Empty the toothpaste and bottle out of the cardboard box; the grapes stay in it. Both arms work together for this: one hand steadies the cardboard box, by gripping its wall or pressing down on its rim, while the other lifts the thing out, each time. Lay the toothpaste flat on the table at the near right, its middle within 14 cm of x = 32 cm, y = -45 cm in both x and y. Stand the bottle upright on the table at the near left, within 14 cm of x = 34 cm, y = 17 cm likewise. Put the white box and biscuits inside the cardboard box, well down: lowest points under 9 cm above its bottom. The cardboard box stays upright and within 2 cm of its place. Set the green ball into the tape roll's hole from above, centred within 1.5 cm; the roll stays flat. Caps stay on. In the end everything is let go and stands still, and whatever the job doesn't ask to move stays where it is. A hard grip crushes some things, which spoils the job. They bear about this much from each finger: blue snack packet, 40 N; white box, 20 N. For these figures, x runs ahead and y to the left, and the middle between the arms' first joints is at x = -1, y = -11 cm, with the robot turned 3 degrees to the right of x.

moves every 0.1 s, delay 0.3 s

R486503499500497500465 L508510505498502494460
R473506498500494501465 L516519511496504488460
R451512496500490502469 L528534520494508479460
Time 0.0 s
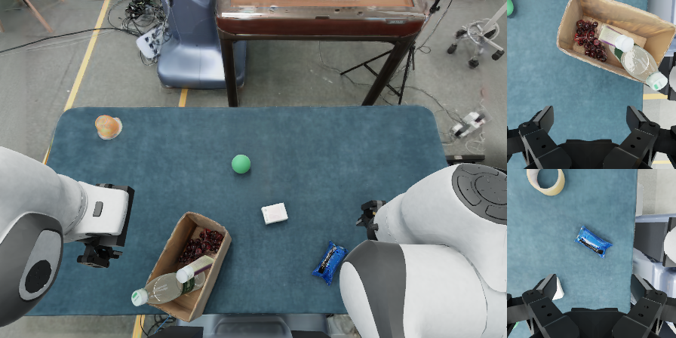C567 R556646273500600497497497400083e553559158 L431642280504600503498503400084e427559161

R434517494500486503478 L536547528492511473467
R423523491500484503488 L541557533491512469476
R419525490500484504500 L543561536490513468485
R419527490500484504500 L539557537492512470494
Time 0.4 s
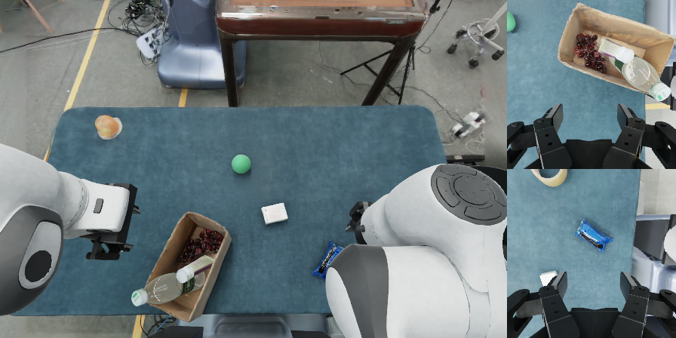C567 R546647273500600497505497400052e554559158 L437647283520598500493501400055e424557168

R420527491500484504500 L535553537494511473500
R420527491500484503500 L528544534496509478500
R420527491500485503500 L523537530497507482500
R419526491499485503500 L515524522498505488500
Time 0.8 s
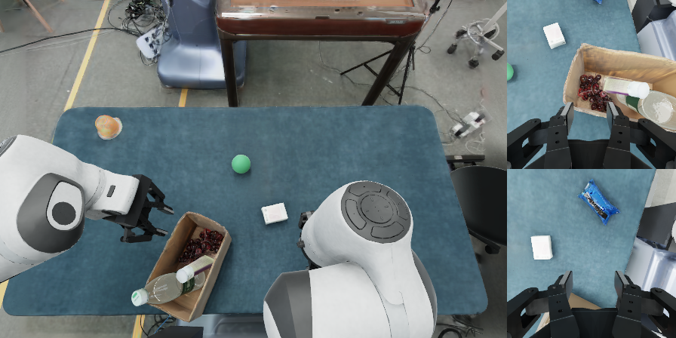C567 R522653270497600498524499403049e556558161 L450662290551585489482499402040e422552190

R418525493499485504500 L508513514498504493500
R417523495499485504500 L504505508499503496500
R416523496499485504500 L503500504499502497500
R418523496498485503500 L503498502499502497500
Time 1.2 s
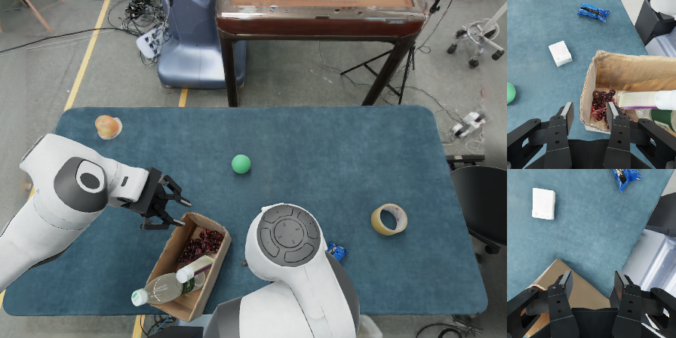C567 R496660266494600500543502410049e555554170 L455672297561578486477500403040e424552208

R420523496498485503500 L503499500499502497500
R429521496497488503500 L502501500
R439519498498490503500 L501503501
R452516499498492502500 L501503501
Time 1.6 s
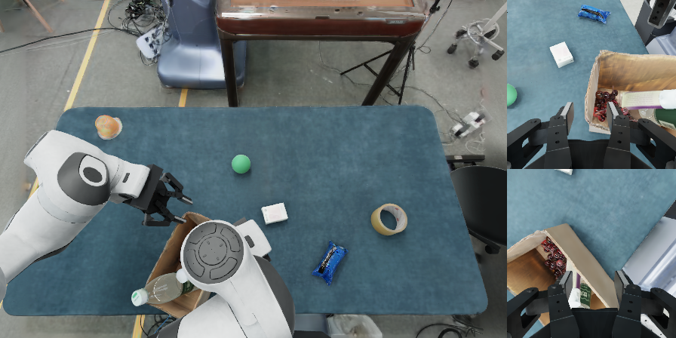C567 R476664263492600500557504418049e550552181 L455671298562577485476500403040e425552211

R461514500499494501500
R474510501499496500500
R485508502
R492505502
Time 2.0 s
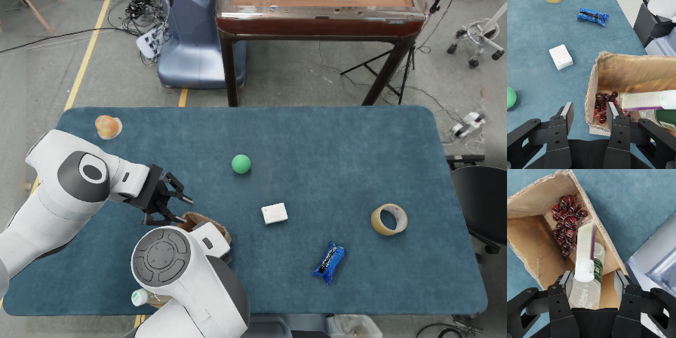C567 R460668261489599498565505424049e544551191 L455672298563576484475500403040e425552212

R496504502
R497504502
R498504501
R498504501
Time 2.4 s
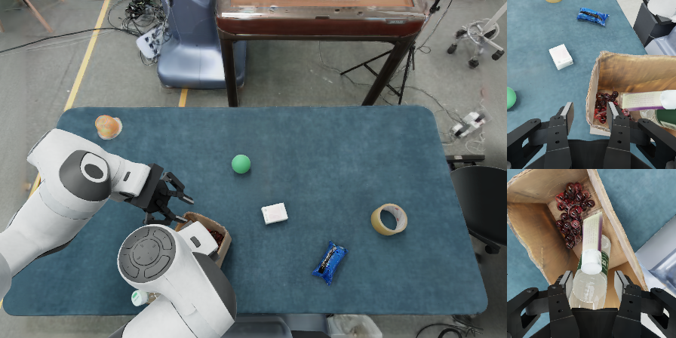C567 R457669261489599497566505425049e542552194 L456672298563576484475500403040e425552212

R498503500
R498501500
hold
hold
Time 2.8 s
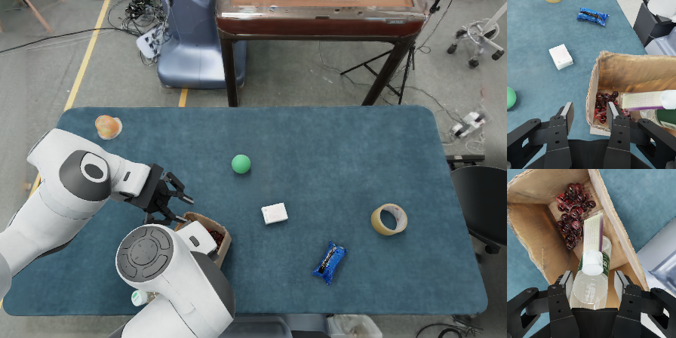C567 R456670262490599497566505425049e542552195 L456672298563576484475500403040e425552212

hold
hold
hold
R500511499 L505506497
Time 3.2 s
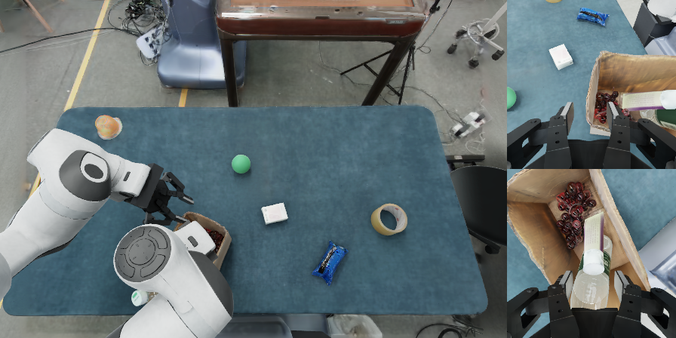C567 R456670262490599497566505425049e541552197 L456672298563576484475500403040e426552213

R499522499 L511513495
R498531499 L515518494
R499537497 L517524493
R500534497 L515526495
R501529497 L513526497
R501522497 L510523498502500503500
R501518497 L508520499502500503500
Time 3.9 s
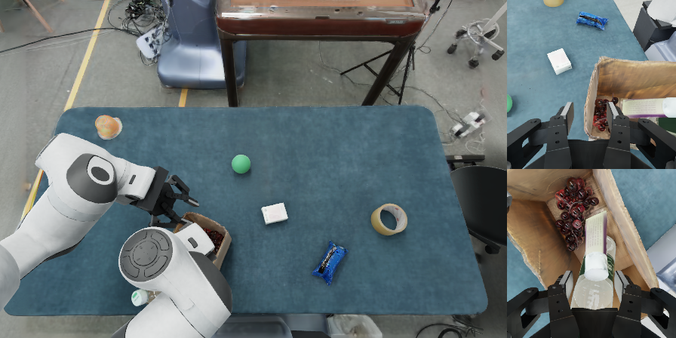C567 R455679262490599497566505425049e538553201 L460674297565574483475499403040e426553214

R502511497 L505516500502500503500
R503507497 L503513501502500502500
R504503498 L501511501502500502500
R504502498 L501511502502500502500
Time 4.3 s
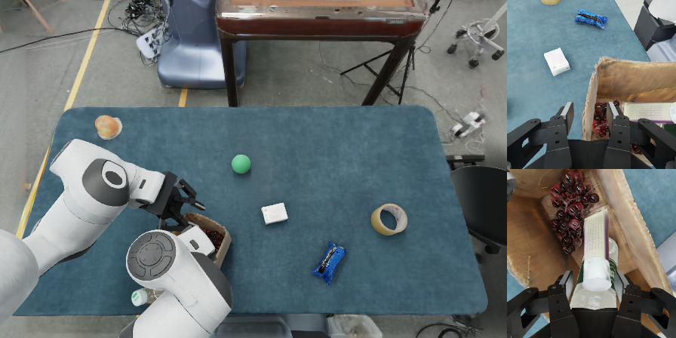C567 R454684262490599496566504425049e536554206 L463678296564574482475499403040e428553216

R504502498 L500510502502500503500
R504502498 L500510502502499503500
R504502498 L501509501
R504501498 L501506499
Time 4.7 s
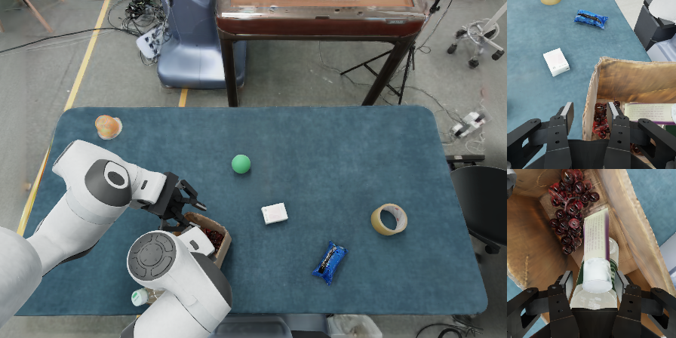C567 R454685262490599496566504425049e536554207 L463679296564574482475499403040e428553216

R503500499 L500503499
R502498500
R501497500
R501497501
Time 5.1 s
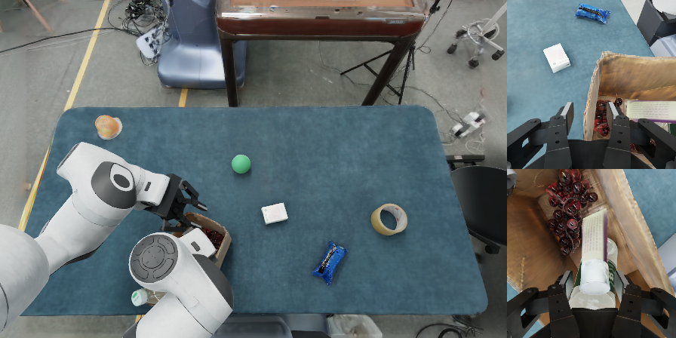C567 R454686261490599497566504425049e536554207 L463681296563576484475500403040e428553217

R501497501
R501498501
R502498500
hold
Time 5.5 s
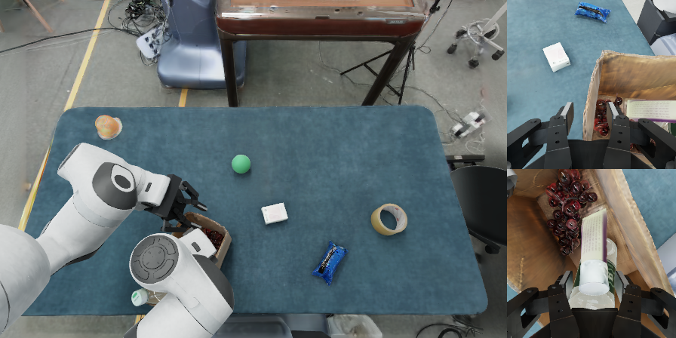C567 R454686261490599497566504425049e536554206 L463681296563576484475500403040e428553217

hold
hold
hold
hold
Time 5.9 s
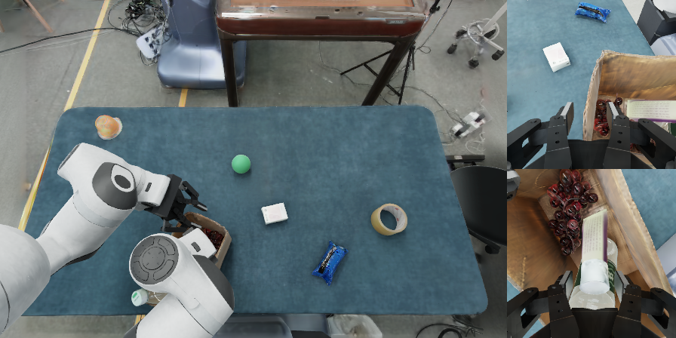C567 R455685261490599497566505425049e536554206 L463681296563576484475500403040e428553217

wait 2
R499500500500500499460 L500499500500500499460
R499500500500500499460 L500499500500500499460
R500500500500500499460 L500499500500501500463
R500500500500500500464 L500499499500501500472
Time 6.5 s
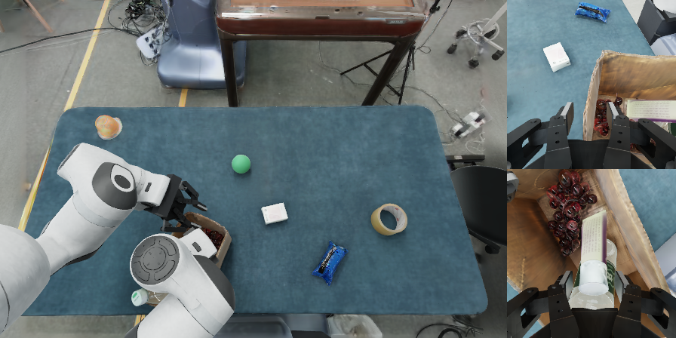C567 R455685261490599497566505425046e536554206 L463681296563576484475500403038e428553217

R500500500499500500469 L500499499500501500481
R500500500499500500469 L500499499500501500490
R500500500499500500469 L500500500500501500494
L500500500500501500494
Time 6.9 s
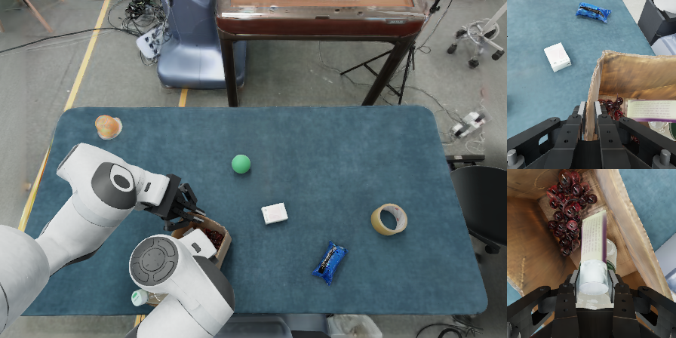C567 R455685261490599498566505425031e536554206 L463681296563576484475500403006e428553217

L500500500500501500494
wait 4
R499490500
R499480500
R498460500
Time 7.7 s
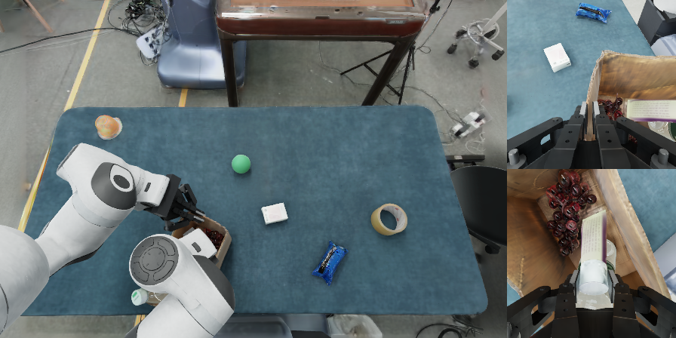C567 R455685261490599497566504425031e536554205 L463681296563576484475500403006e428553217

R497443501
R497424501
R498413501502498502490
R499407501502498502490
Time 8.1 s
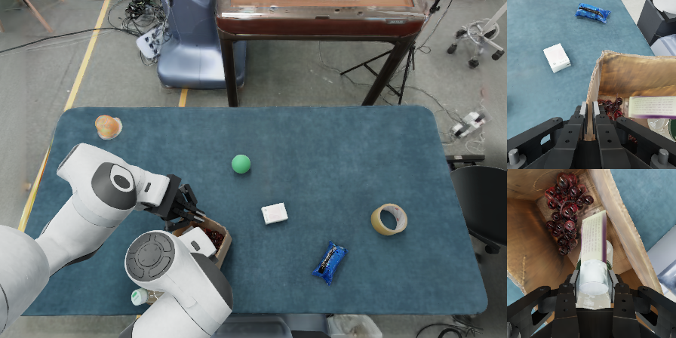C567 R455679261492600495565502424031e539553201 L463681296563576484475500403006e428553217

R500406501502498502490
R511418505500502501490
R522432508497505500490
R537464513493514497490
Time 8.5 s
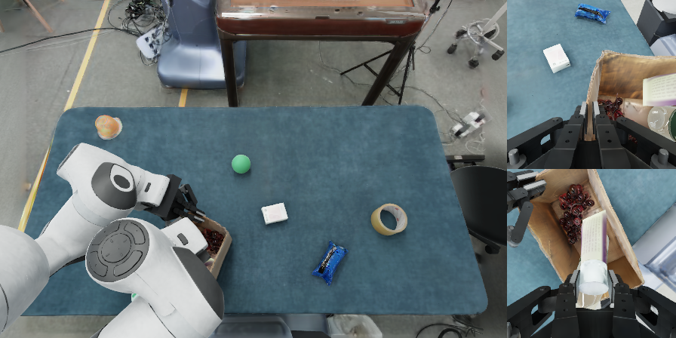C567 R455653261493600497565502424031e545551190 L463681296563576484475500403006e428553217

R547491517489521494490
R556517520488526492490
R560533522487529490490
R563542523488529488490
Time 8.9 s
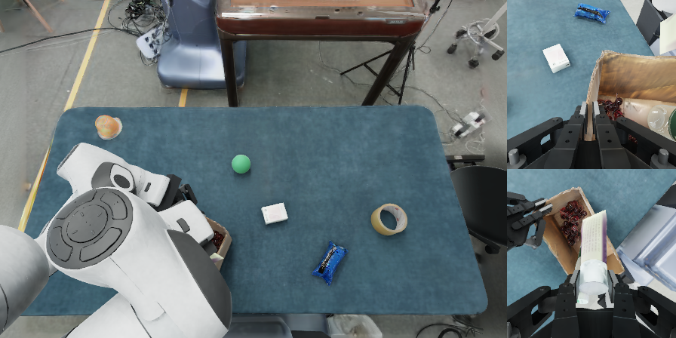C567 R468638264497600491554494416031e549551184 L463681296563576483474500403006e428553217

R566546523488529486490
R567547523489529483490
R567546524490529482490
R567546524491528481490
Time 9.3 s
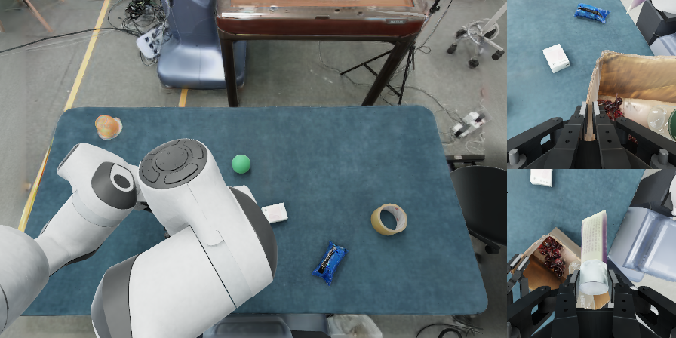C567 R488648270505597477525477406031e547551190 L463681296563576483474500403006e428553217

R566546524492527480490
R567546524493527479490
R566546525493526478490
R566545526493526477490
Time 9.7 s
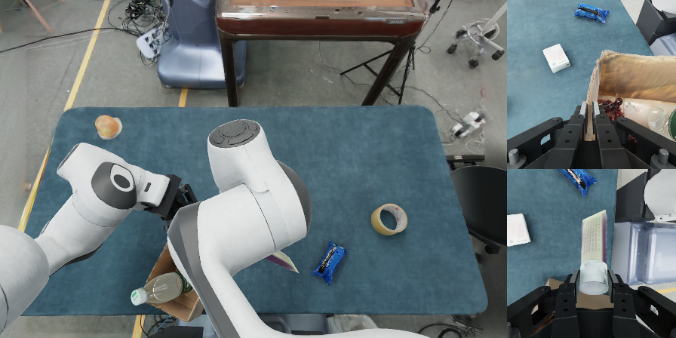C567 R507659276513593466496467406031e546552199 L463681296563576483474500403006e428553217

R565545528494525477490
R565545530494525476490
R565545531494524475490
R566546532495523473490
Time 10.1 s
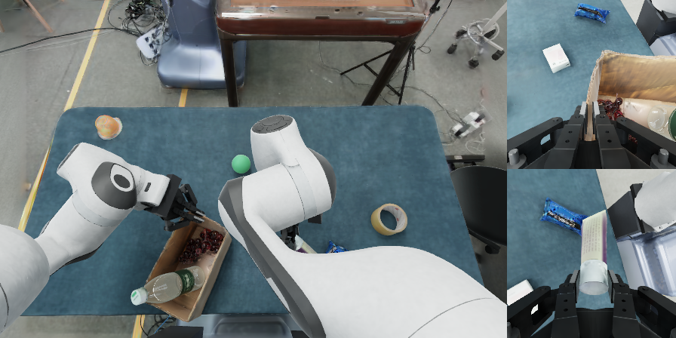C567 R528671281522587455463465414031e547554213 L463681296563576483474500403006e428553217

R566547533495522472490
R564547532496520473490
R561546531497519473490
R553540528497516476490
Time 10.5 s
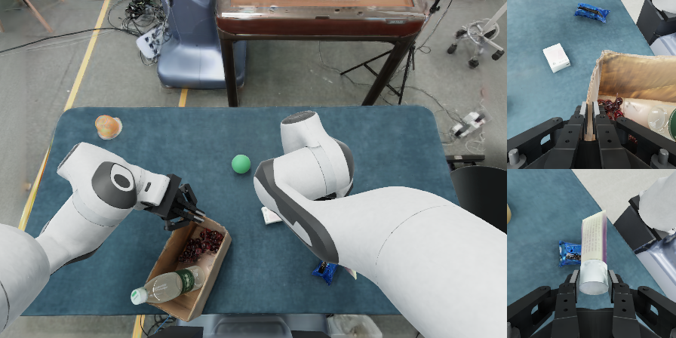C567 R549683288530578445435474428031e548561230 L463681296563576483474500403006e428553217

R545535526498513478490
R535528523499509482490
R528523521499506484490
R517516517499503489490
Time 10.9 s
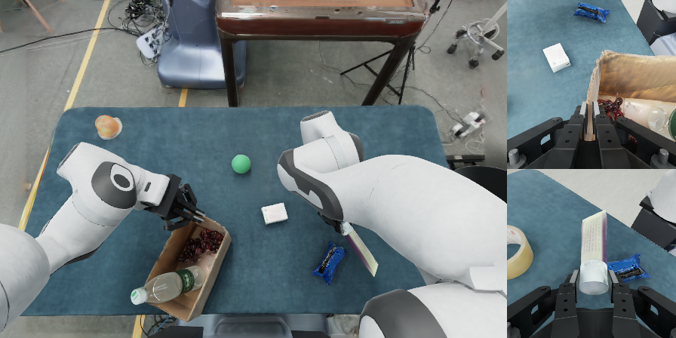C567 R568695294536567436417491444031e550571246 L463681296563576484474500403006e428553217

R509511514500501493490
R504507511500499495490
R502505509500498496490
R502504507500498496490
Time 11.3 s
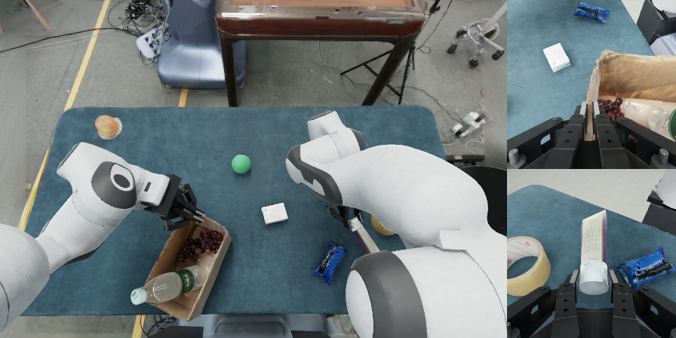C567 R573698297538564433414497449031e550576252 L463681296563576484474500403006e428553217

R502505507500498496490
R501506506500498497490
R501505504
R501503502
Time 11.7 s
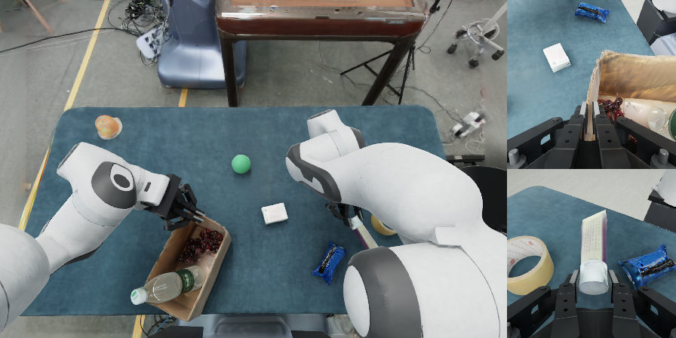C567 R573698298539563433414499449031e550577253 L463681296563576484474500403006e428553217

hold
hold
hold
hold
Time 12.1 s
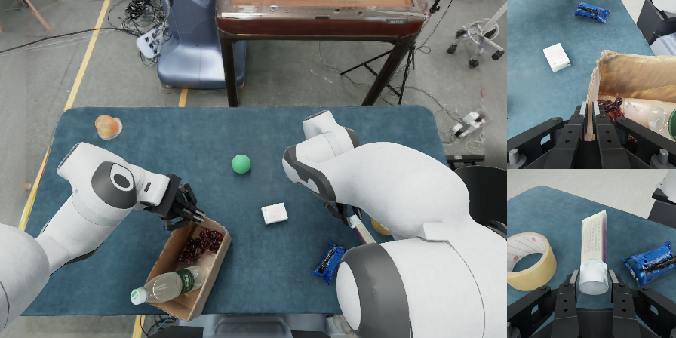C567 R573700299541562434415501447031e549579254 L463681296563576484474500403006e428553217

hold
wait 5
R500508498 L501500499500499500540
R500516497499499500490 L501500499500499500540
R500523497 L501500499500499500540
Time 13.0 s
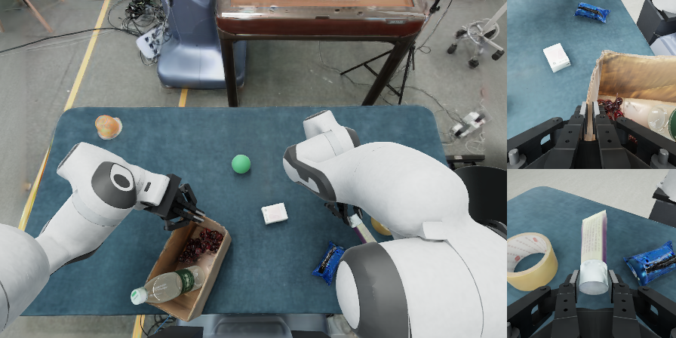C567 R574700299541562434415501448031e549579254 L463681296563576484474500403006e428553217

R500529497 L501500499500500500540
R500531499 L501500499500500500533
R500530502 L501500499500500500525
R500526504 L500488498496496506516
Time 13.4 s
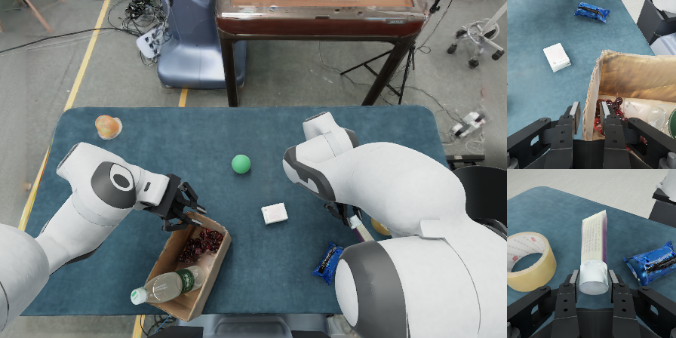C567 R574702298541561433415500448031e549580255 L463681296563576484475500403034e428553217

R501522505 L499476496493493512507
R501517506 L495463490489488519500
R501513507 L494453484488484524500
R501511507 L490453474488481527500
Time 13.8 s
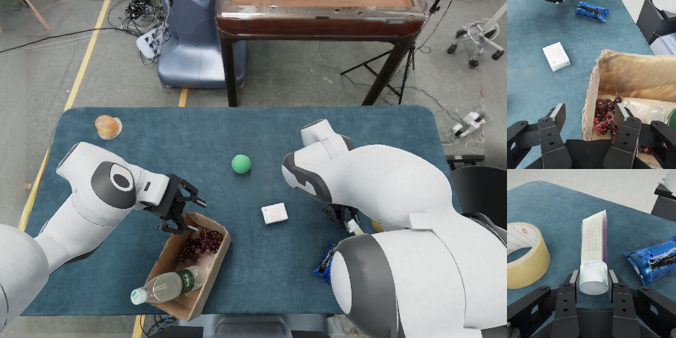C567 R574708297542560432415499447031e549583258 L461679296558579482478494403058e427553213

R501510507 L486458465488480528500
R501510507 L479467455489479528500
R501510507 L472476447490478529500
R501509505 L467483441491477530500
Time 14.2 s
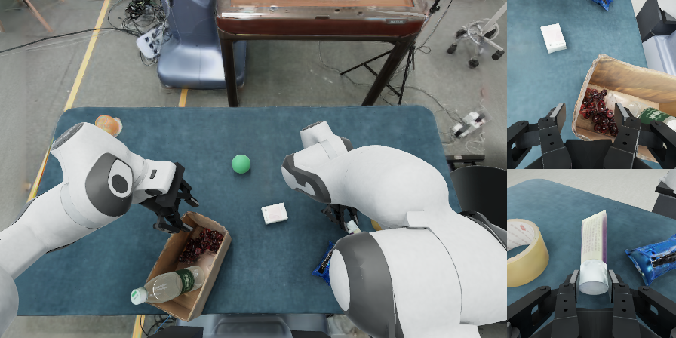C567 R574709297542561432415499447031e549584258 L459668293542589479494480402058e425551203

R501506503 L464486438493476530500
R501503502 L463486438495476531500
L463486438497476531500
L464487441499478531500
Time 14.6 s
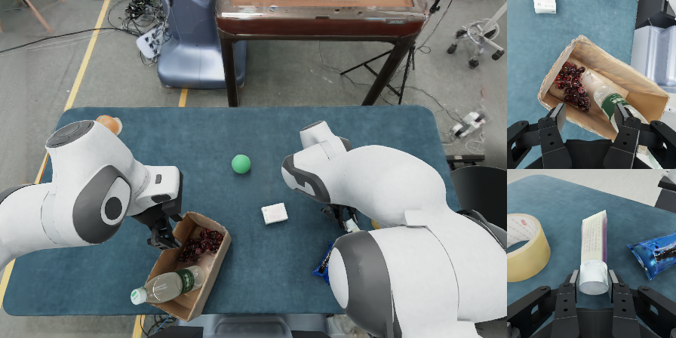C567 R574711298542562433415500447031e549585259 L451662279520595474519471406058e423552188

L465488444501479530500
L468490452502481526500
L472492458503483523500
L479496471503488516500
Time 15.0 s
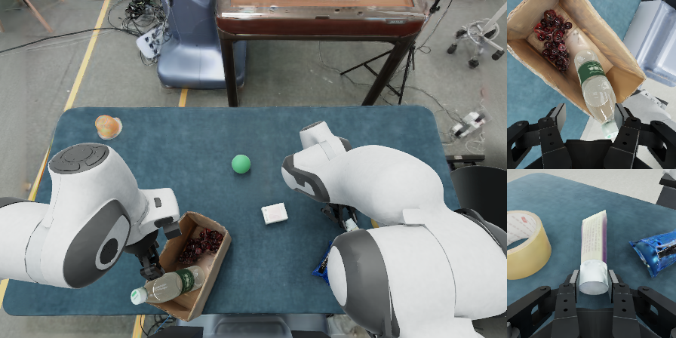C567 R574712299542562434415501447031e549585259 L442657263497596470545475414058e424555173

L485499482503492510500
L490501489502495507500
L492501492501496505500
L493501493501496505500
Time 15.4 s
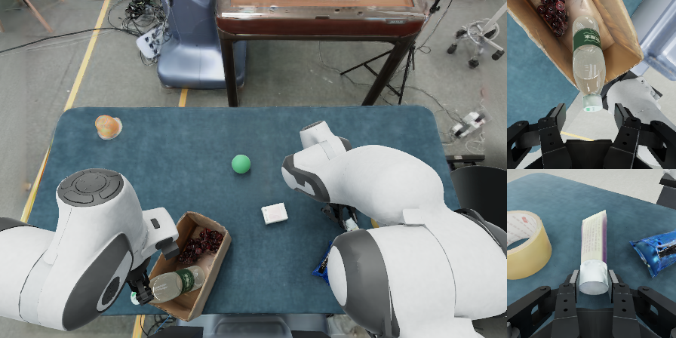C567 R574712299542562434415501447031e549585259 L438655254486594471557484420058e426558163

L494501494501497504500
L495500494501498503500
L496500496
L498499497
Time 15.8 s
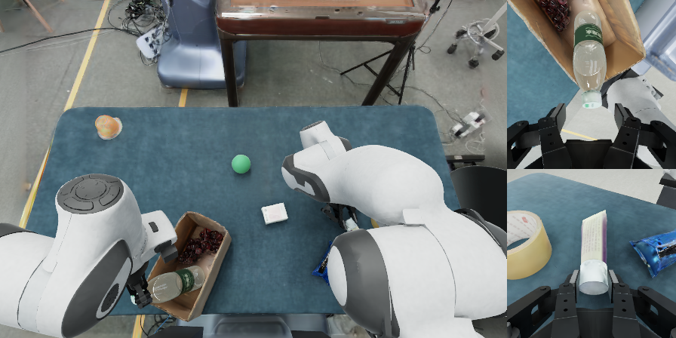C567 R574712299542562434415501447031e549585259 L437656254484594471559485421058e426559161

hold
hold
hold
hold
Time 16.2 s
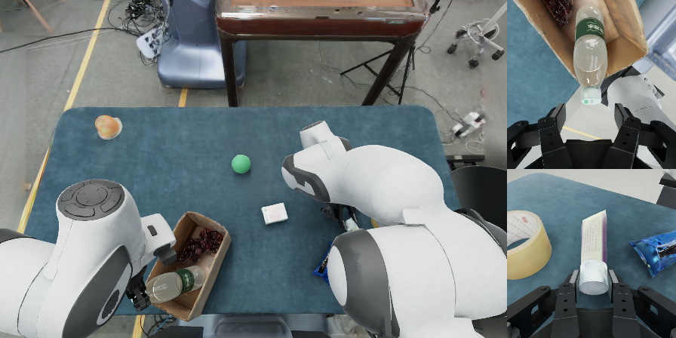C567 R574712299542562434415501447031e549585259 L436655252483594471561487422058e426560159

hold
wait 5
R499499498500500500517 L499511497
R499499498500500500517 L497521494500499500500
R499499498500500500517 L495529492
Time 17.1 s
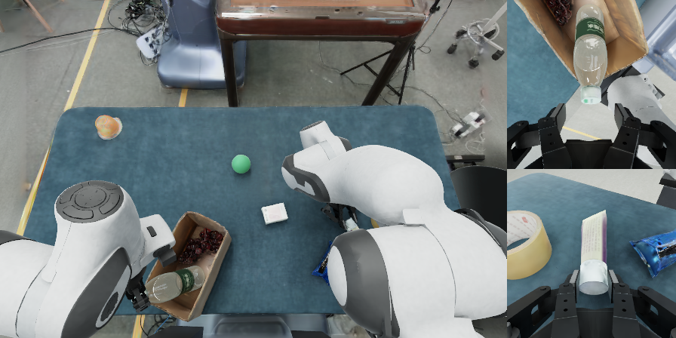C567 R574712299542562434415501447031e549585259 L436655252483594471561487422058e426560159

R499499499500500500509 L495533493
L495531495
L496527497503499499500
R498489499 L497522500504499499500
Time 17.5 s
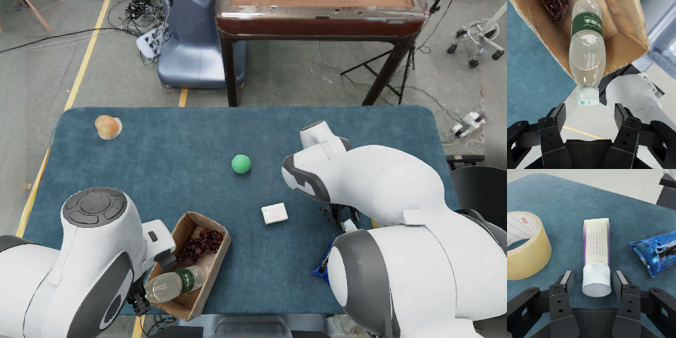C567 R574711299542562434415501447048e549585259 L434661249482593469561486422058e426560159

R497477499 L498518501504499499500
R486460499501499502500 L499512503504499500500
R476447499503499505500 L499508504503499500500
R456444497509497513500 L500505506504500500500
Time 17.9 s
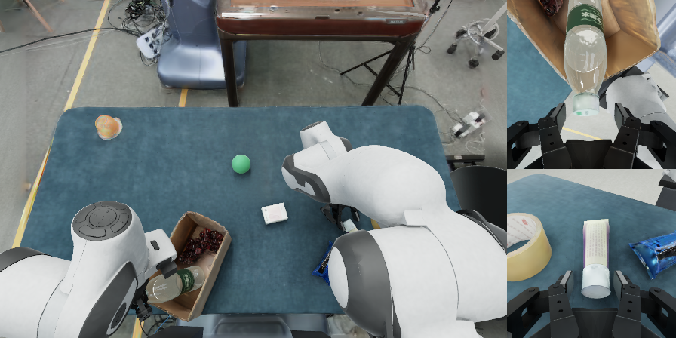C567 R574708298542562434415501447048e548582256 L433668246482593469561486422058e426560159

R440446494515496521500 L500504507504500499500
R428452490519495525500 L500503506504500499500
R423459489521495527500 L500503506503500500500
R422464488522494526500 L500503504
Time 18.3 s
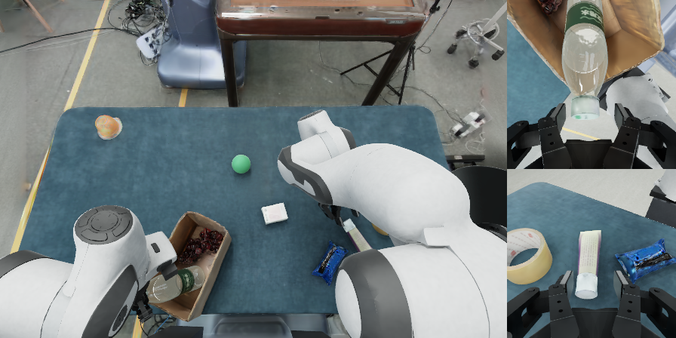C567 R565695299538568438416498445048e548573248 L433669246482593469561486422058e427560159

R422468488522494526500 L499502503
R423469489523493525500
R423469490524493525500
R424467492524493524500
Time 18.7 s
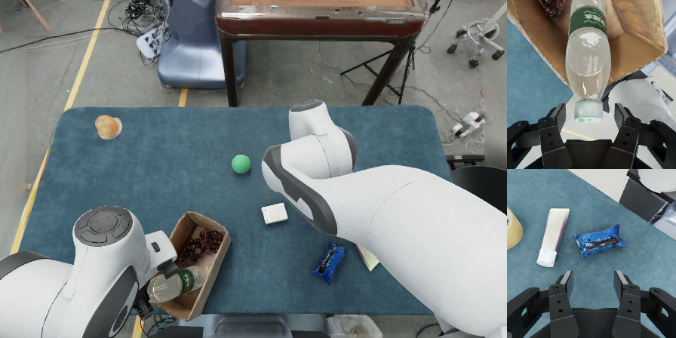C567 R541682296521587455421487439048e548560229 L433669247483594471561487422058e427560159

R424466492525493523500
R425465493525492522500
R425464494526492522500
R425465495527492522500
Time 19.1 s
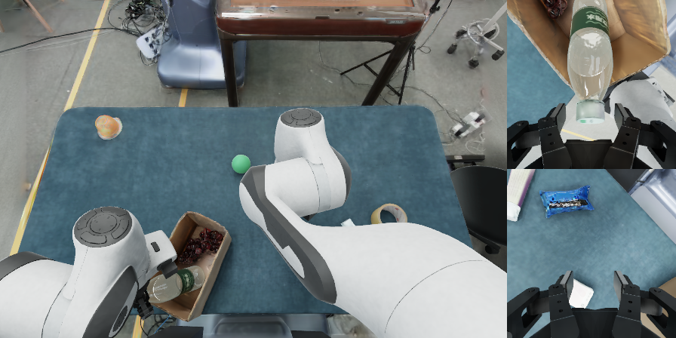C567 R517673293501597475430483431048e547553210 L433670248482594472561488422058e427560159

R426466495527493521500
R433479496528493521500
R440492496529493521500
R460519500527494518500
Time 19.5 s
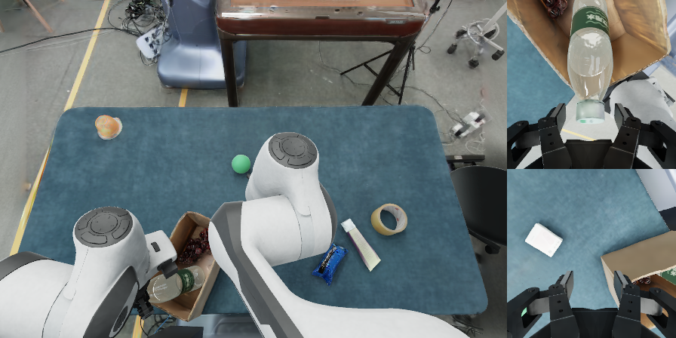C567 R490662290477597502441487420048e549551194 L433670248482594472561488422058e427560159

R479541503524495514500
R491549509515497508500
R494550515509499502500e473505554
R492542521505500499500
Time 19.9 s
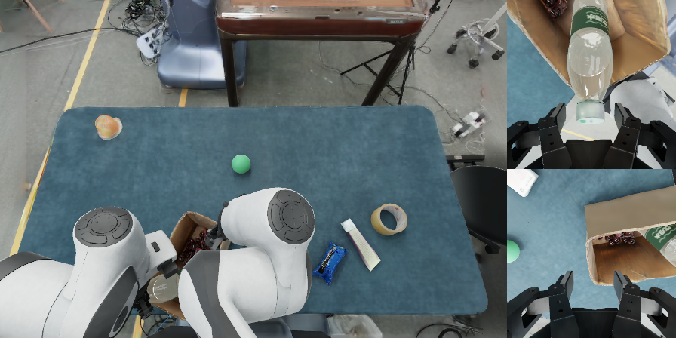C567 R476666287455587522448495414048e549551192 L433670248482594472561488422058e427560159

R487533524503501498500
R485523525
R485517524
R489511521
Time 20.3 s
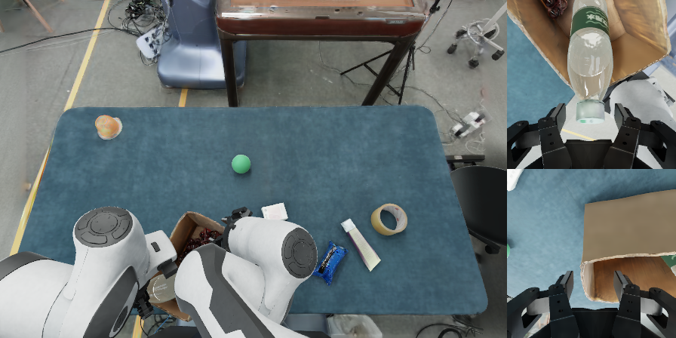C567 R476677287454585525450498414048e545552199 L433670248482594472561488422058e427560159

R492507518
R494504516
R495503514
R495502513
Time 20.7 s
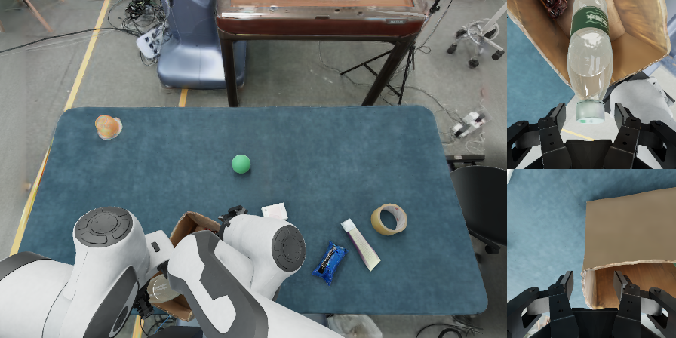C567 R473680289455585525450499413048e541553205 L433670248482594472561488422058e427560159

R495503513
R495503511
R497503508
R498503505
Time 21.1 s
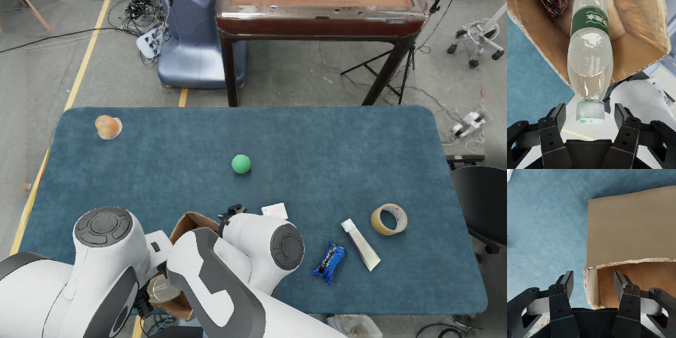C567 R473680291455585526449500414048e540553206 L433670248482594472561488422058e427560159

R499501502
hold
R500498499
R501498498
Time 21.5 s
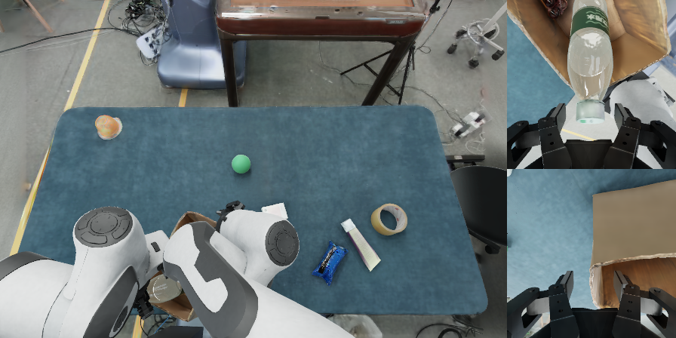C567 R472682293455585527448500414048e538554208 L433670248482594472561488422058e427560159

R501498498
R501498498
R501498498
R501498498
R501498498
R501498498
R501498498500500501460 L501499500500500500460
R501498498500500501460 L501499500500500500460
R501498498500499501460 L501499500500500500460
R501499498500499500466 L501499500500500500460
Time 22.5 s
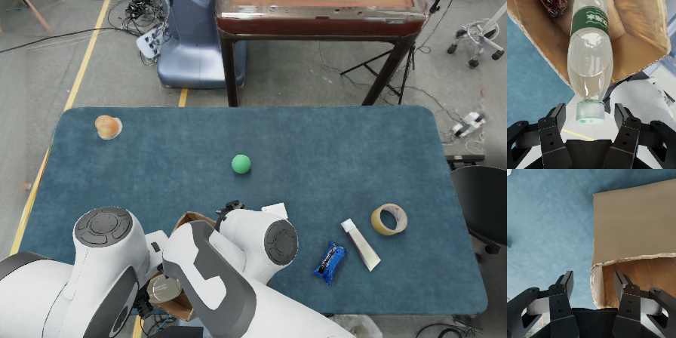C567 R472681293455585528448500414044e538554208 L433670248482594472561488422056e427560159

R501500498500499500475 L501499500500500500463
R501501497499499500485 L501500500500500500469
R502501498499500500494 L500500499500500500469
R502501498499499500494 L500500499500500499469
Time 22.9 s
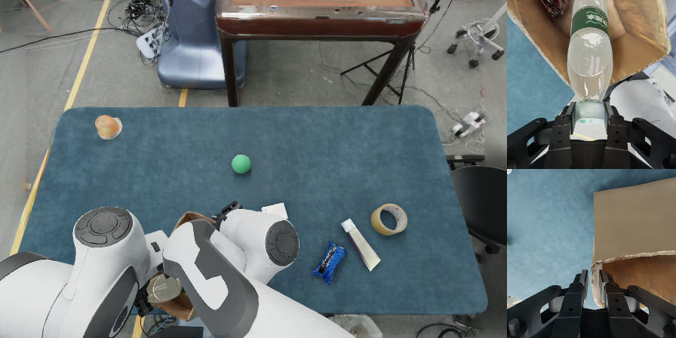C567 R471681293455585528448501414006e538554208 L433670248482594472561488422032e427560159

R502501498499499500494 L500500499
R502501498 L500500499
R501501498 L500500499
R501501498 L500500499
R501501499 L500500499
L499490500
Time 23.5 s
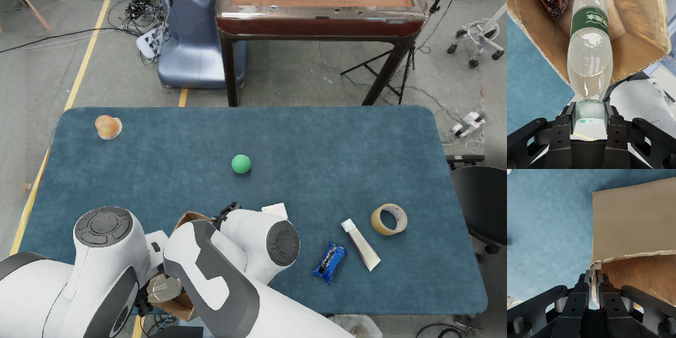C567 R472681293454585528448500414005e538554208 L433670248482594472561488422031e427560159

L497481500
L494463500
L491447502
R502501501 L487432504
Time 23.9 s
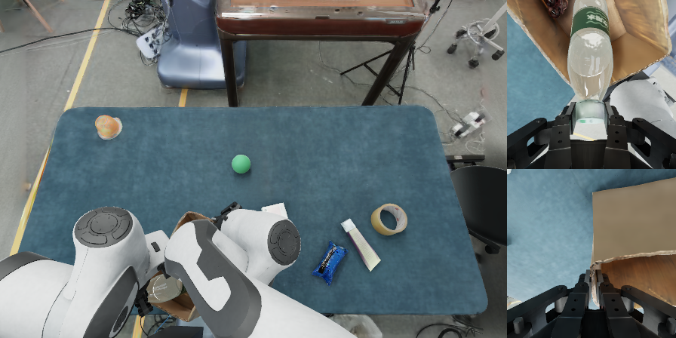C567 R472681293454585527449500414005e539554208 L433669248482594472561488422031e427561157

R501501501 L484423506
L482419507
L483419506
L481421510499501500490
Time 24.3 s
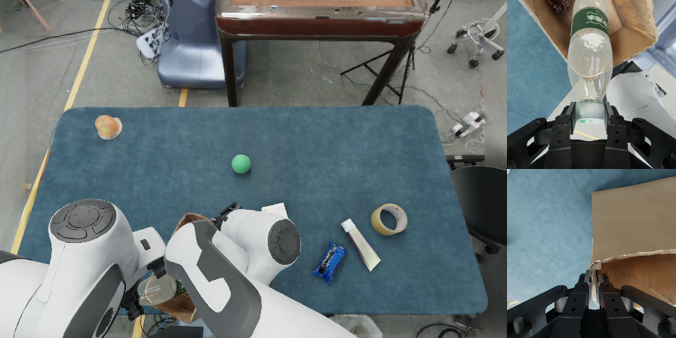C567 R472681293454585526450500414005e539553208 L431654247483594471562488423031e426564153

L478424513498501501490
L470436526495500506490
L463447537491499510490
L458475548487498514490
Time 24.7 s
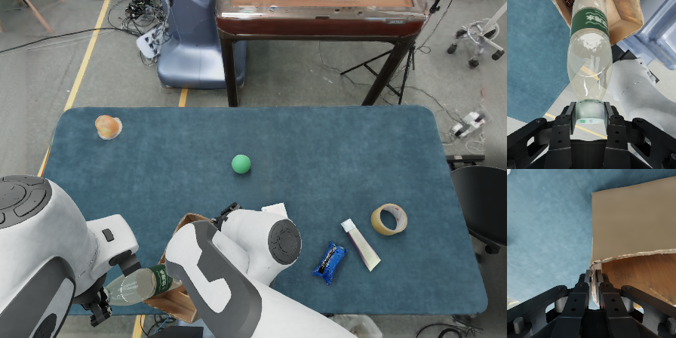C567 R472681293454585526450500414005e539553208 L426632248482595473563490423031e428565150

L456499556484497516490
L461526554483497516490
L467544551485496516490
L477558542487496517490
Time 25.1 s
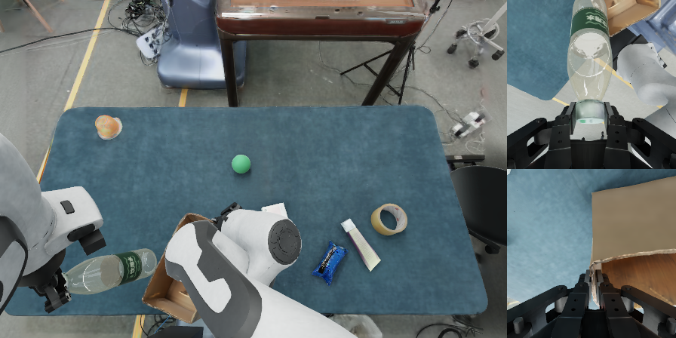C567 R472681293454585526450500414005e539553208 L414621256471590468566495425031e430560161

L485564533488496519490
L492562523490497519490
L496560516492498517490
L498551511494499514490
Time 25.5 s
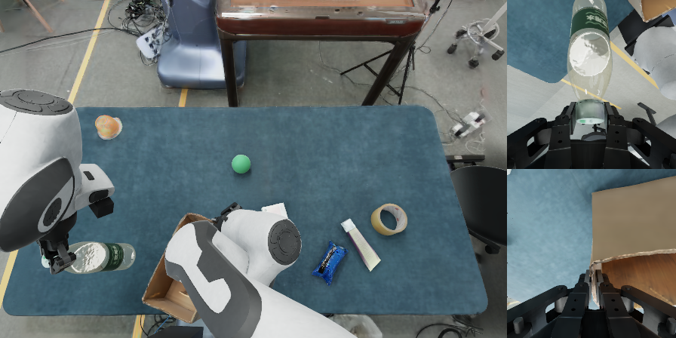C567 R472681293454585527450500414005e539553208 L404636266460579454570494429031e431553182

L498542508495500512490
L497526507497500508490
L497514507499501505490
L498506507501501503490
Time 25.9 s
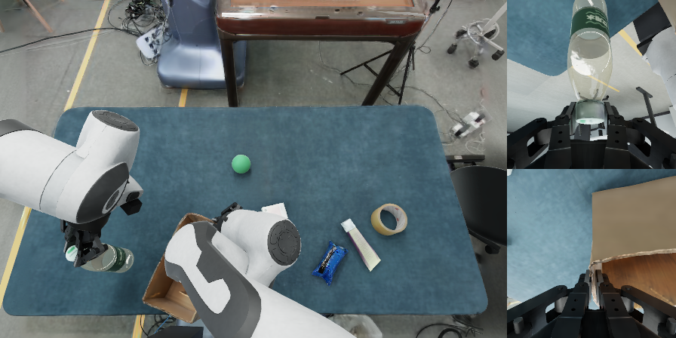C567 R472681293454585527449500414005e539553208 L404652268451568446573498432031e431551198

L498502507501501502490
L498501507
L498501507
L499501506
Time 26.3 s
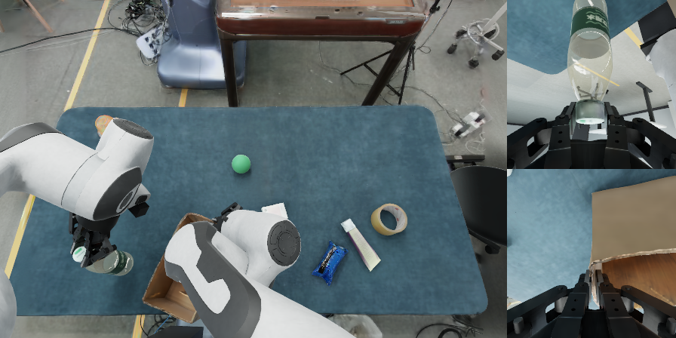C567 R472681293455585527449500414005e539553208 L403655268449566444573499432031e431551203

L500501505
L501501504
L500501503
L500501502
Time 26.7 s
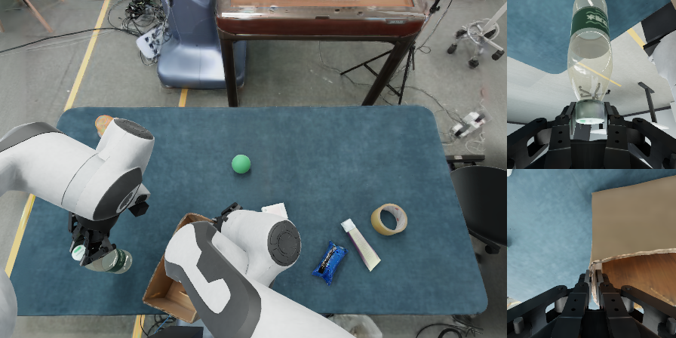C567 R472681293455585527449500414005e539553208 L403655269448566445573500431031e431551204

hold
hold
hold
hold
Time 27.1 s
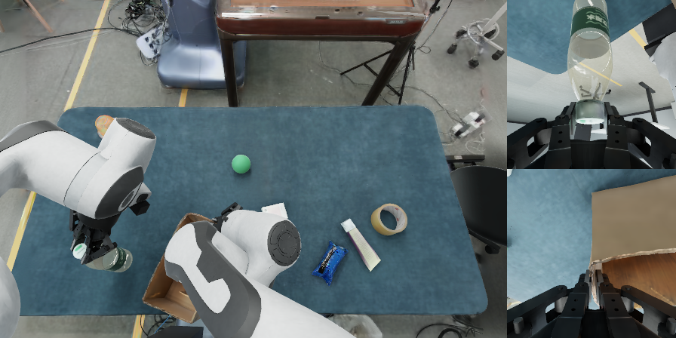C567 R472681293455585527449500414005e539553208 L403655270448565445573500431031e431551205

hold
hold
R499501501500500500540 L500508499
R499501501500500500540 L500517499501500499490
R499501501500500500540 L500523499
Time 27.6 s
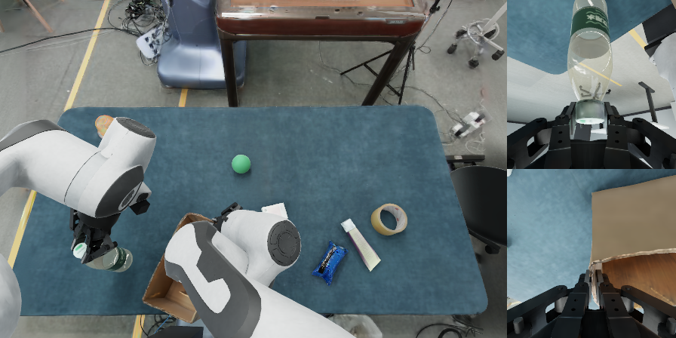C567 R472681293454585527449500414005e538554208 L403655270448565445573500431031e431551205

R499497502501500500540 L500527497
R499493502502500501540 L499525495
R499492501502500501540 L499522495
R501483501500499499539 L499518495
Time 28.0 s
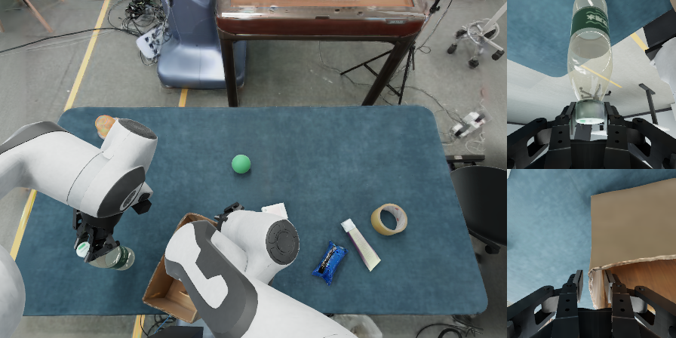C567 R472683293455585526448499414040e538554209 L403660271448566446573500431031e431552208

R502482500499499498530 L499512496
R503472500498500496521 L498510496
R505476496497500497512 L498507496
R510474503494500495500 L498506496
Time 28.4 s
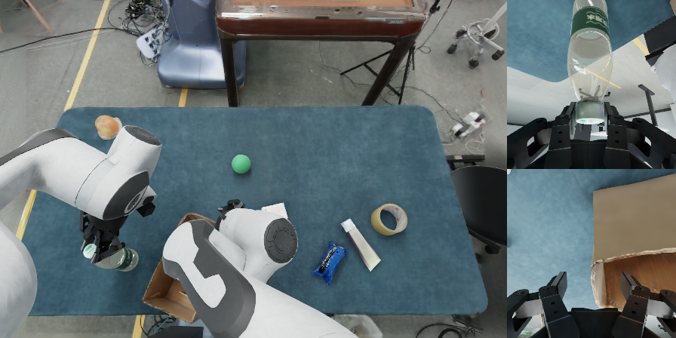C567 R471680295456586527449501414072e538554208 L403664271449566445573500431031e430552210

R515479504492500493500 L498505495
R523473519489500488500 L498504495
R528484541488501486500 L498504495
R532495561488501485500 L498504495
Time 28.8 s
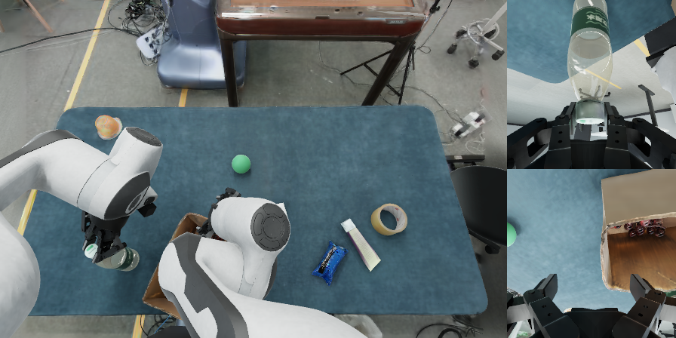C567 R470673299460588526450503413083e541553207 L403665271449566445573500431031e430552211

R533516573489502485500 L498503495
R531537579488501484500 L499502496
R527554578486501482500 L499500498
R524562577485500480500
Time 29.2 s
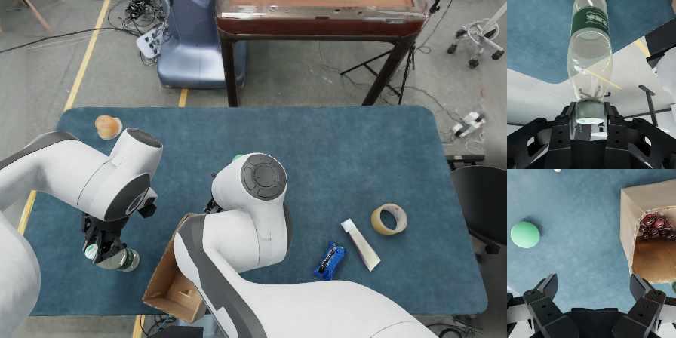C567 R477667313471594520451503413083e541555213 L403666270448566445573500431031e430552211

R521559569486501481500
R519552563488501482500
R517541551491501485500
R516532542492501487500
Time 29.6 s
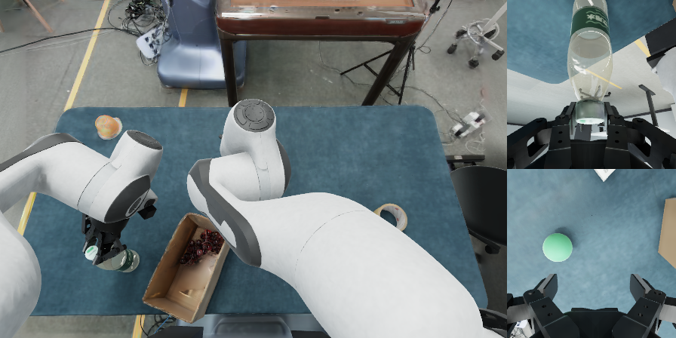C567 R484681334485598509452501412083e535564232 L403666270448566445573500431031e430552211

R513519527495501489500
R511510516496502491500
R510503507497502493500
R510500502498502493500
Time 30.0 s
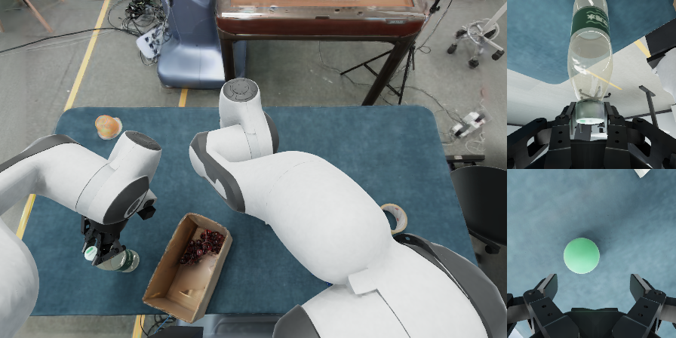C567 R486692348494600502453499412083e529576246 L403666270448566446573500431031e430552210

R511499499498502493500
R512500498498502493500
R510500498498502495500
R507501499499501497500
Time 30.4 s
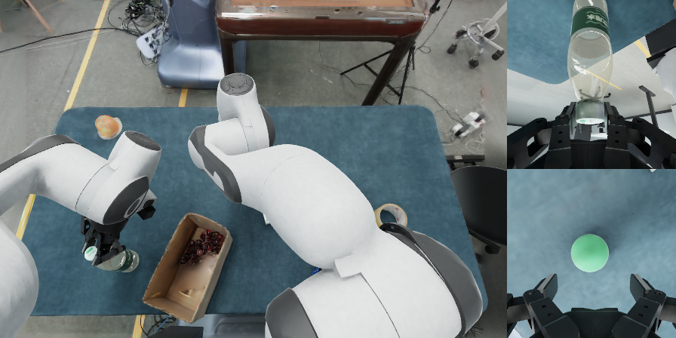C567 R486692350496600502453500412083e528579249 L403666270448566446573500431031e430552210

R504501500
hold
hold
hold
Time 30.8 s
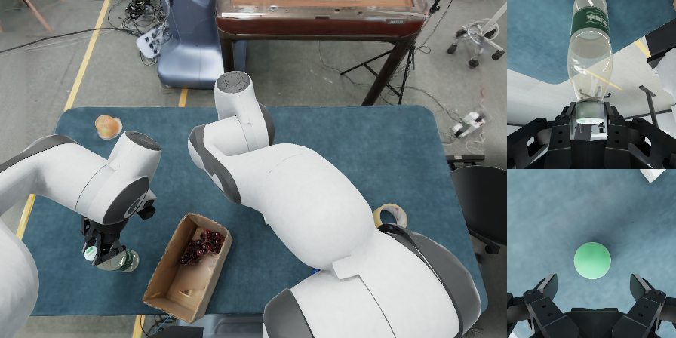C567 R488692349500600501452501412083e527579249 L403666270448566446573500431031e430552210

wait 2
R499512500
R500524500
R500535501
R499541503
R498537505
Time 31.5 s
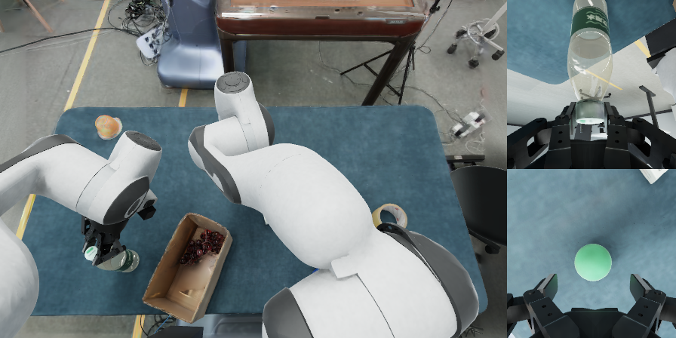C567 R488694349501600500452500412083e527580250 L403666270448566446573500431031e430552210

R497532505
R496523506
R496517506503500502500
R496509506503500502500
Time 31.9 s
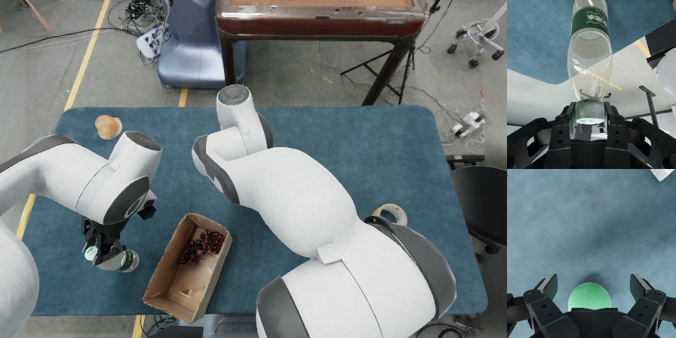C567 R489706348502600498452499412083e525584252 L403666270448566446573500431031e430552210

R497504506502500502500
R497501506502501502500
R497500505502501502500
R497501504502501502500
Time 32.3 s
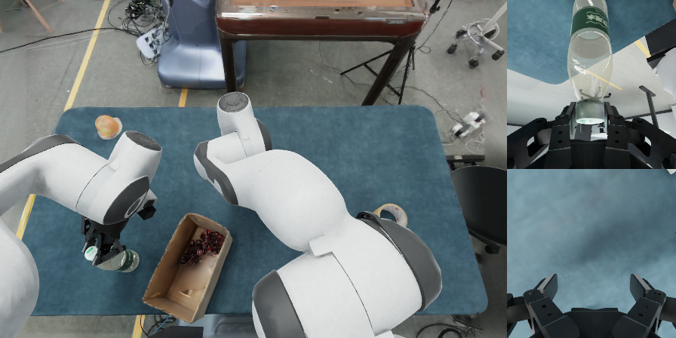C567 R489710348502600498452500412083e525587254 L403666270448566446573500431031e430552210

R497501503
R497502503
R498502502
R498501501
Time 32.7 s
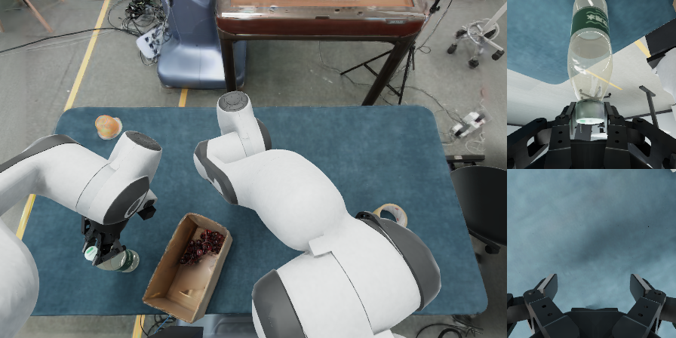C567 R489709349502600499452500412083e524587254 L403666270448566446573500431031e430552210

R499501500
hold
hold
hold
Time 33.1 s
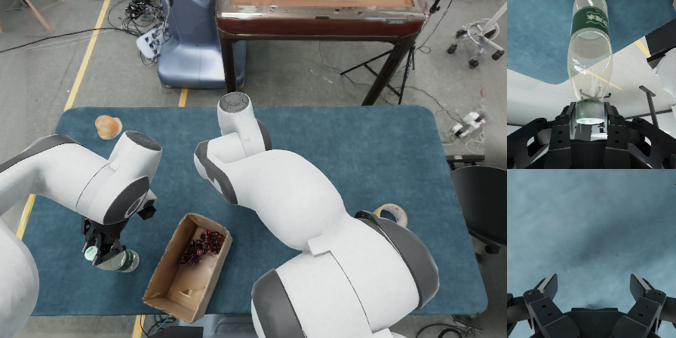C567 R488710350501600500451501413083e524587254 L403666270448566446573500431031e430552210

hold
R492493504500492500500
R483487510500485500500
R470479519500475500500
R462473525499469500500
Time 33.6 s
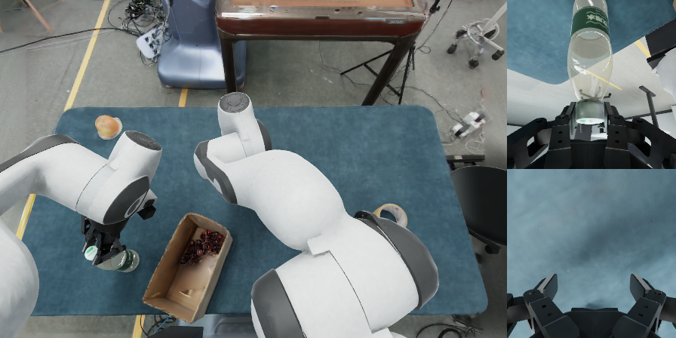C567 R488710350501600500452501412083e524587254 L403666270448567446573500431031e430552210

R460476527498465499500
R463481529498463498500
R473499526498471497500
R481515522499480497500
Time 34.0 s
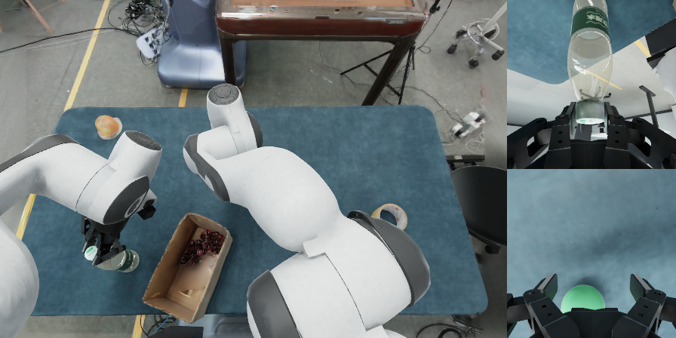C567 R477702354498600502476501403083e522590255 L403666270448566446572500431031e430552210

R492526516499489497500
R499529511498493497500
R503523508498495498500
R504516507499496498500
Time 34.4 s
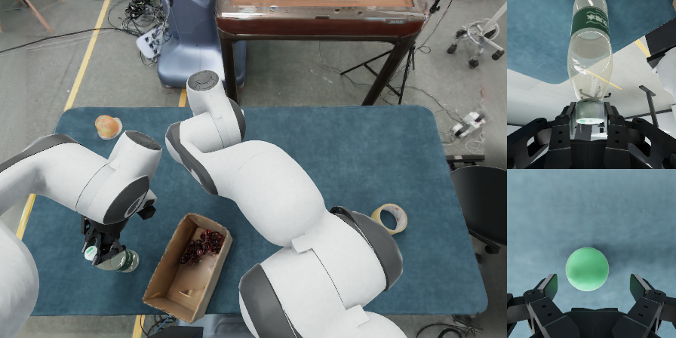C567 R468703360498600502498502400083e520597258 L403666270448566446573500431031e430552210

R504506507499497498500
R504500507
R504497506
R505496505
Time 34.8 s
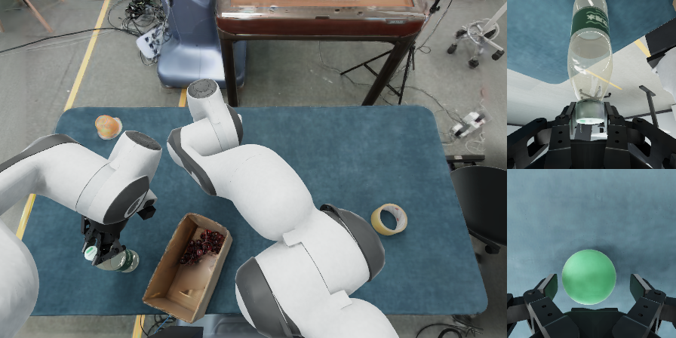C567 R468711360499600500500500400083e518603260 L403666270448566446573500431031e430552210

R505497504
R505498502
R503499501
hold
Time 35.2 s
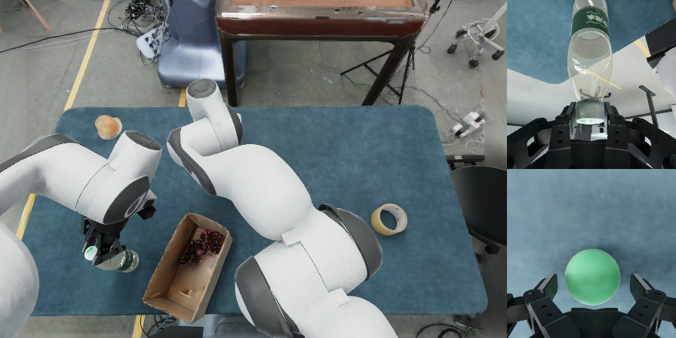C567 R468710361500600501501501400083e518604261 L403666270448566446573500431031e430552210

hold
hold
hold
hold
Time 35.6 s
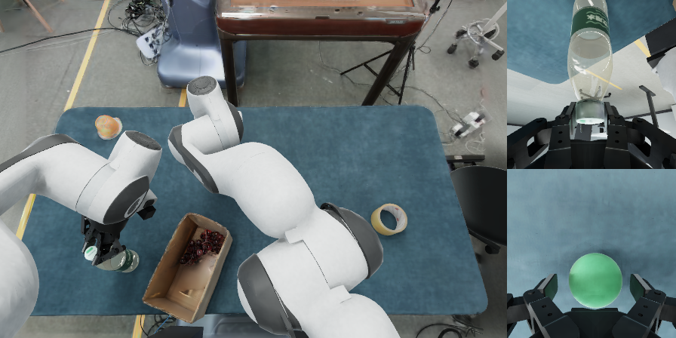C567 R469710362500600500502500400083e519605262 L403666270448566446573500431031e430552210

hold
hold
hold
R501500500501500500471 L500500500500500500540
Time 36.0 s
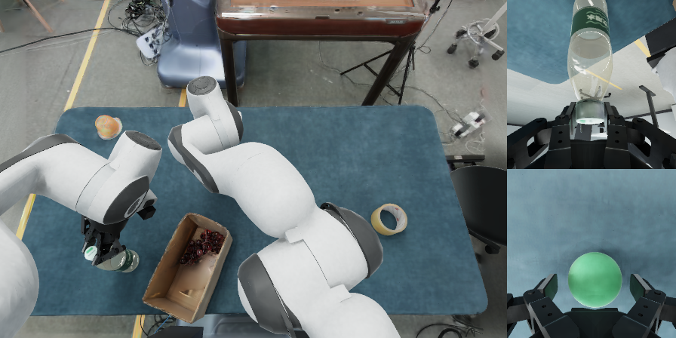C567 R469710362500600500502500400083e519605262 L403666270448566446573500431031e430552210

R501500500501500500471 L500500500500500500540
R501500500501500500475 L500500500500500500540
R501500500501500500485 L501502500500500500537
R501500500501500500495 L501503499500500500528
L501503499500500500520
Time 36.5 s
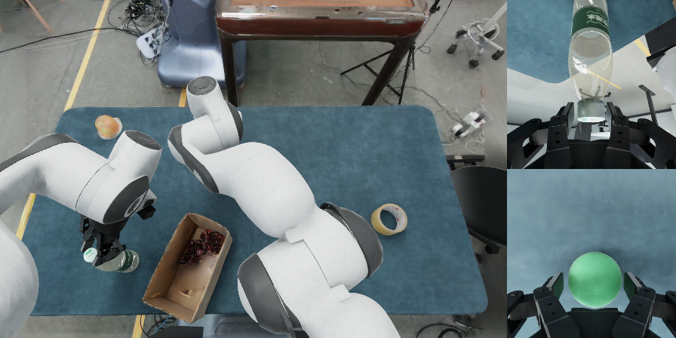C567 R469710362500600500502500400057e519605262 L403665270448566446573500431052e430552210

L501503499500500500511
L500503499
L500503499
L500503499
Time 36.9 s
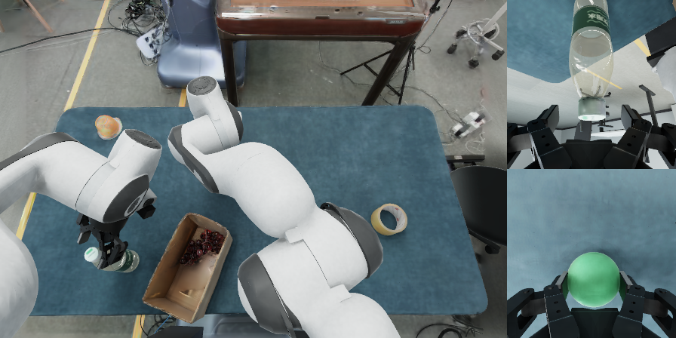C567 R469710362500600500502500400055e519605262 L403665270448566446573500431076e430552210

L500503499
R501499499 L500503499
R501498499 L500503499
R501498499 L500503500
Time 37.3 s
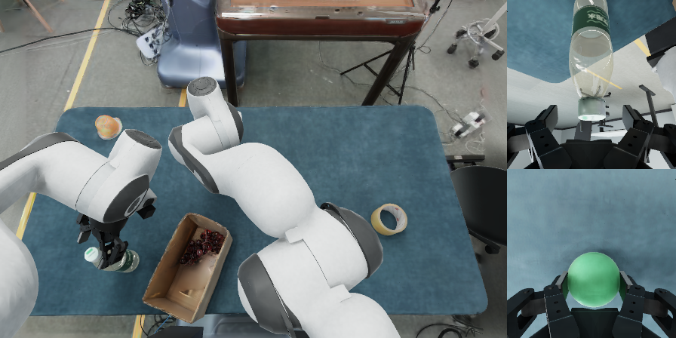C567 R469710362500600501502501400055e519605262 L403665270448566446573500431076e430552210

R501498499 L500502500
R504490497 L505491504
R507483495 L510481508
R520476489 L529480521503503494500
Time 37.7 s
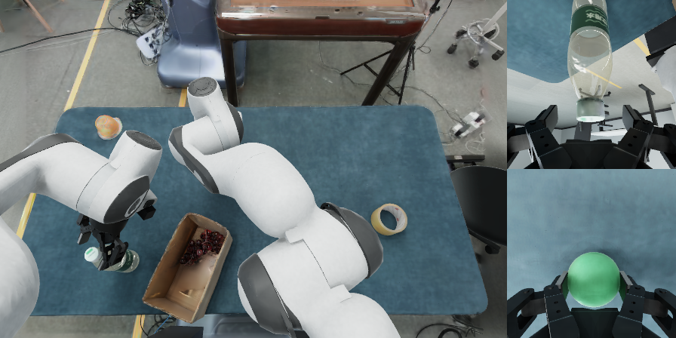C567 R469710362500600501502501400055e519604261 L403666270448566445573500431076e430552210

R532472483 L546481533505505489500
R550472473 L560489543505507486500
R564473464 L567498549506509485500
R573476457 L570509553506509485500
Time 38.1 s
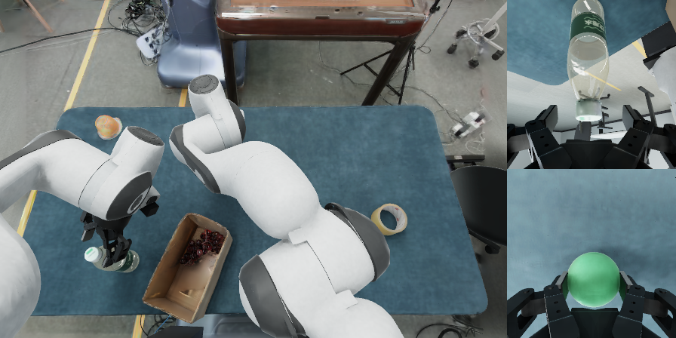C567 R473706361501600502502502400055e521598259 L409664274451570447572498431076e431552211

R576477452 L571517555505509484500
R574478450498500503500 L573521553505509484500
R571478449498500503500 L574522550505510484500
R569479450499500503500 L578522544506510484500
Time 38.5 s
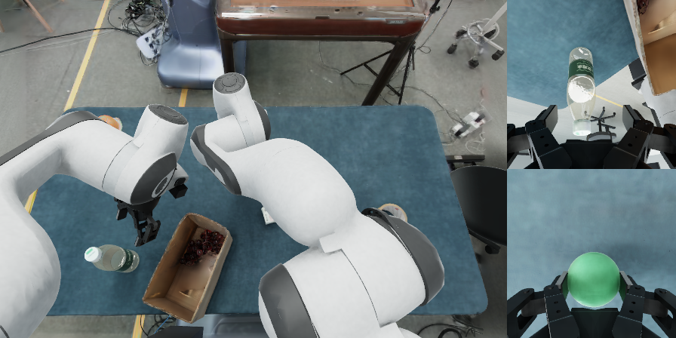C567 R494699355503600502502502400055e529584253 L429664287458580457565494424076e433553214

R567481453500500504500 L581521539506510484500
R566483454500500504500 L583519532507511485500
R566484456500500504500 L585518527507511485500
R566486458500500504500 L586518520508511485500
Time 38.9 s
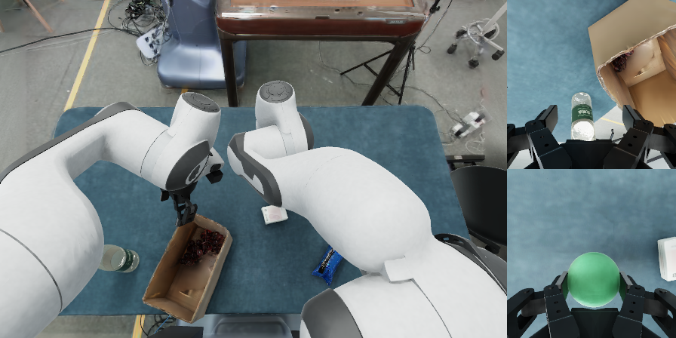C567 R519694343503600500502500400055e539571244 L452671299468589467557490418076e436556223

R566488460501500503500 L587518515508511485500
R566490462501500503500 L587517510508511486500
R566492463502500503500 L587517507509510486500
R566494464502500503500 L584523506510510486500
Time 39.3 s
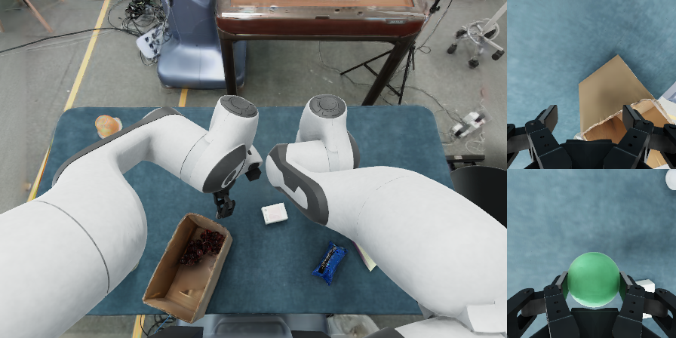C567 R543691331503600499502499400055e547562234 L477677305478595478546490412076e440558229

R566495465502500503500 L582529505510510486500
R567496467502500503500 L565538505510509487500
R567497468502500503500 L549545506509508489500
R566498471502500503500 L529544507508506492500
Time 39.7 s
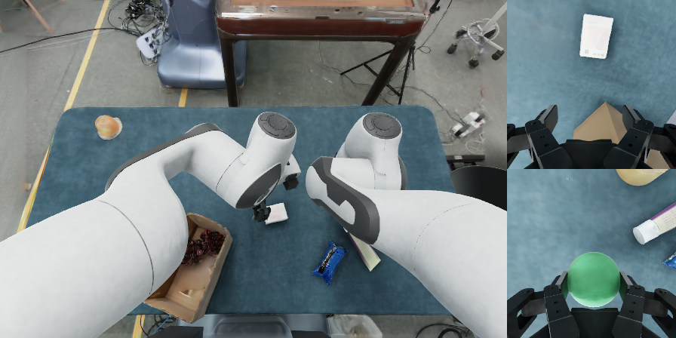C567 R566691319503600499502499400055e553558226 L502684305489599489533493406076e444561233

R564498473502500503500 L515541507507505493500
R556498479 L506526507506503496500
R548497484 L502512507505501497500
R537497490 L501502508504500499500
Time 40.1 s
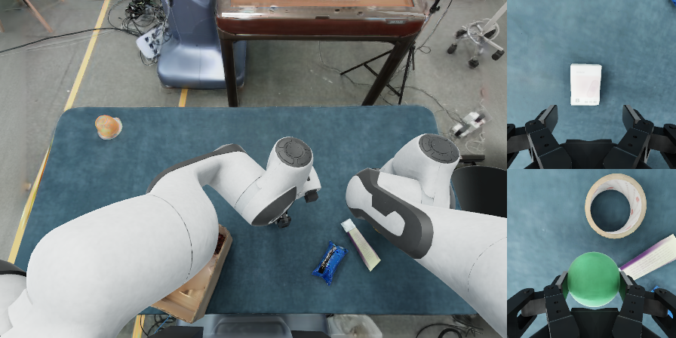C567 R589692308502600499502499400055e559556221 L514697306499600496525497403076e448565239

R529497495 L501496508504500499500
R517496501 L501496507504500499500
R508496506 L501496507504500500500
R502496509 L500496505
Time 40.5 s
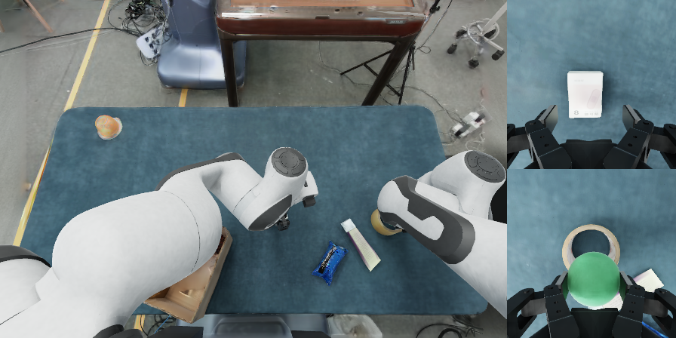C567 R603692301501600499502499400055e562556220 L515702306500600497524497403076e449567242

R500496511 L499497503
R500496511 L499497501
R500496510 L499497500
R501496509 L499498500
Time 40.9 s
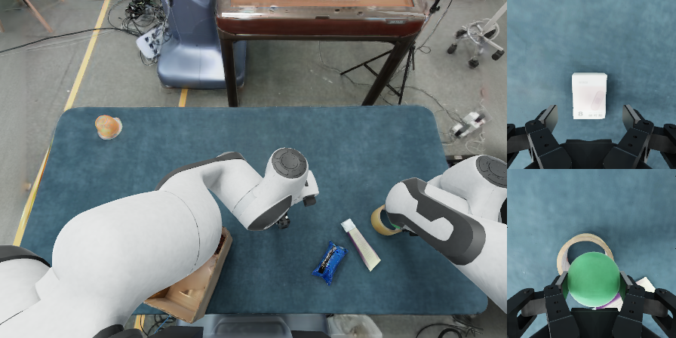C567 R605692300500600499502499400055e563556220 L515701307501600500524500403076e449567241

R501497507
R501498505
R500500502
L499500498
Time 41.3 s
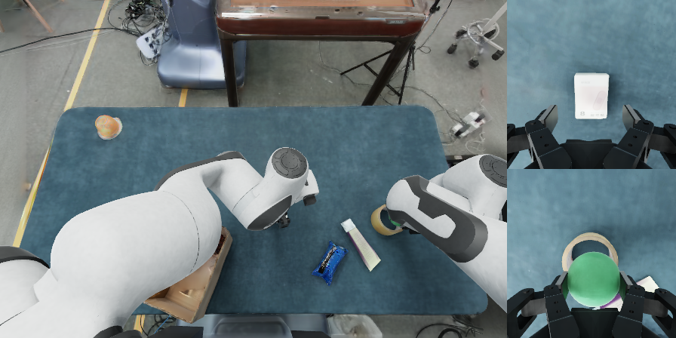C567 R605691302500600501502501400055e563556220 L515701308501600501524501403076e449567241

R500502498 L499500498
R501502498
R501502498
R501502498
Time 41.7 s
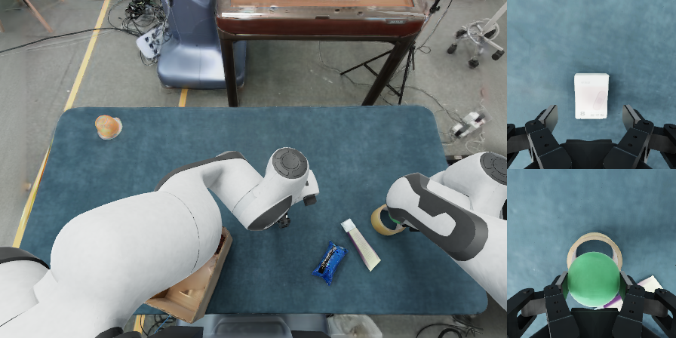C567 R605691303500600502502502400055e563556220 L515701308500600501524501403076e449567241

R501502499
R501502500
hold
hold
hold
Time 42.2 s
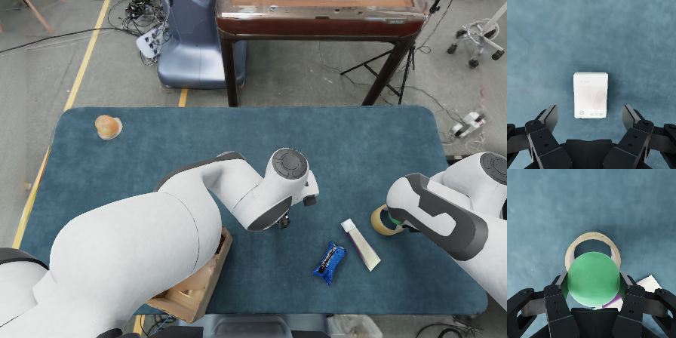C567 R605691302499600501502501400055e563556220 L515700308500600501524501403076e449567241

hold
hold
hold
hold
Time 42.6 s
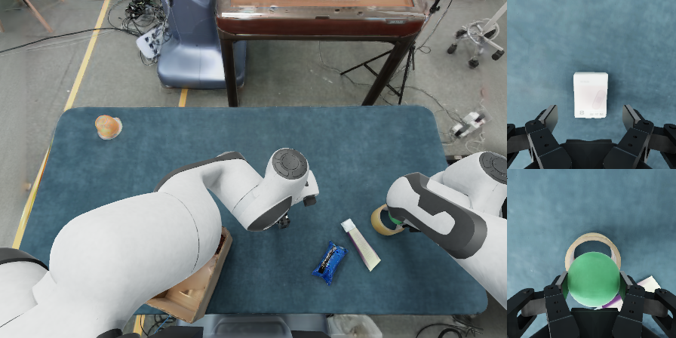C567 R605691302500600501502501400055e563556221 L515700308500600501524501403076e449567241

R501510500 L500511500
R502521500 L501522500
R502528500 L501530500
R504531502 L504537502
R504527504 L506537503
R504522505502499497500 L506534504
R504513505502499497500 L507528505
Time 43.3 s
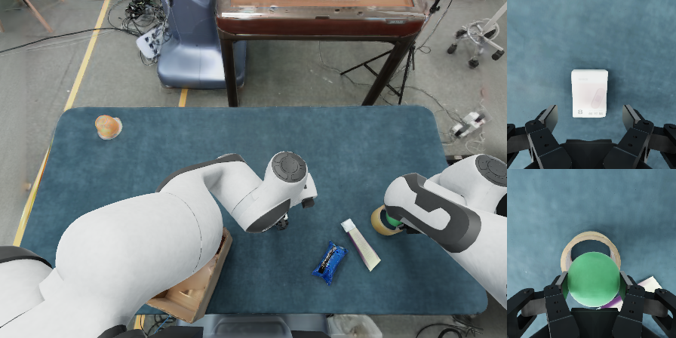C567 R605697301498600499501499400055e563558224 L513705307499600501524501403076e450568242

R504507505502499498500 L507523506
R504502505503500498500 L508516506
R504500505503500498500 L509511507
R504500504503500498500 L509508507
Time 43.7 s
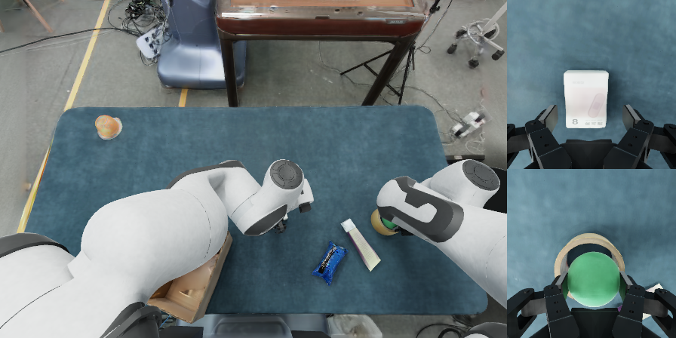C567 R605702301499600498502498400055e563560229 L513712306499600500524501403076e451571246

R504500503503499498500 L508507508
R503501502 L508507508
L508507508
R500502498 L507507507
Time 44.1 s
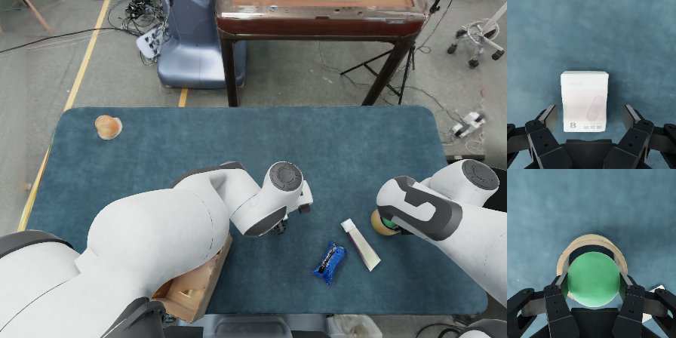C567 R606702303500600500502500400055e563560229 L513713306499600500524501403076e452572247

R499501497 L506507505
R498500497 L504505503
R498500498 L502502501
R499499499
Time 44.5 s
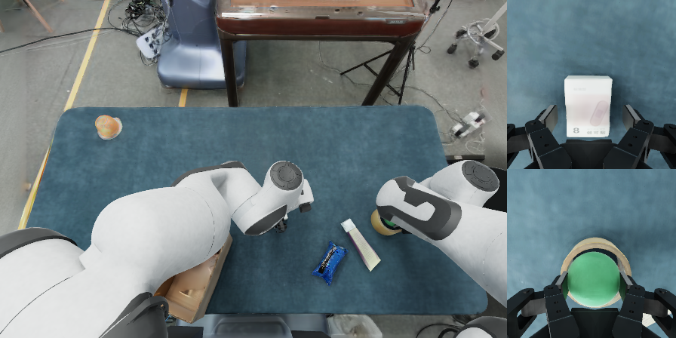C567 R606703303500600501502501400055e563560230 L515715307500600501524501403076e452573248

R499498499 L499498500
R499498500 L499497499
R499498500 L499498499
R499498500 L498498499
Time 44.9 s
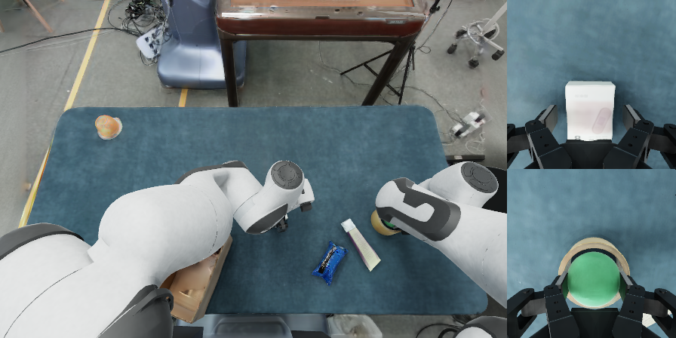C567 R606703303500600501502501400055e563560230 L515716308500600501524501403076e453575249

R499498500 L498498499
R499498500 L498498499
R499498500 L498498499
R499498500 L498498499
R499498499500500500525 L498498499500500500473
R499499499500500500525 L498498499500500500473
R499499499499500500521 L498498499500500500475
R499500499499500500512 L498498499500500500484
L498499498500500500493
L498499498
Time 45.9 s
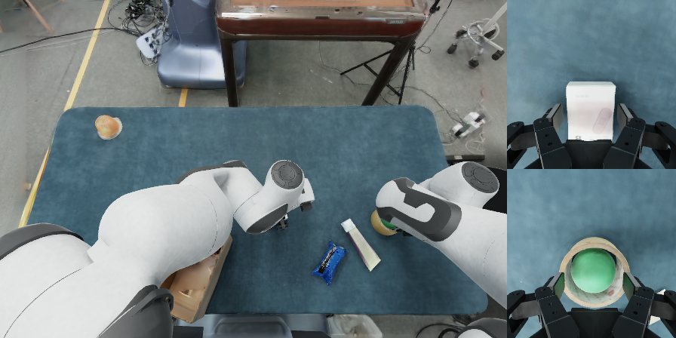C567 R606702303500600501502501400077e563560229 L515715308500600501524501403056e453574249

L498500497
L499500498
hold
hold
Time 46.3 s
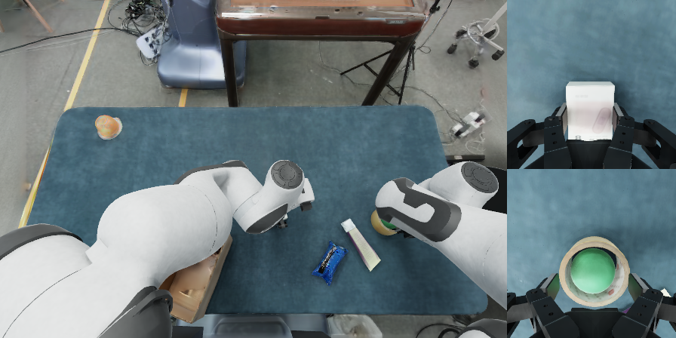C567 R606703303500600501503501400080e563560229 L515715308500600501524501403048e453574248

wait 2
R496490497 L500491500499502499500
R492480495 L500482500498504499500
R483476491497494503500 L500465499496508499500
R475476487494488505500 L499451497494511500500
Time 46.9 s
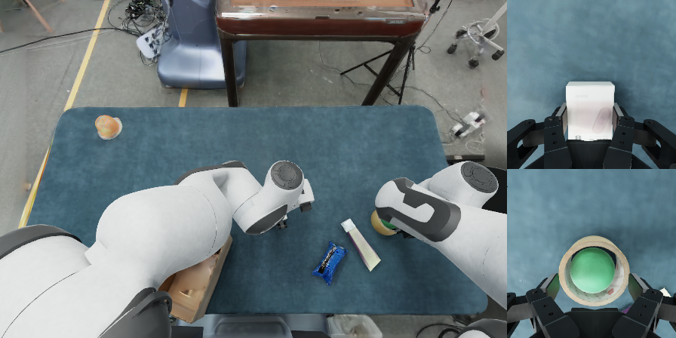C567 R605702302500600500503500400080e563559228 L515714308500600501524501403048e452573247

R469483483491481509500 L492434491492515500500
R466489482490475511500 L487423487491518500500
R462496481489472513500 L477421478491521499500
R460501482490470515500 L467423470491522498500
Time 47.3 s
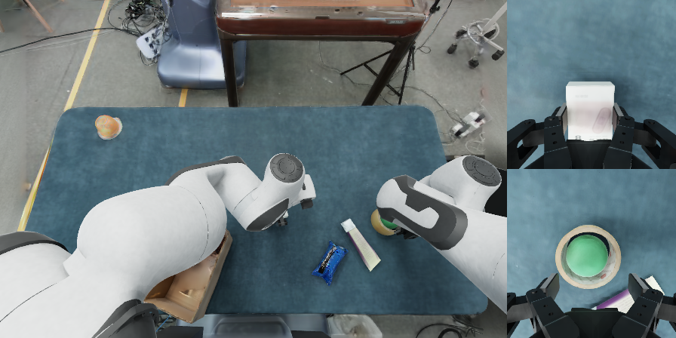C567 R599697299496600494511494401080e562558224 L515704308501600499517498401048e449569243

R457503484491470517500 L457431460491522498500
R455504486491470518500 L450437453491521498500
R454504487492471520500 L444445448491521498500
R454505488493472521500 L442449446492521497500
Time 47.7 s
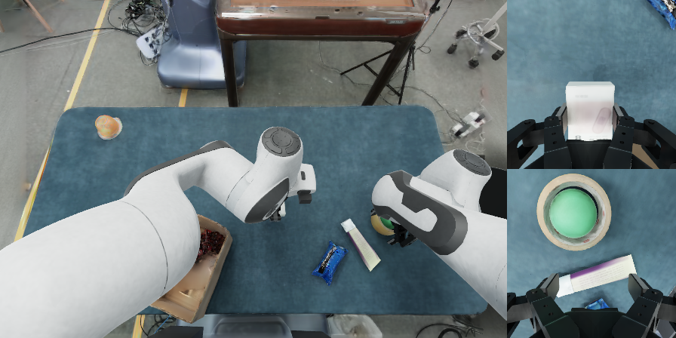C567 R588696291487597478540485410080e561557222 L508681303503600491498491400048e443559228

R455507489494474522500 L439459443492521496500
R457509490494475523500 L437466441492521496500
R462510493495478521500 L434477439492522494500
R467510496496481519500 L434484438492523493500
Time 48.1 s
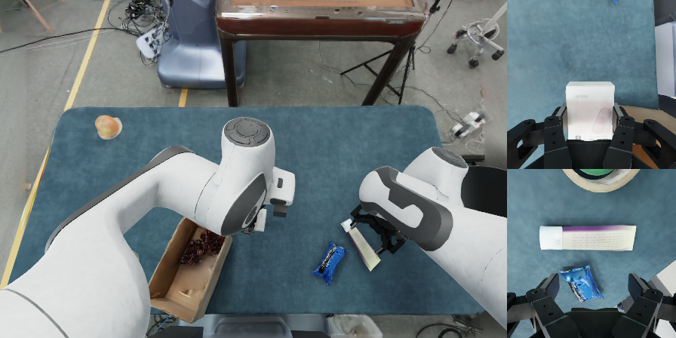C567 R574696283477590464567487427080e559557223 L493666289502598482480483404048e439553207

R479509502498488514500 L436494439492522492500
R488508507500493509500 L439500439492522492500
R495506510501497506500 L449504445492520492500
R497505511501499504500 L458505450493518492500
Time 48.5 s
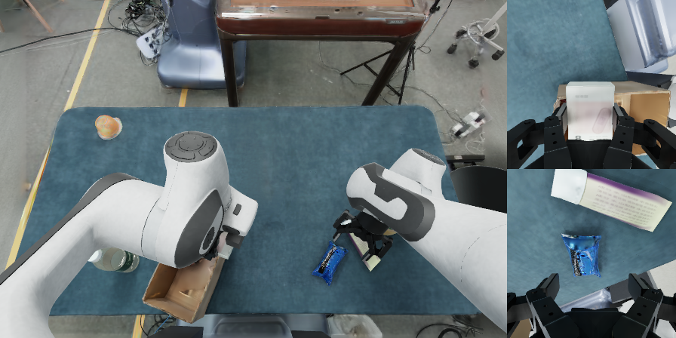C567 R564697277471583453582496442080e559558226 L472661273502597474461477411048e435552186

R497504511501500504500 L468505460495515493500
R497504511500500503500 L474504467496513494500
R498504509 L485500478497510496500
R499504506 L493497486498507497500
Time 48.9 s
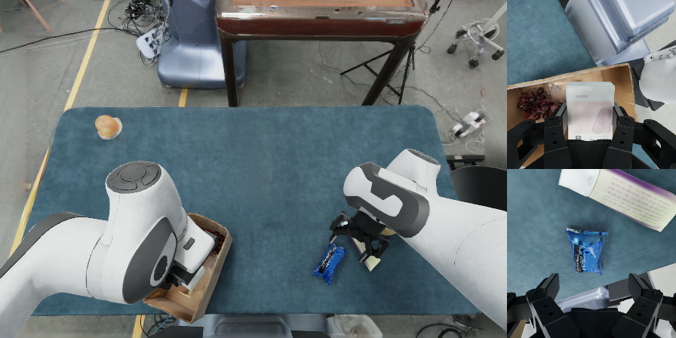C567 R563698277470583452583498444080e558559228 L457664259503595468447475419048e432555173

R500503503 L499495492498506498500
L501494495498505499500
L501494496498505499500
L501494496498505499500
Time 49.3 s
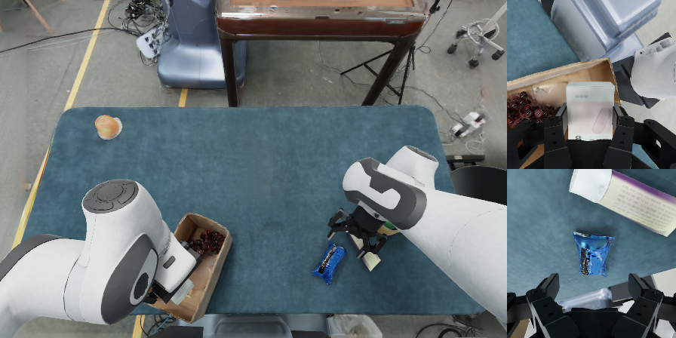C567 R562699280468582452583499444080e559560230 L453666254505594467443476422048e431556167

R500498499 L501495497498504499500
R499498499 L501495499
R499498499 L501496501
R499498499 L501497502
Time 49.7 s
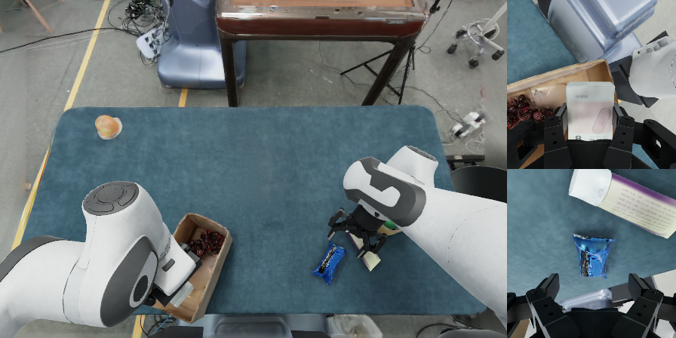C567 R562699280468582452583500444080e559560231 L453665253504594466440475424048e431557167

R500498499 L501498502
R500498499 L501499502
R500498499
R500498499
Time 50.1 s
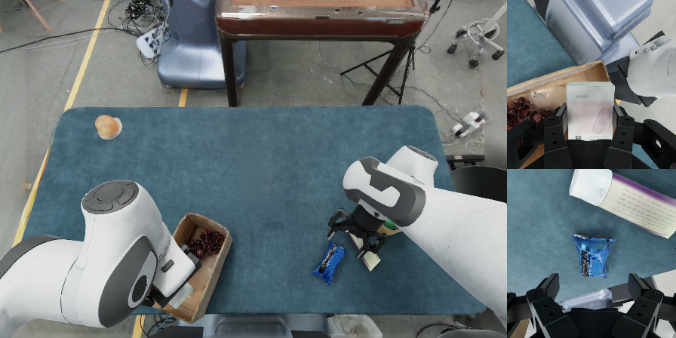C567 R562699280468582452583500444080e559560230 L453664253504594466439475425048e431557166

R500498499
hold
hold
hold
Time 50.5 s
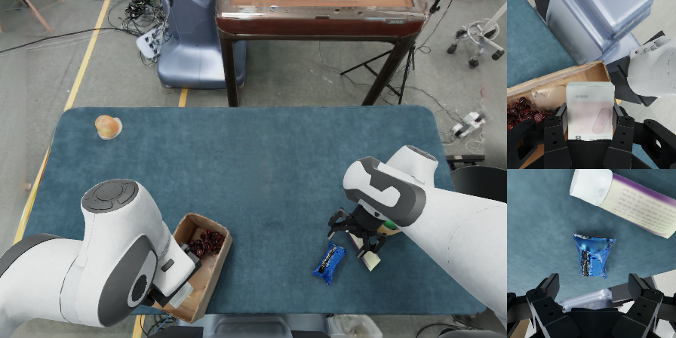C567 R562699280468582452583500444080e559560230 L454664253504594466439475425048e431557166

R500501498
R500501498
R500501498
hold
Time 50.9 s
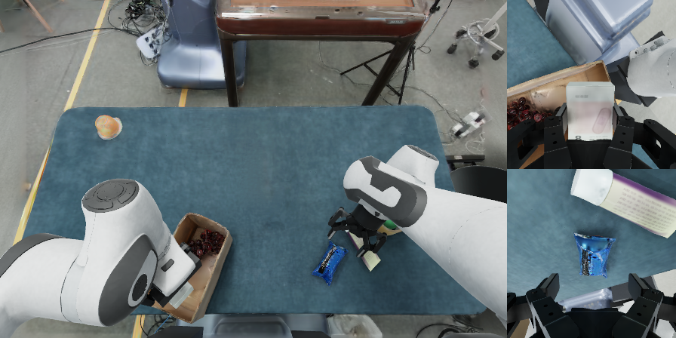C567 R562699280468582452583500444080e559560230 L454664253504594465439475425048e431557167

hold
hold
hold
hold
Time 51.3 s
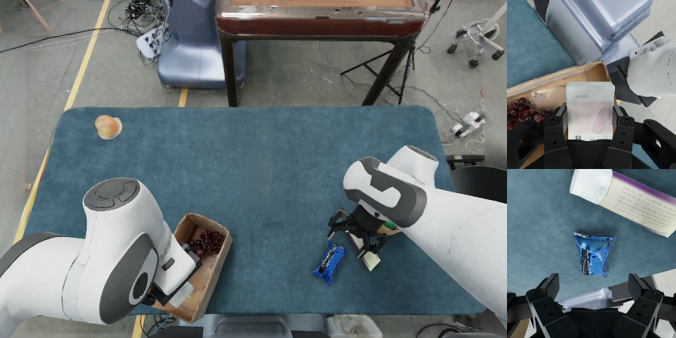C567 R562699280468582452583500444080e559560230 L454664253504594465439475425048e431556168

R496511494 L499512500
R491521487 L499524500
R487531483 L499544500
R484538482 L499562500
R485537485 L500575498
R487535489 L501580497
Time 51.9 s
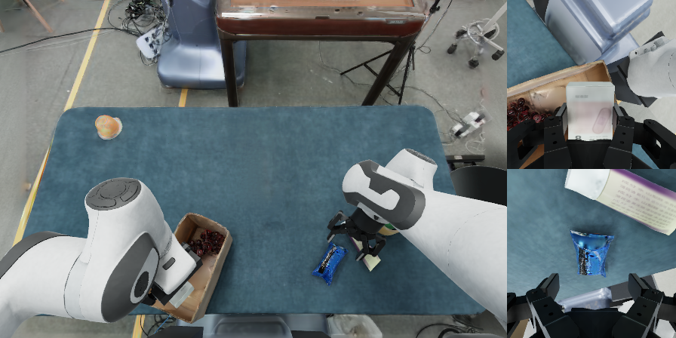C567 R561702276468581451583499444080e559560230 L453667254504593465439474425048e431555171

R490529494 L503575496
R493525497 L505568497
R495519501 L506556498
R497515503502498501500 L506547498
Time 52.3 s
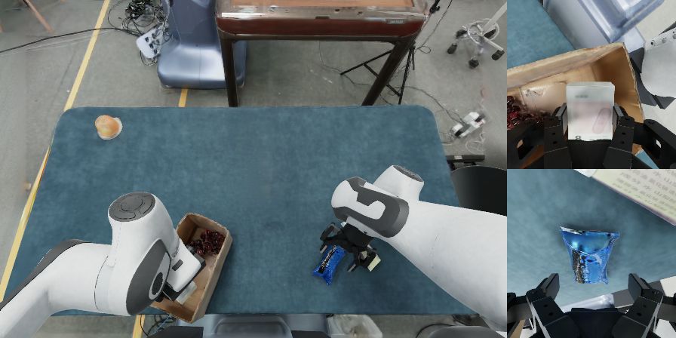C567 R557709270468581451582498443080e558561232 L452688254503594465440474425048e432552185

R498512505502498501500 L506537499
R498510506502499501500 L505530499
R498510506 L505523499
R498510506 L505519500
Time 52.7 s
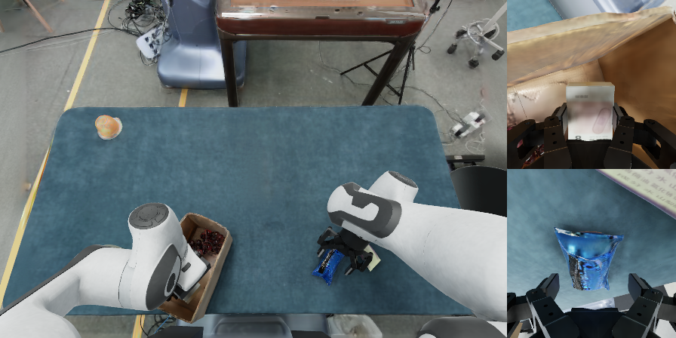C567 R557712269468581451582498443080e558562234 L452702253503593464440473425048e434551202

R499509504 L505513501502500498500
R499507503 L505508501503500498500
R500504503 L505505502503500498500
R500501503 L505503502503500498500
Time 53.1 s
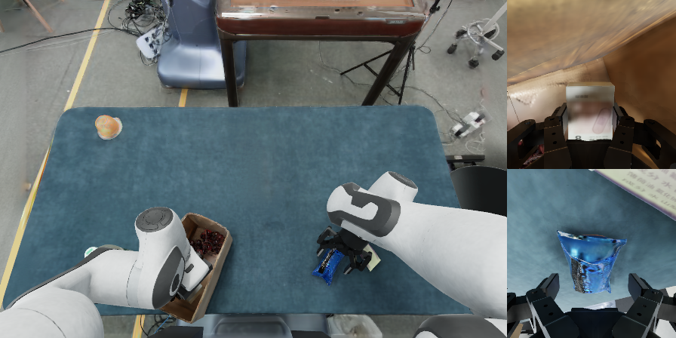C567 R556713270468582452583500444080e558563235 L452708252503593463440472425048e434552209

R501499504 L504503502503500498500
R501498503 L504503502503500498500
R500499502 L503503500
L501502498
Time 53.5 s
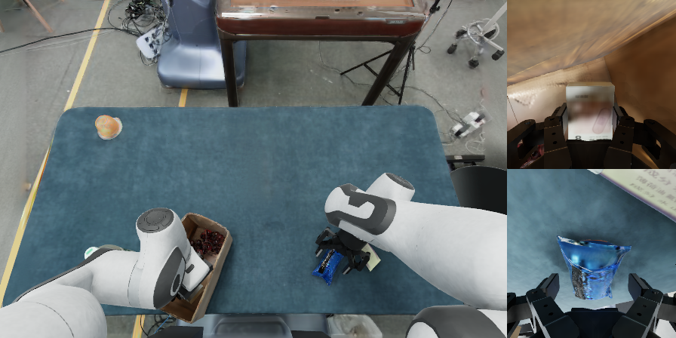C567 R556715270468582452583500444080e558563236 L453708253503593464440473425048e435552210

L499502497
L497501498
L497500499
L498499500
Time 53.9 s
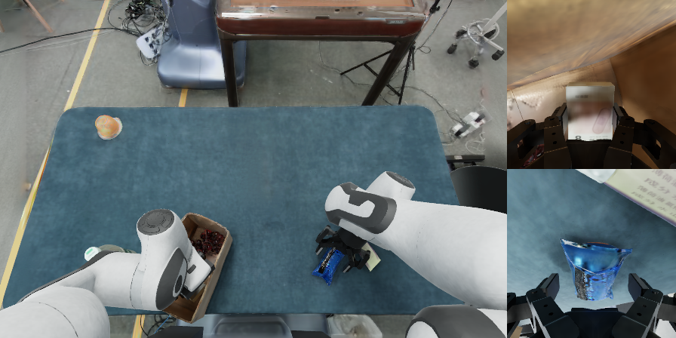C567 R556714271468582453583500444080e558563236 L454709253505594466439475424048e435552211

hold
hold
hold
hold
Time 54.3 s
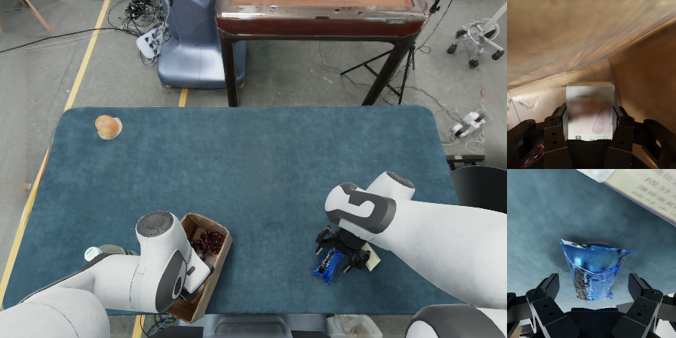C567 R556714271468582452583500444080e558563236 L453709253505594466440475424048e435552211

R500499499500500500471 L500499500500501500512
R500499499500500500471 L500499500500501500512
R500499499500500500474 L500499500500500501509
R500499499500500500484
R500499499500500500494
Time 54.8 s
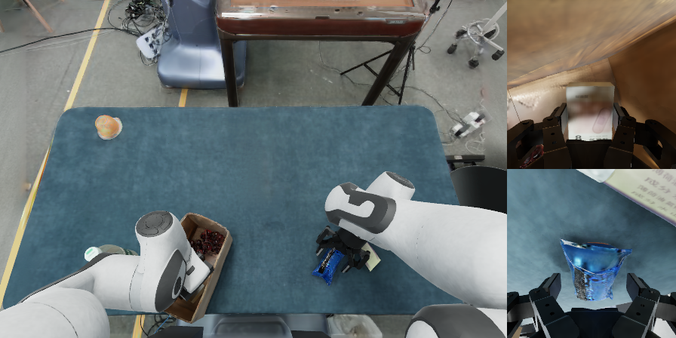C567 R556714271468582452583500444066e558563236 L453709253505594466439475425059e435552211

hold
hold
hold
hold
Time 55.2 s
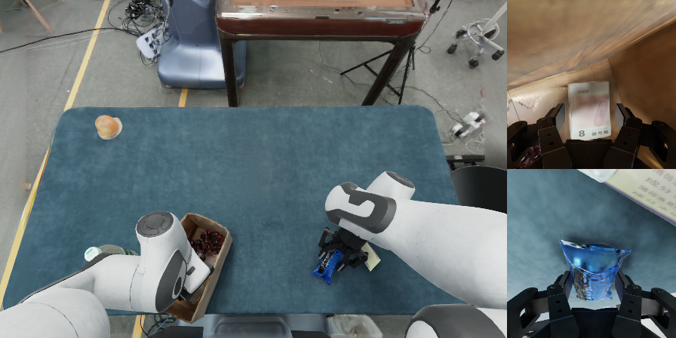C567 R556714271468582452583500444050e558563236 L453709253504594466439475425060e435552211

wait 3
R500490499500502498500 L500486500
R500480499499504496500 L500472500
R496463498499508491500 L500449500
R493447498499511487500 L500430501
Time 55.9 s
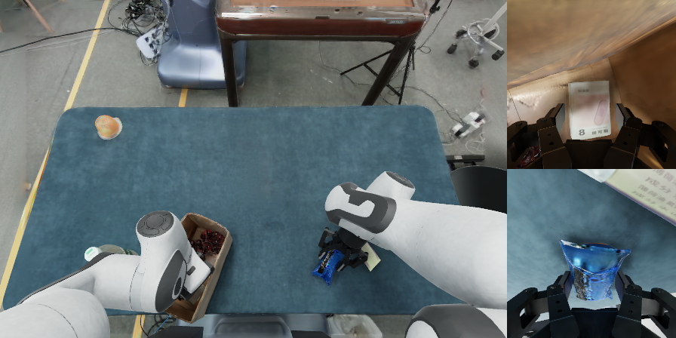C567 R556714271468582452583500444050e557563235 L453709253504594466440475424060e435552208

R482431495499515482500 L494415502
R472421493499518479500 L488408501
R458421489500520478500 L470412500
R448425486500520477500 L455420499
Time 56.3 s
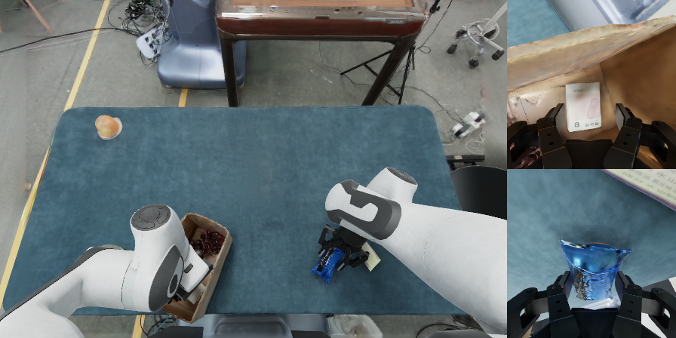C567 R553705272470583454577492436050e556559226 L453694253503593464440473425060e433552192

R442432484501521477500 L440435498501500497500
R440438483501521477500 L431447498500501495500
R440444484502521477500 L426455497499502495500
R439448486503522478500 L425459498498503495500
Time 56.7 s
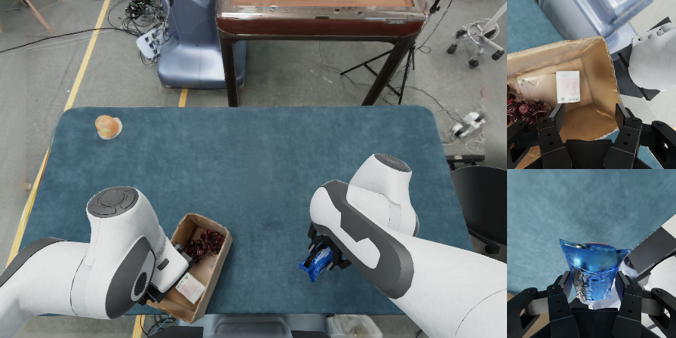C567 R538683270478588457559478423050e554552205 L441669254500594466442473423060e432556170

R435455487504523479500 L427461499498503495500
R431458489504524480500 L429461500498503494500
R426464492504525481500 L437465501498504494500
R422469493504526481500 L445469502498504494500
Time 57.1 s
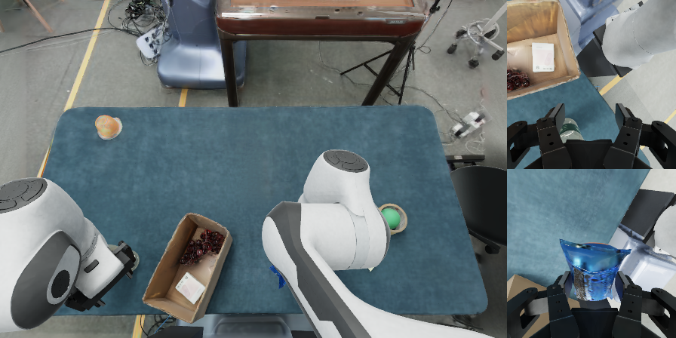C567 R518668265489592463537469413050e552551189 L417657252500594467443473422060e433559161

R419476494504527481500 L457476502498504495500
R417482495504527482500 L466482503497504495500
R416490497504526483500 L480490503497504495500
R416496499504525484500 L490495503496504495500
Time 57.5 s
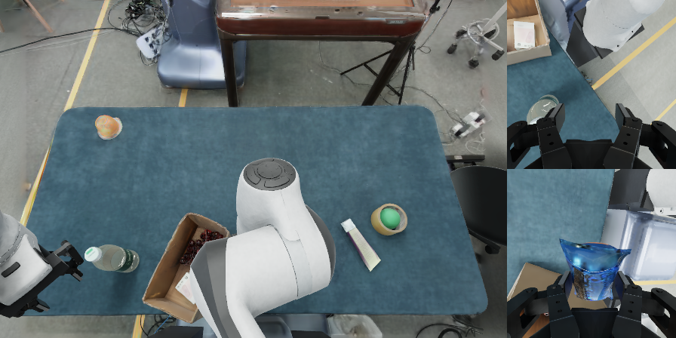C567 R495659260499595470509470405050e549551184 L398647251501595468443474422060e434560160

R425501502504522485500 L496499503496503495500
R434503506504519487500 L499500502497503495500
R446504509504516489500 L499500502497503495500
R455504511503513491500 L499499502497503495500
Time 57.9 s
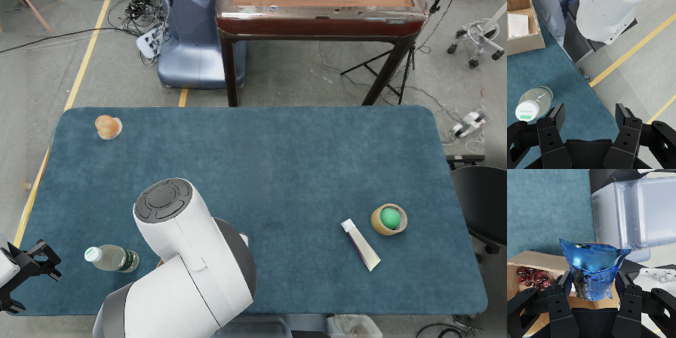C567 R471656254507597475482476404050e544552190 L394645251501595468443474422060e434559162

R470502512502509494500 L500499502498503496500
R482501511502506496500 L501500503498502497500
R492499510502504497500 L502500503
R496498509502502497500 L504500502
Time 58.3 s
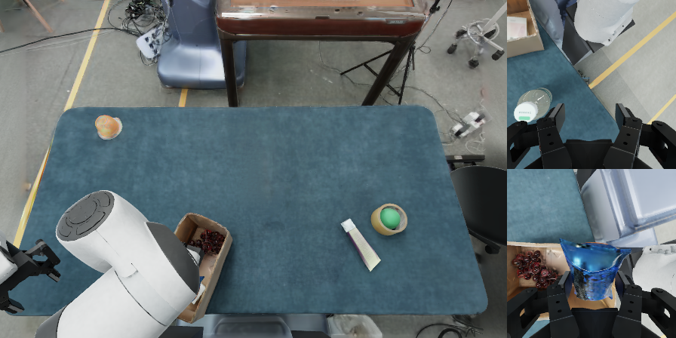C567 R458658253512596476468481407050e539552199 L393645251503594466441474424060e433558163

R497497508502502497500 L504500501
R497497508502501497500 L504500501
R497497506 L503500500
R498499503
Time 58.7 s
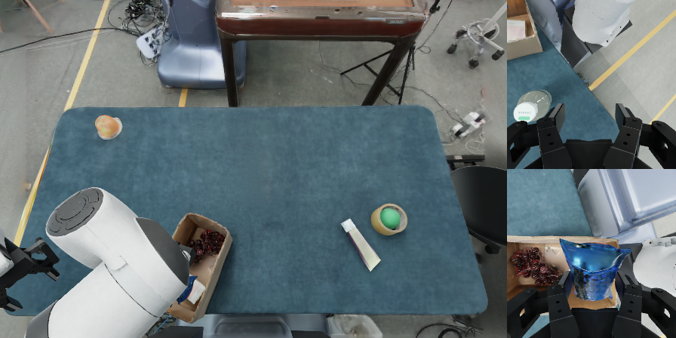C567 R456658254512596476466481408050e537553203 L393645252503593464439474425060e432557165

hold
hold
hold
hold
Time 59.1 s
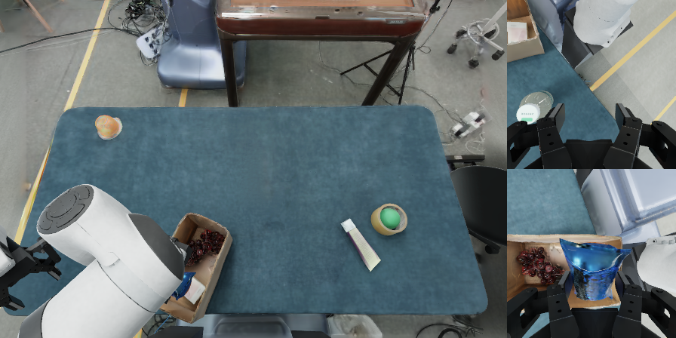C567 R455657256514596477465483408050e537553204 L393645252504593465439474425060e432557166

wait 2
R500510500
R500521501
R500541501
R498557502
R498570502
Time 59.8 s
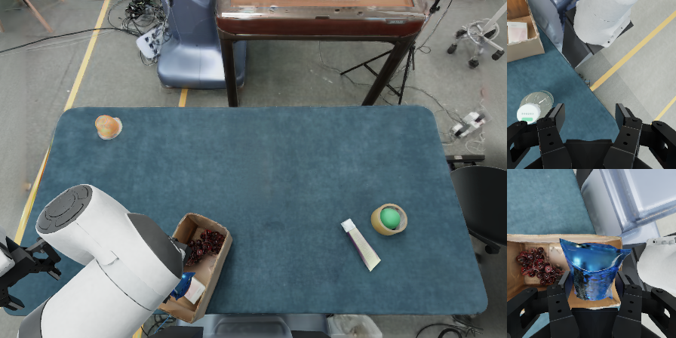C567 R455658256515596477465483408050e536554206 L393644252504594465439474425060e432557165

R499576501
R499570501
R500563501
R500550502502501502500
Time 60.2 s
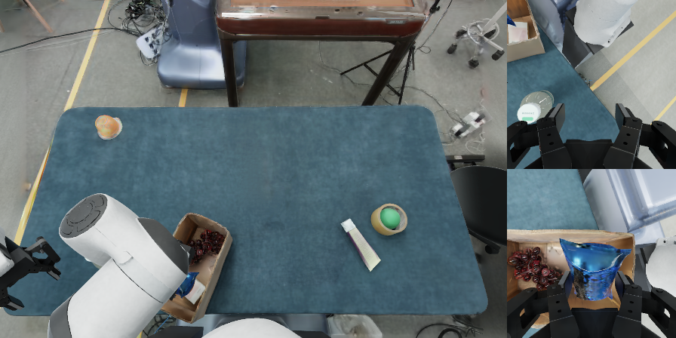C567 R455675256516596476466483408050e533556213 L393644252504594465439475425060e432557165

R500541503502501502500
R500531503502501502500
R500525503502501503500
R501520503503501503500
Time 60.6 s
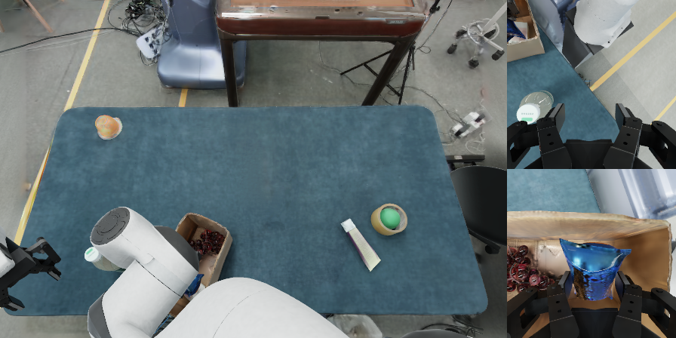C567 R455691256516596475466482408050e529560222 L393645252504594465439474425060e432557165

R501518503503501502500
R502513502503501502500
R502509502502501502500
R502506502502501502500
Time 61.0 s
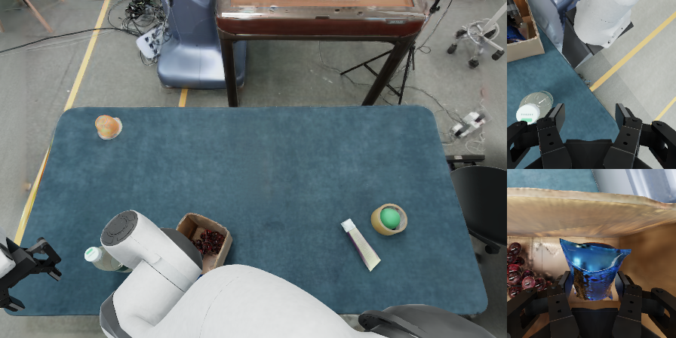C567 R454697256516596475465482408050e527563226 L393645252504594465439474425060e432557165

R502505503503501502500
R502504503503501502500
R502504502503501502500
R503503501
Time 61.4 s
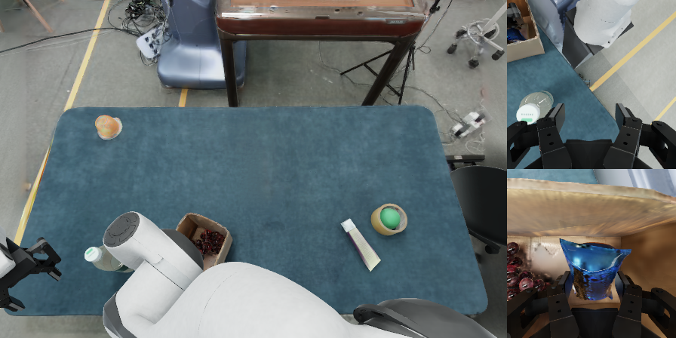C567 R454698256516596475465482408050e526563227 L393645252504594465439474425060e432557165

R504502500
R503500500
R503499500
R503499500
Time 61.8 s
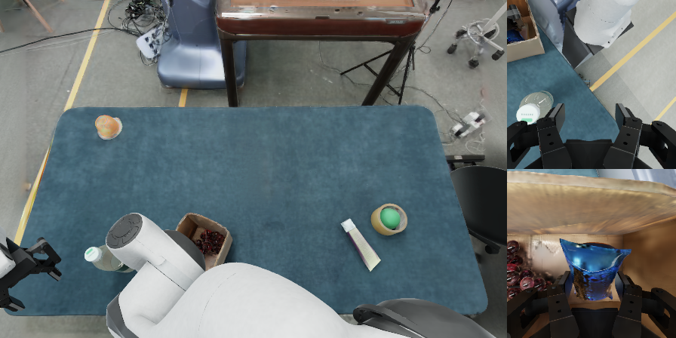C567 R454699256514596477465483408050e526563227 L393645252504594465439474425060e432557165

R503499500
R502499500
R502499500
hold
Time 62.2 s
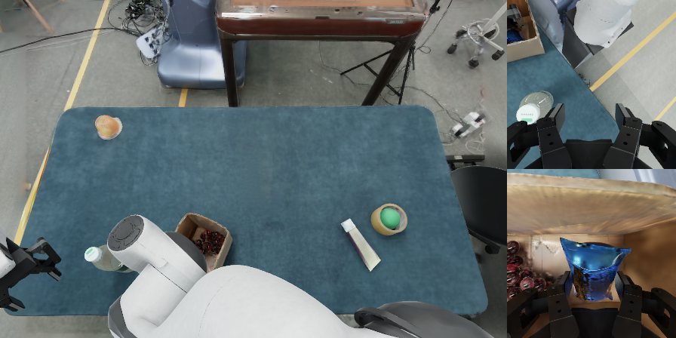C567 R455699256513597478465483408050e526563226 L393645252504594465439474425060e432557165

hold
hold
hold
R499499500499500500511
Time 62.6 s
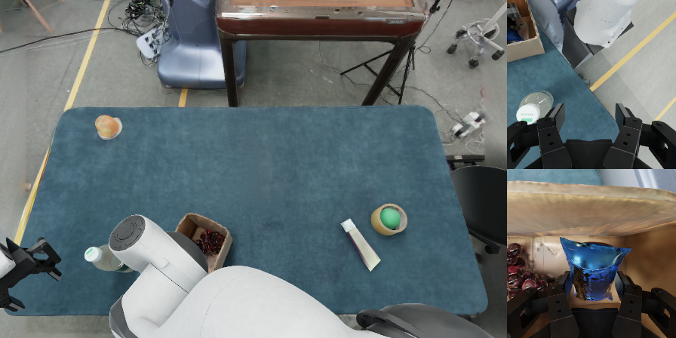C567 R455699256514597478465484408050e527563226 L393645252504594465439474425060e432557165

R499499500499500500511
R499499500499500500508
hold
hold
hold
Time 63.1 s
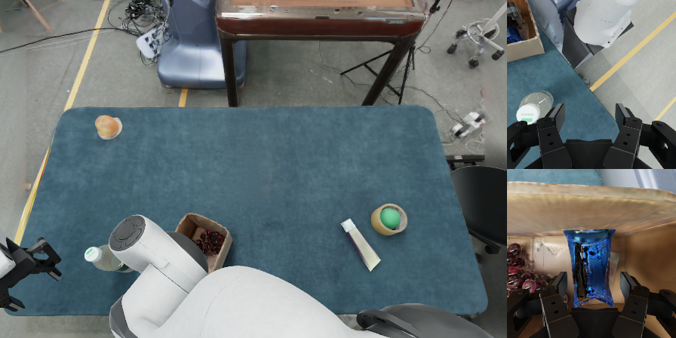C567 R455699256514597478465484408061e527563226 L393645252504594465439474425060e432557165

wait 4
R499486500
R499473500
R500451500
R502434499
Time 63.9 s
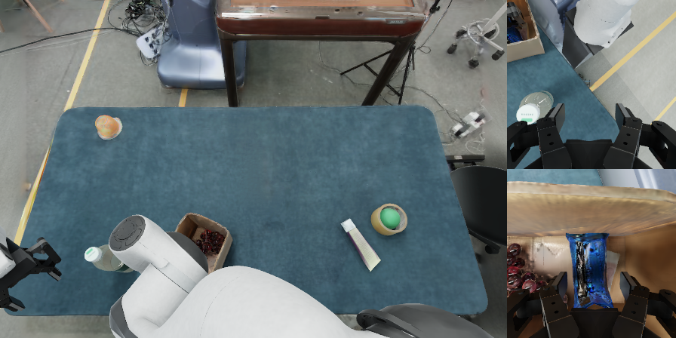C567 R455699256514596477464484408061e527562225 L393645252504594465439474425060e432557165

R510421498
R519416498
R527425498
R531437498
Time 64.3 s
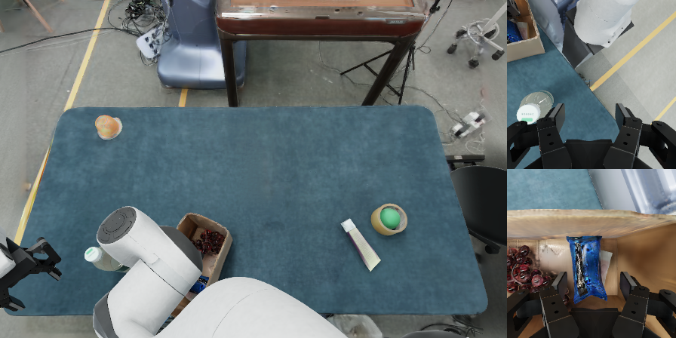C567 R455684257514596476463483409061e531558217 L393645252504594465439474425060e432557165

R530454497
R529467497
R522484497
R515495497
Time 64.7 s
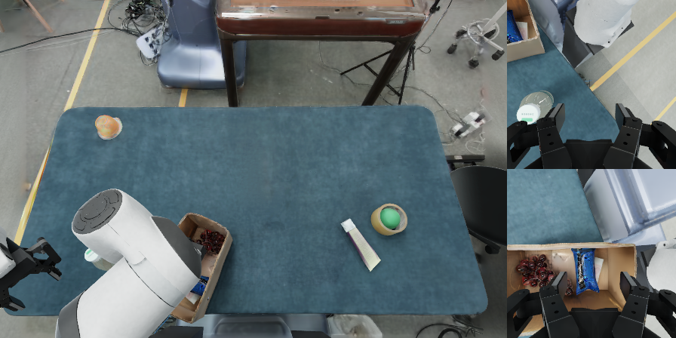C567 R462662257514596477464484408061e538553203 L393645252504594465439474425060e432557165

R509502497
R506505497
R505505498
R505504499
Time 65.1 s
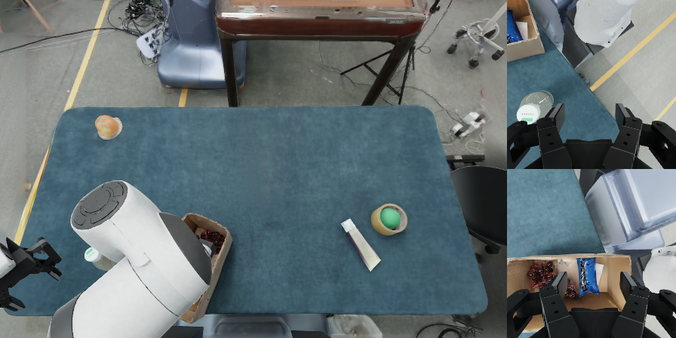C567 R466656257514596478464484408061e541552197 L393645252504594465439474425060e432557165

R504503500
R503502500
hold
hold
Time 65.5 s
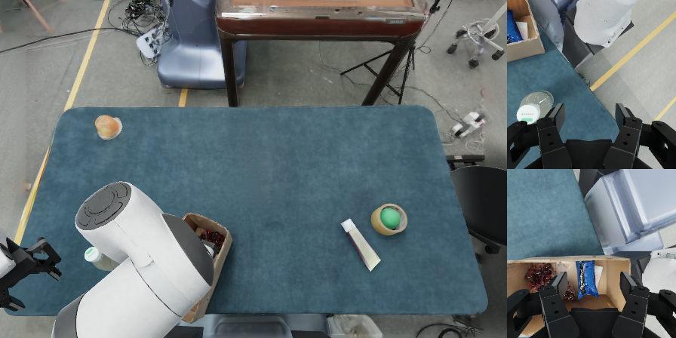C567 R467657256514596476464483408061e541552197 L393645252504594465439474425060e432557165

R498500501
R498500502
R498501502
R498502501
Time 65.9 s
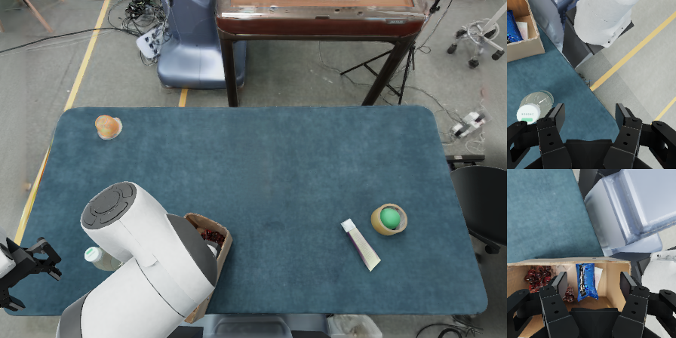C567 R468657256514596476465482408061e541552196 L393645252504594465439474425060e432557165

R499502501
R499501500
hold
hold
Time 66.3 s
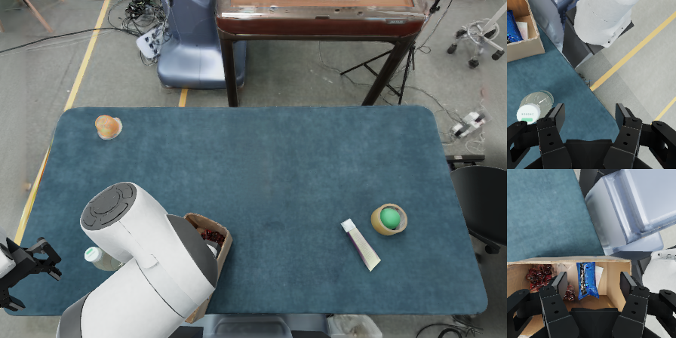C567 R468657257513596477465483408061e541552196 L393645252504594465439474425060e432557165

hold
hold
hold
hold
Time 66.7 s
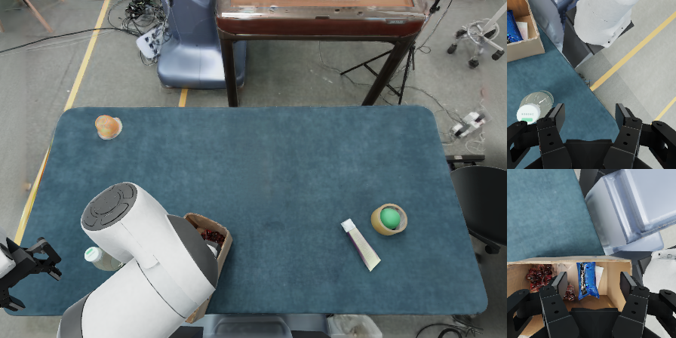C567 R468657257513596477465483408061e541552196 L393645252504594465439474425060e432557165

hold
hold
hold
hold
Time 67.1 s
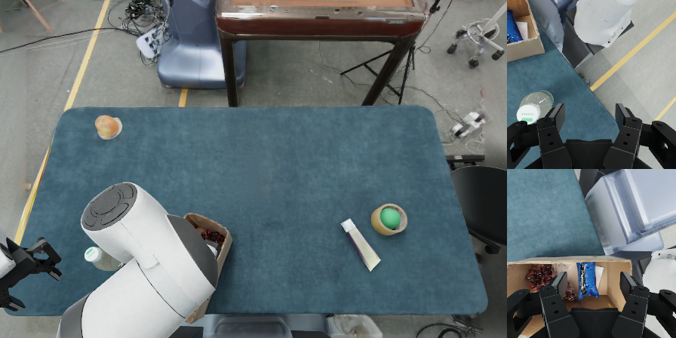C567 R468657257513596477465483408061e541552196 L393645252504594465439474425060e432557165

hold
hold
hold
hold
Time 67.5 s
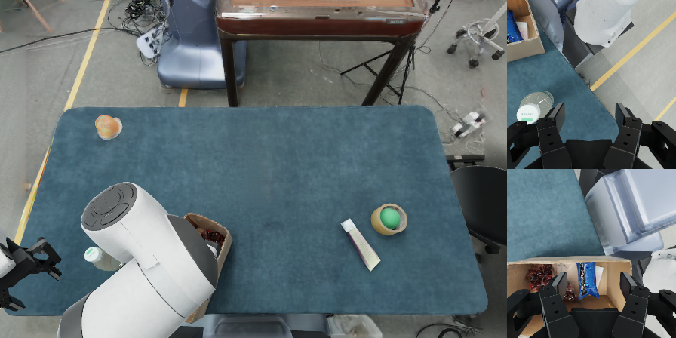C567 R468657257513596477465483408061e541552196 L393645252504594465439474425060e432557165

done
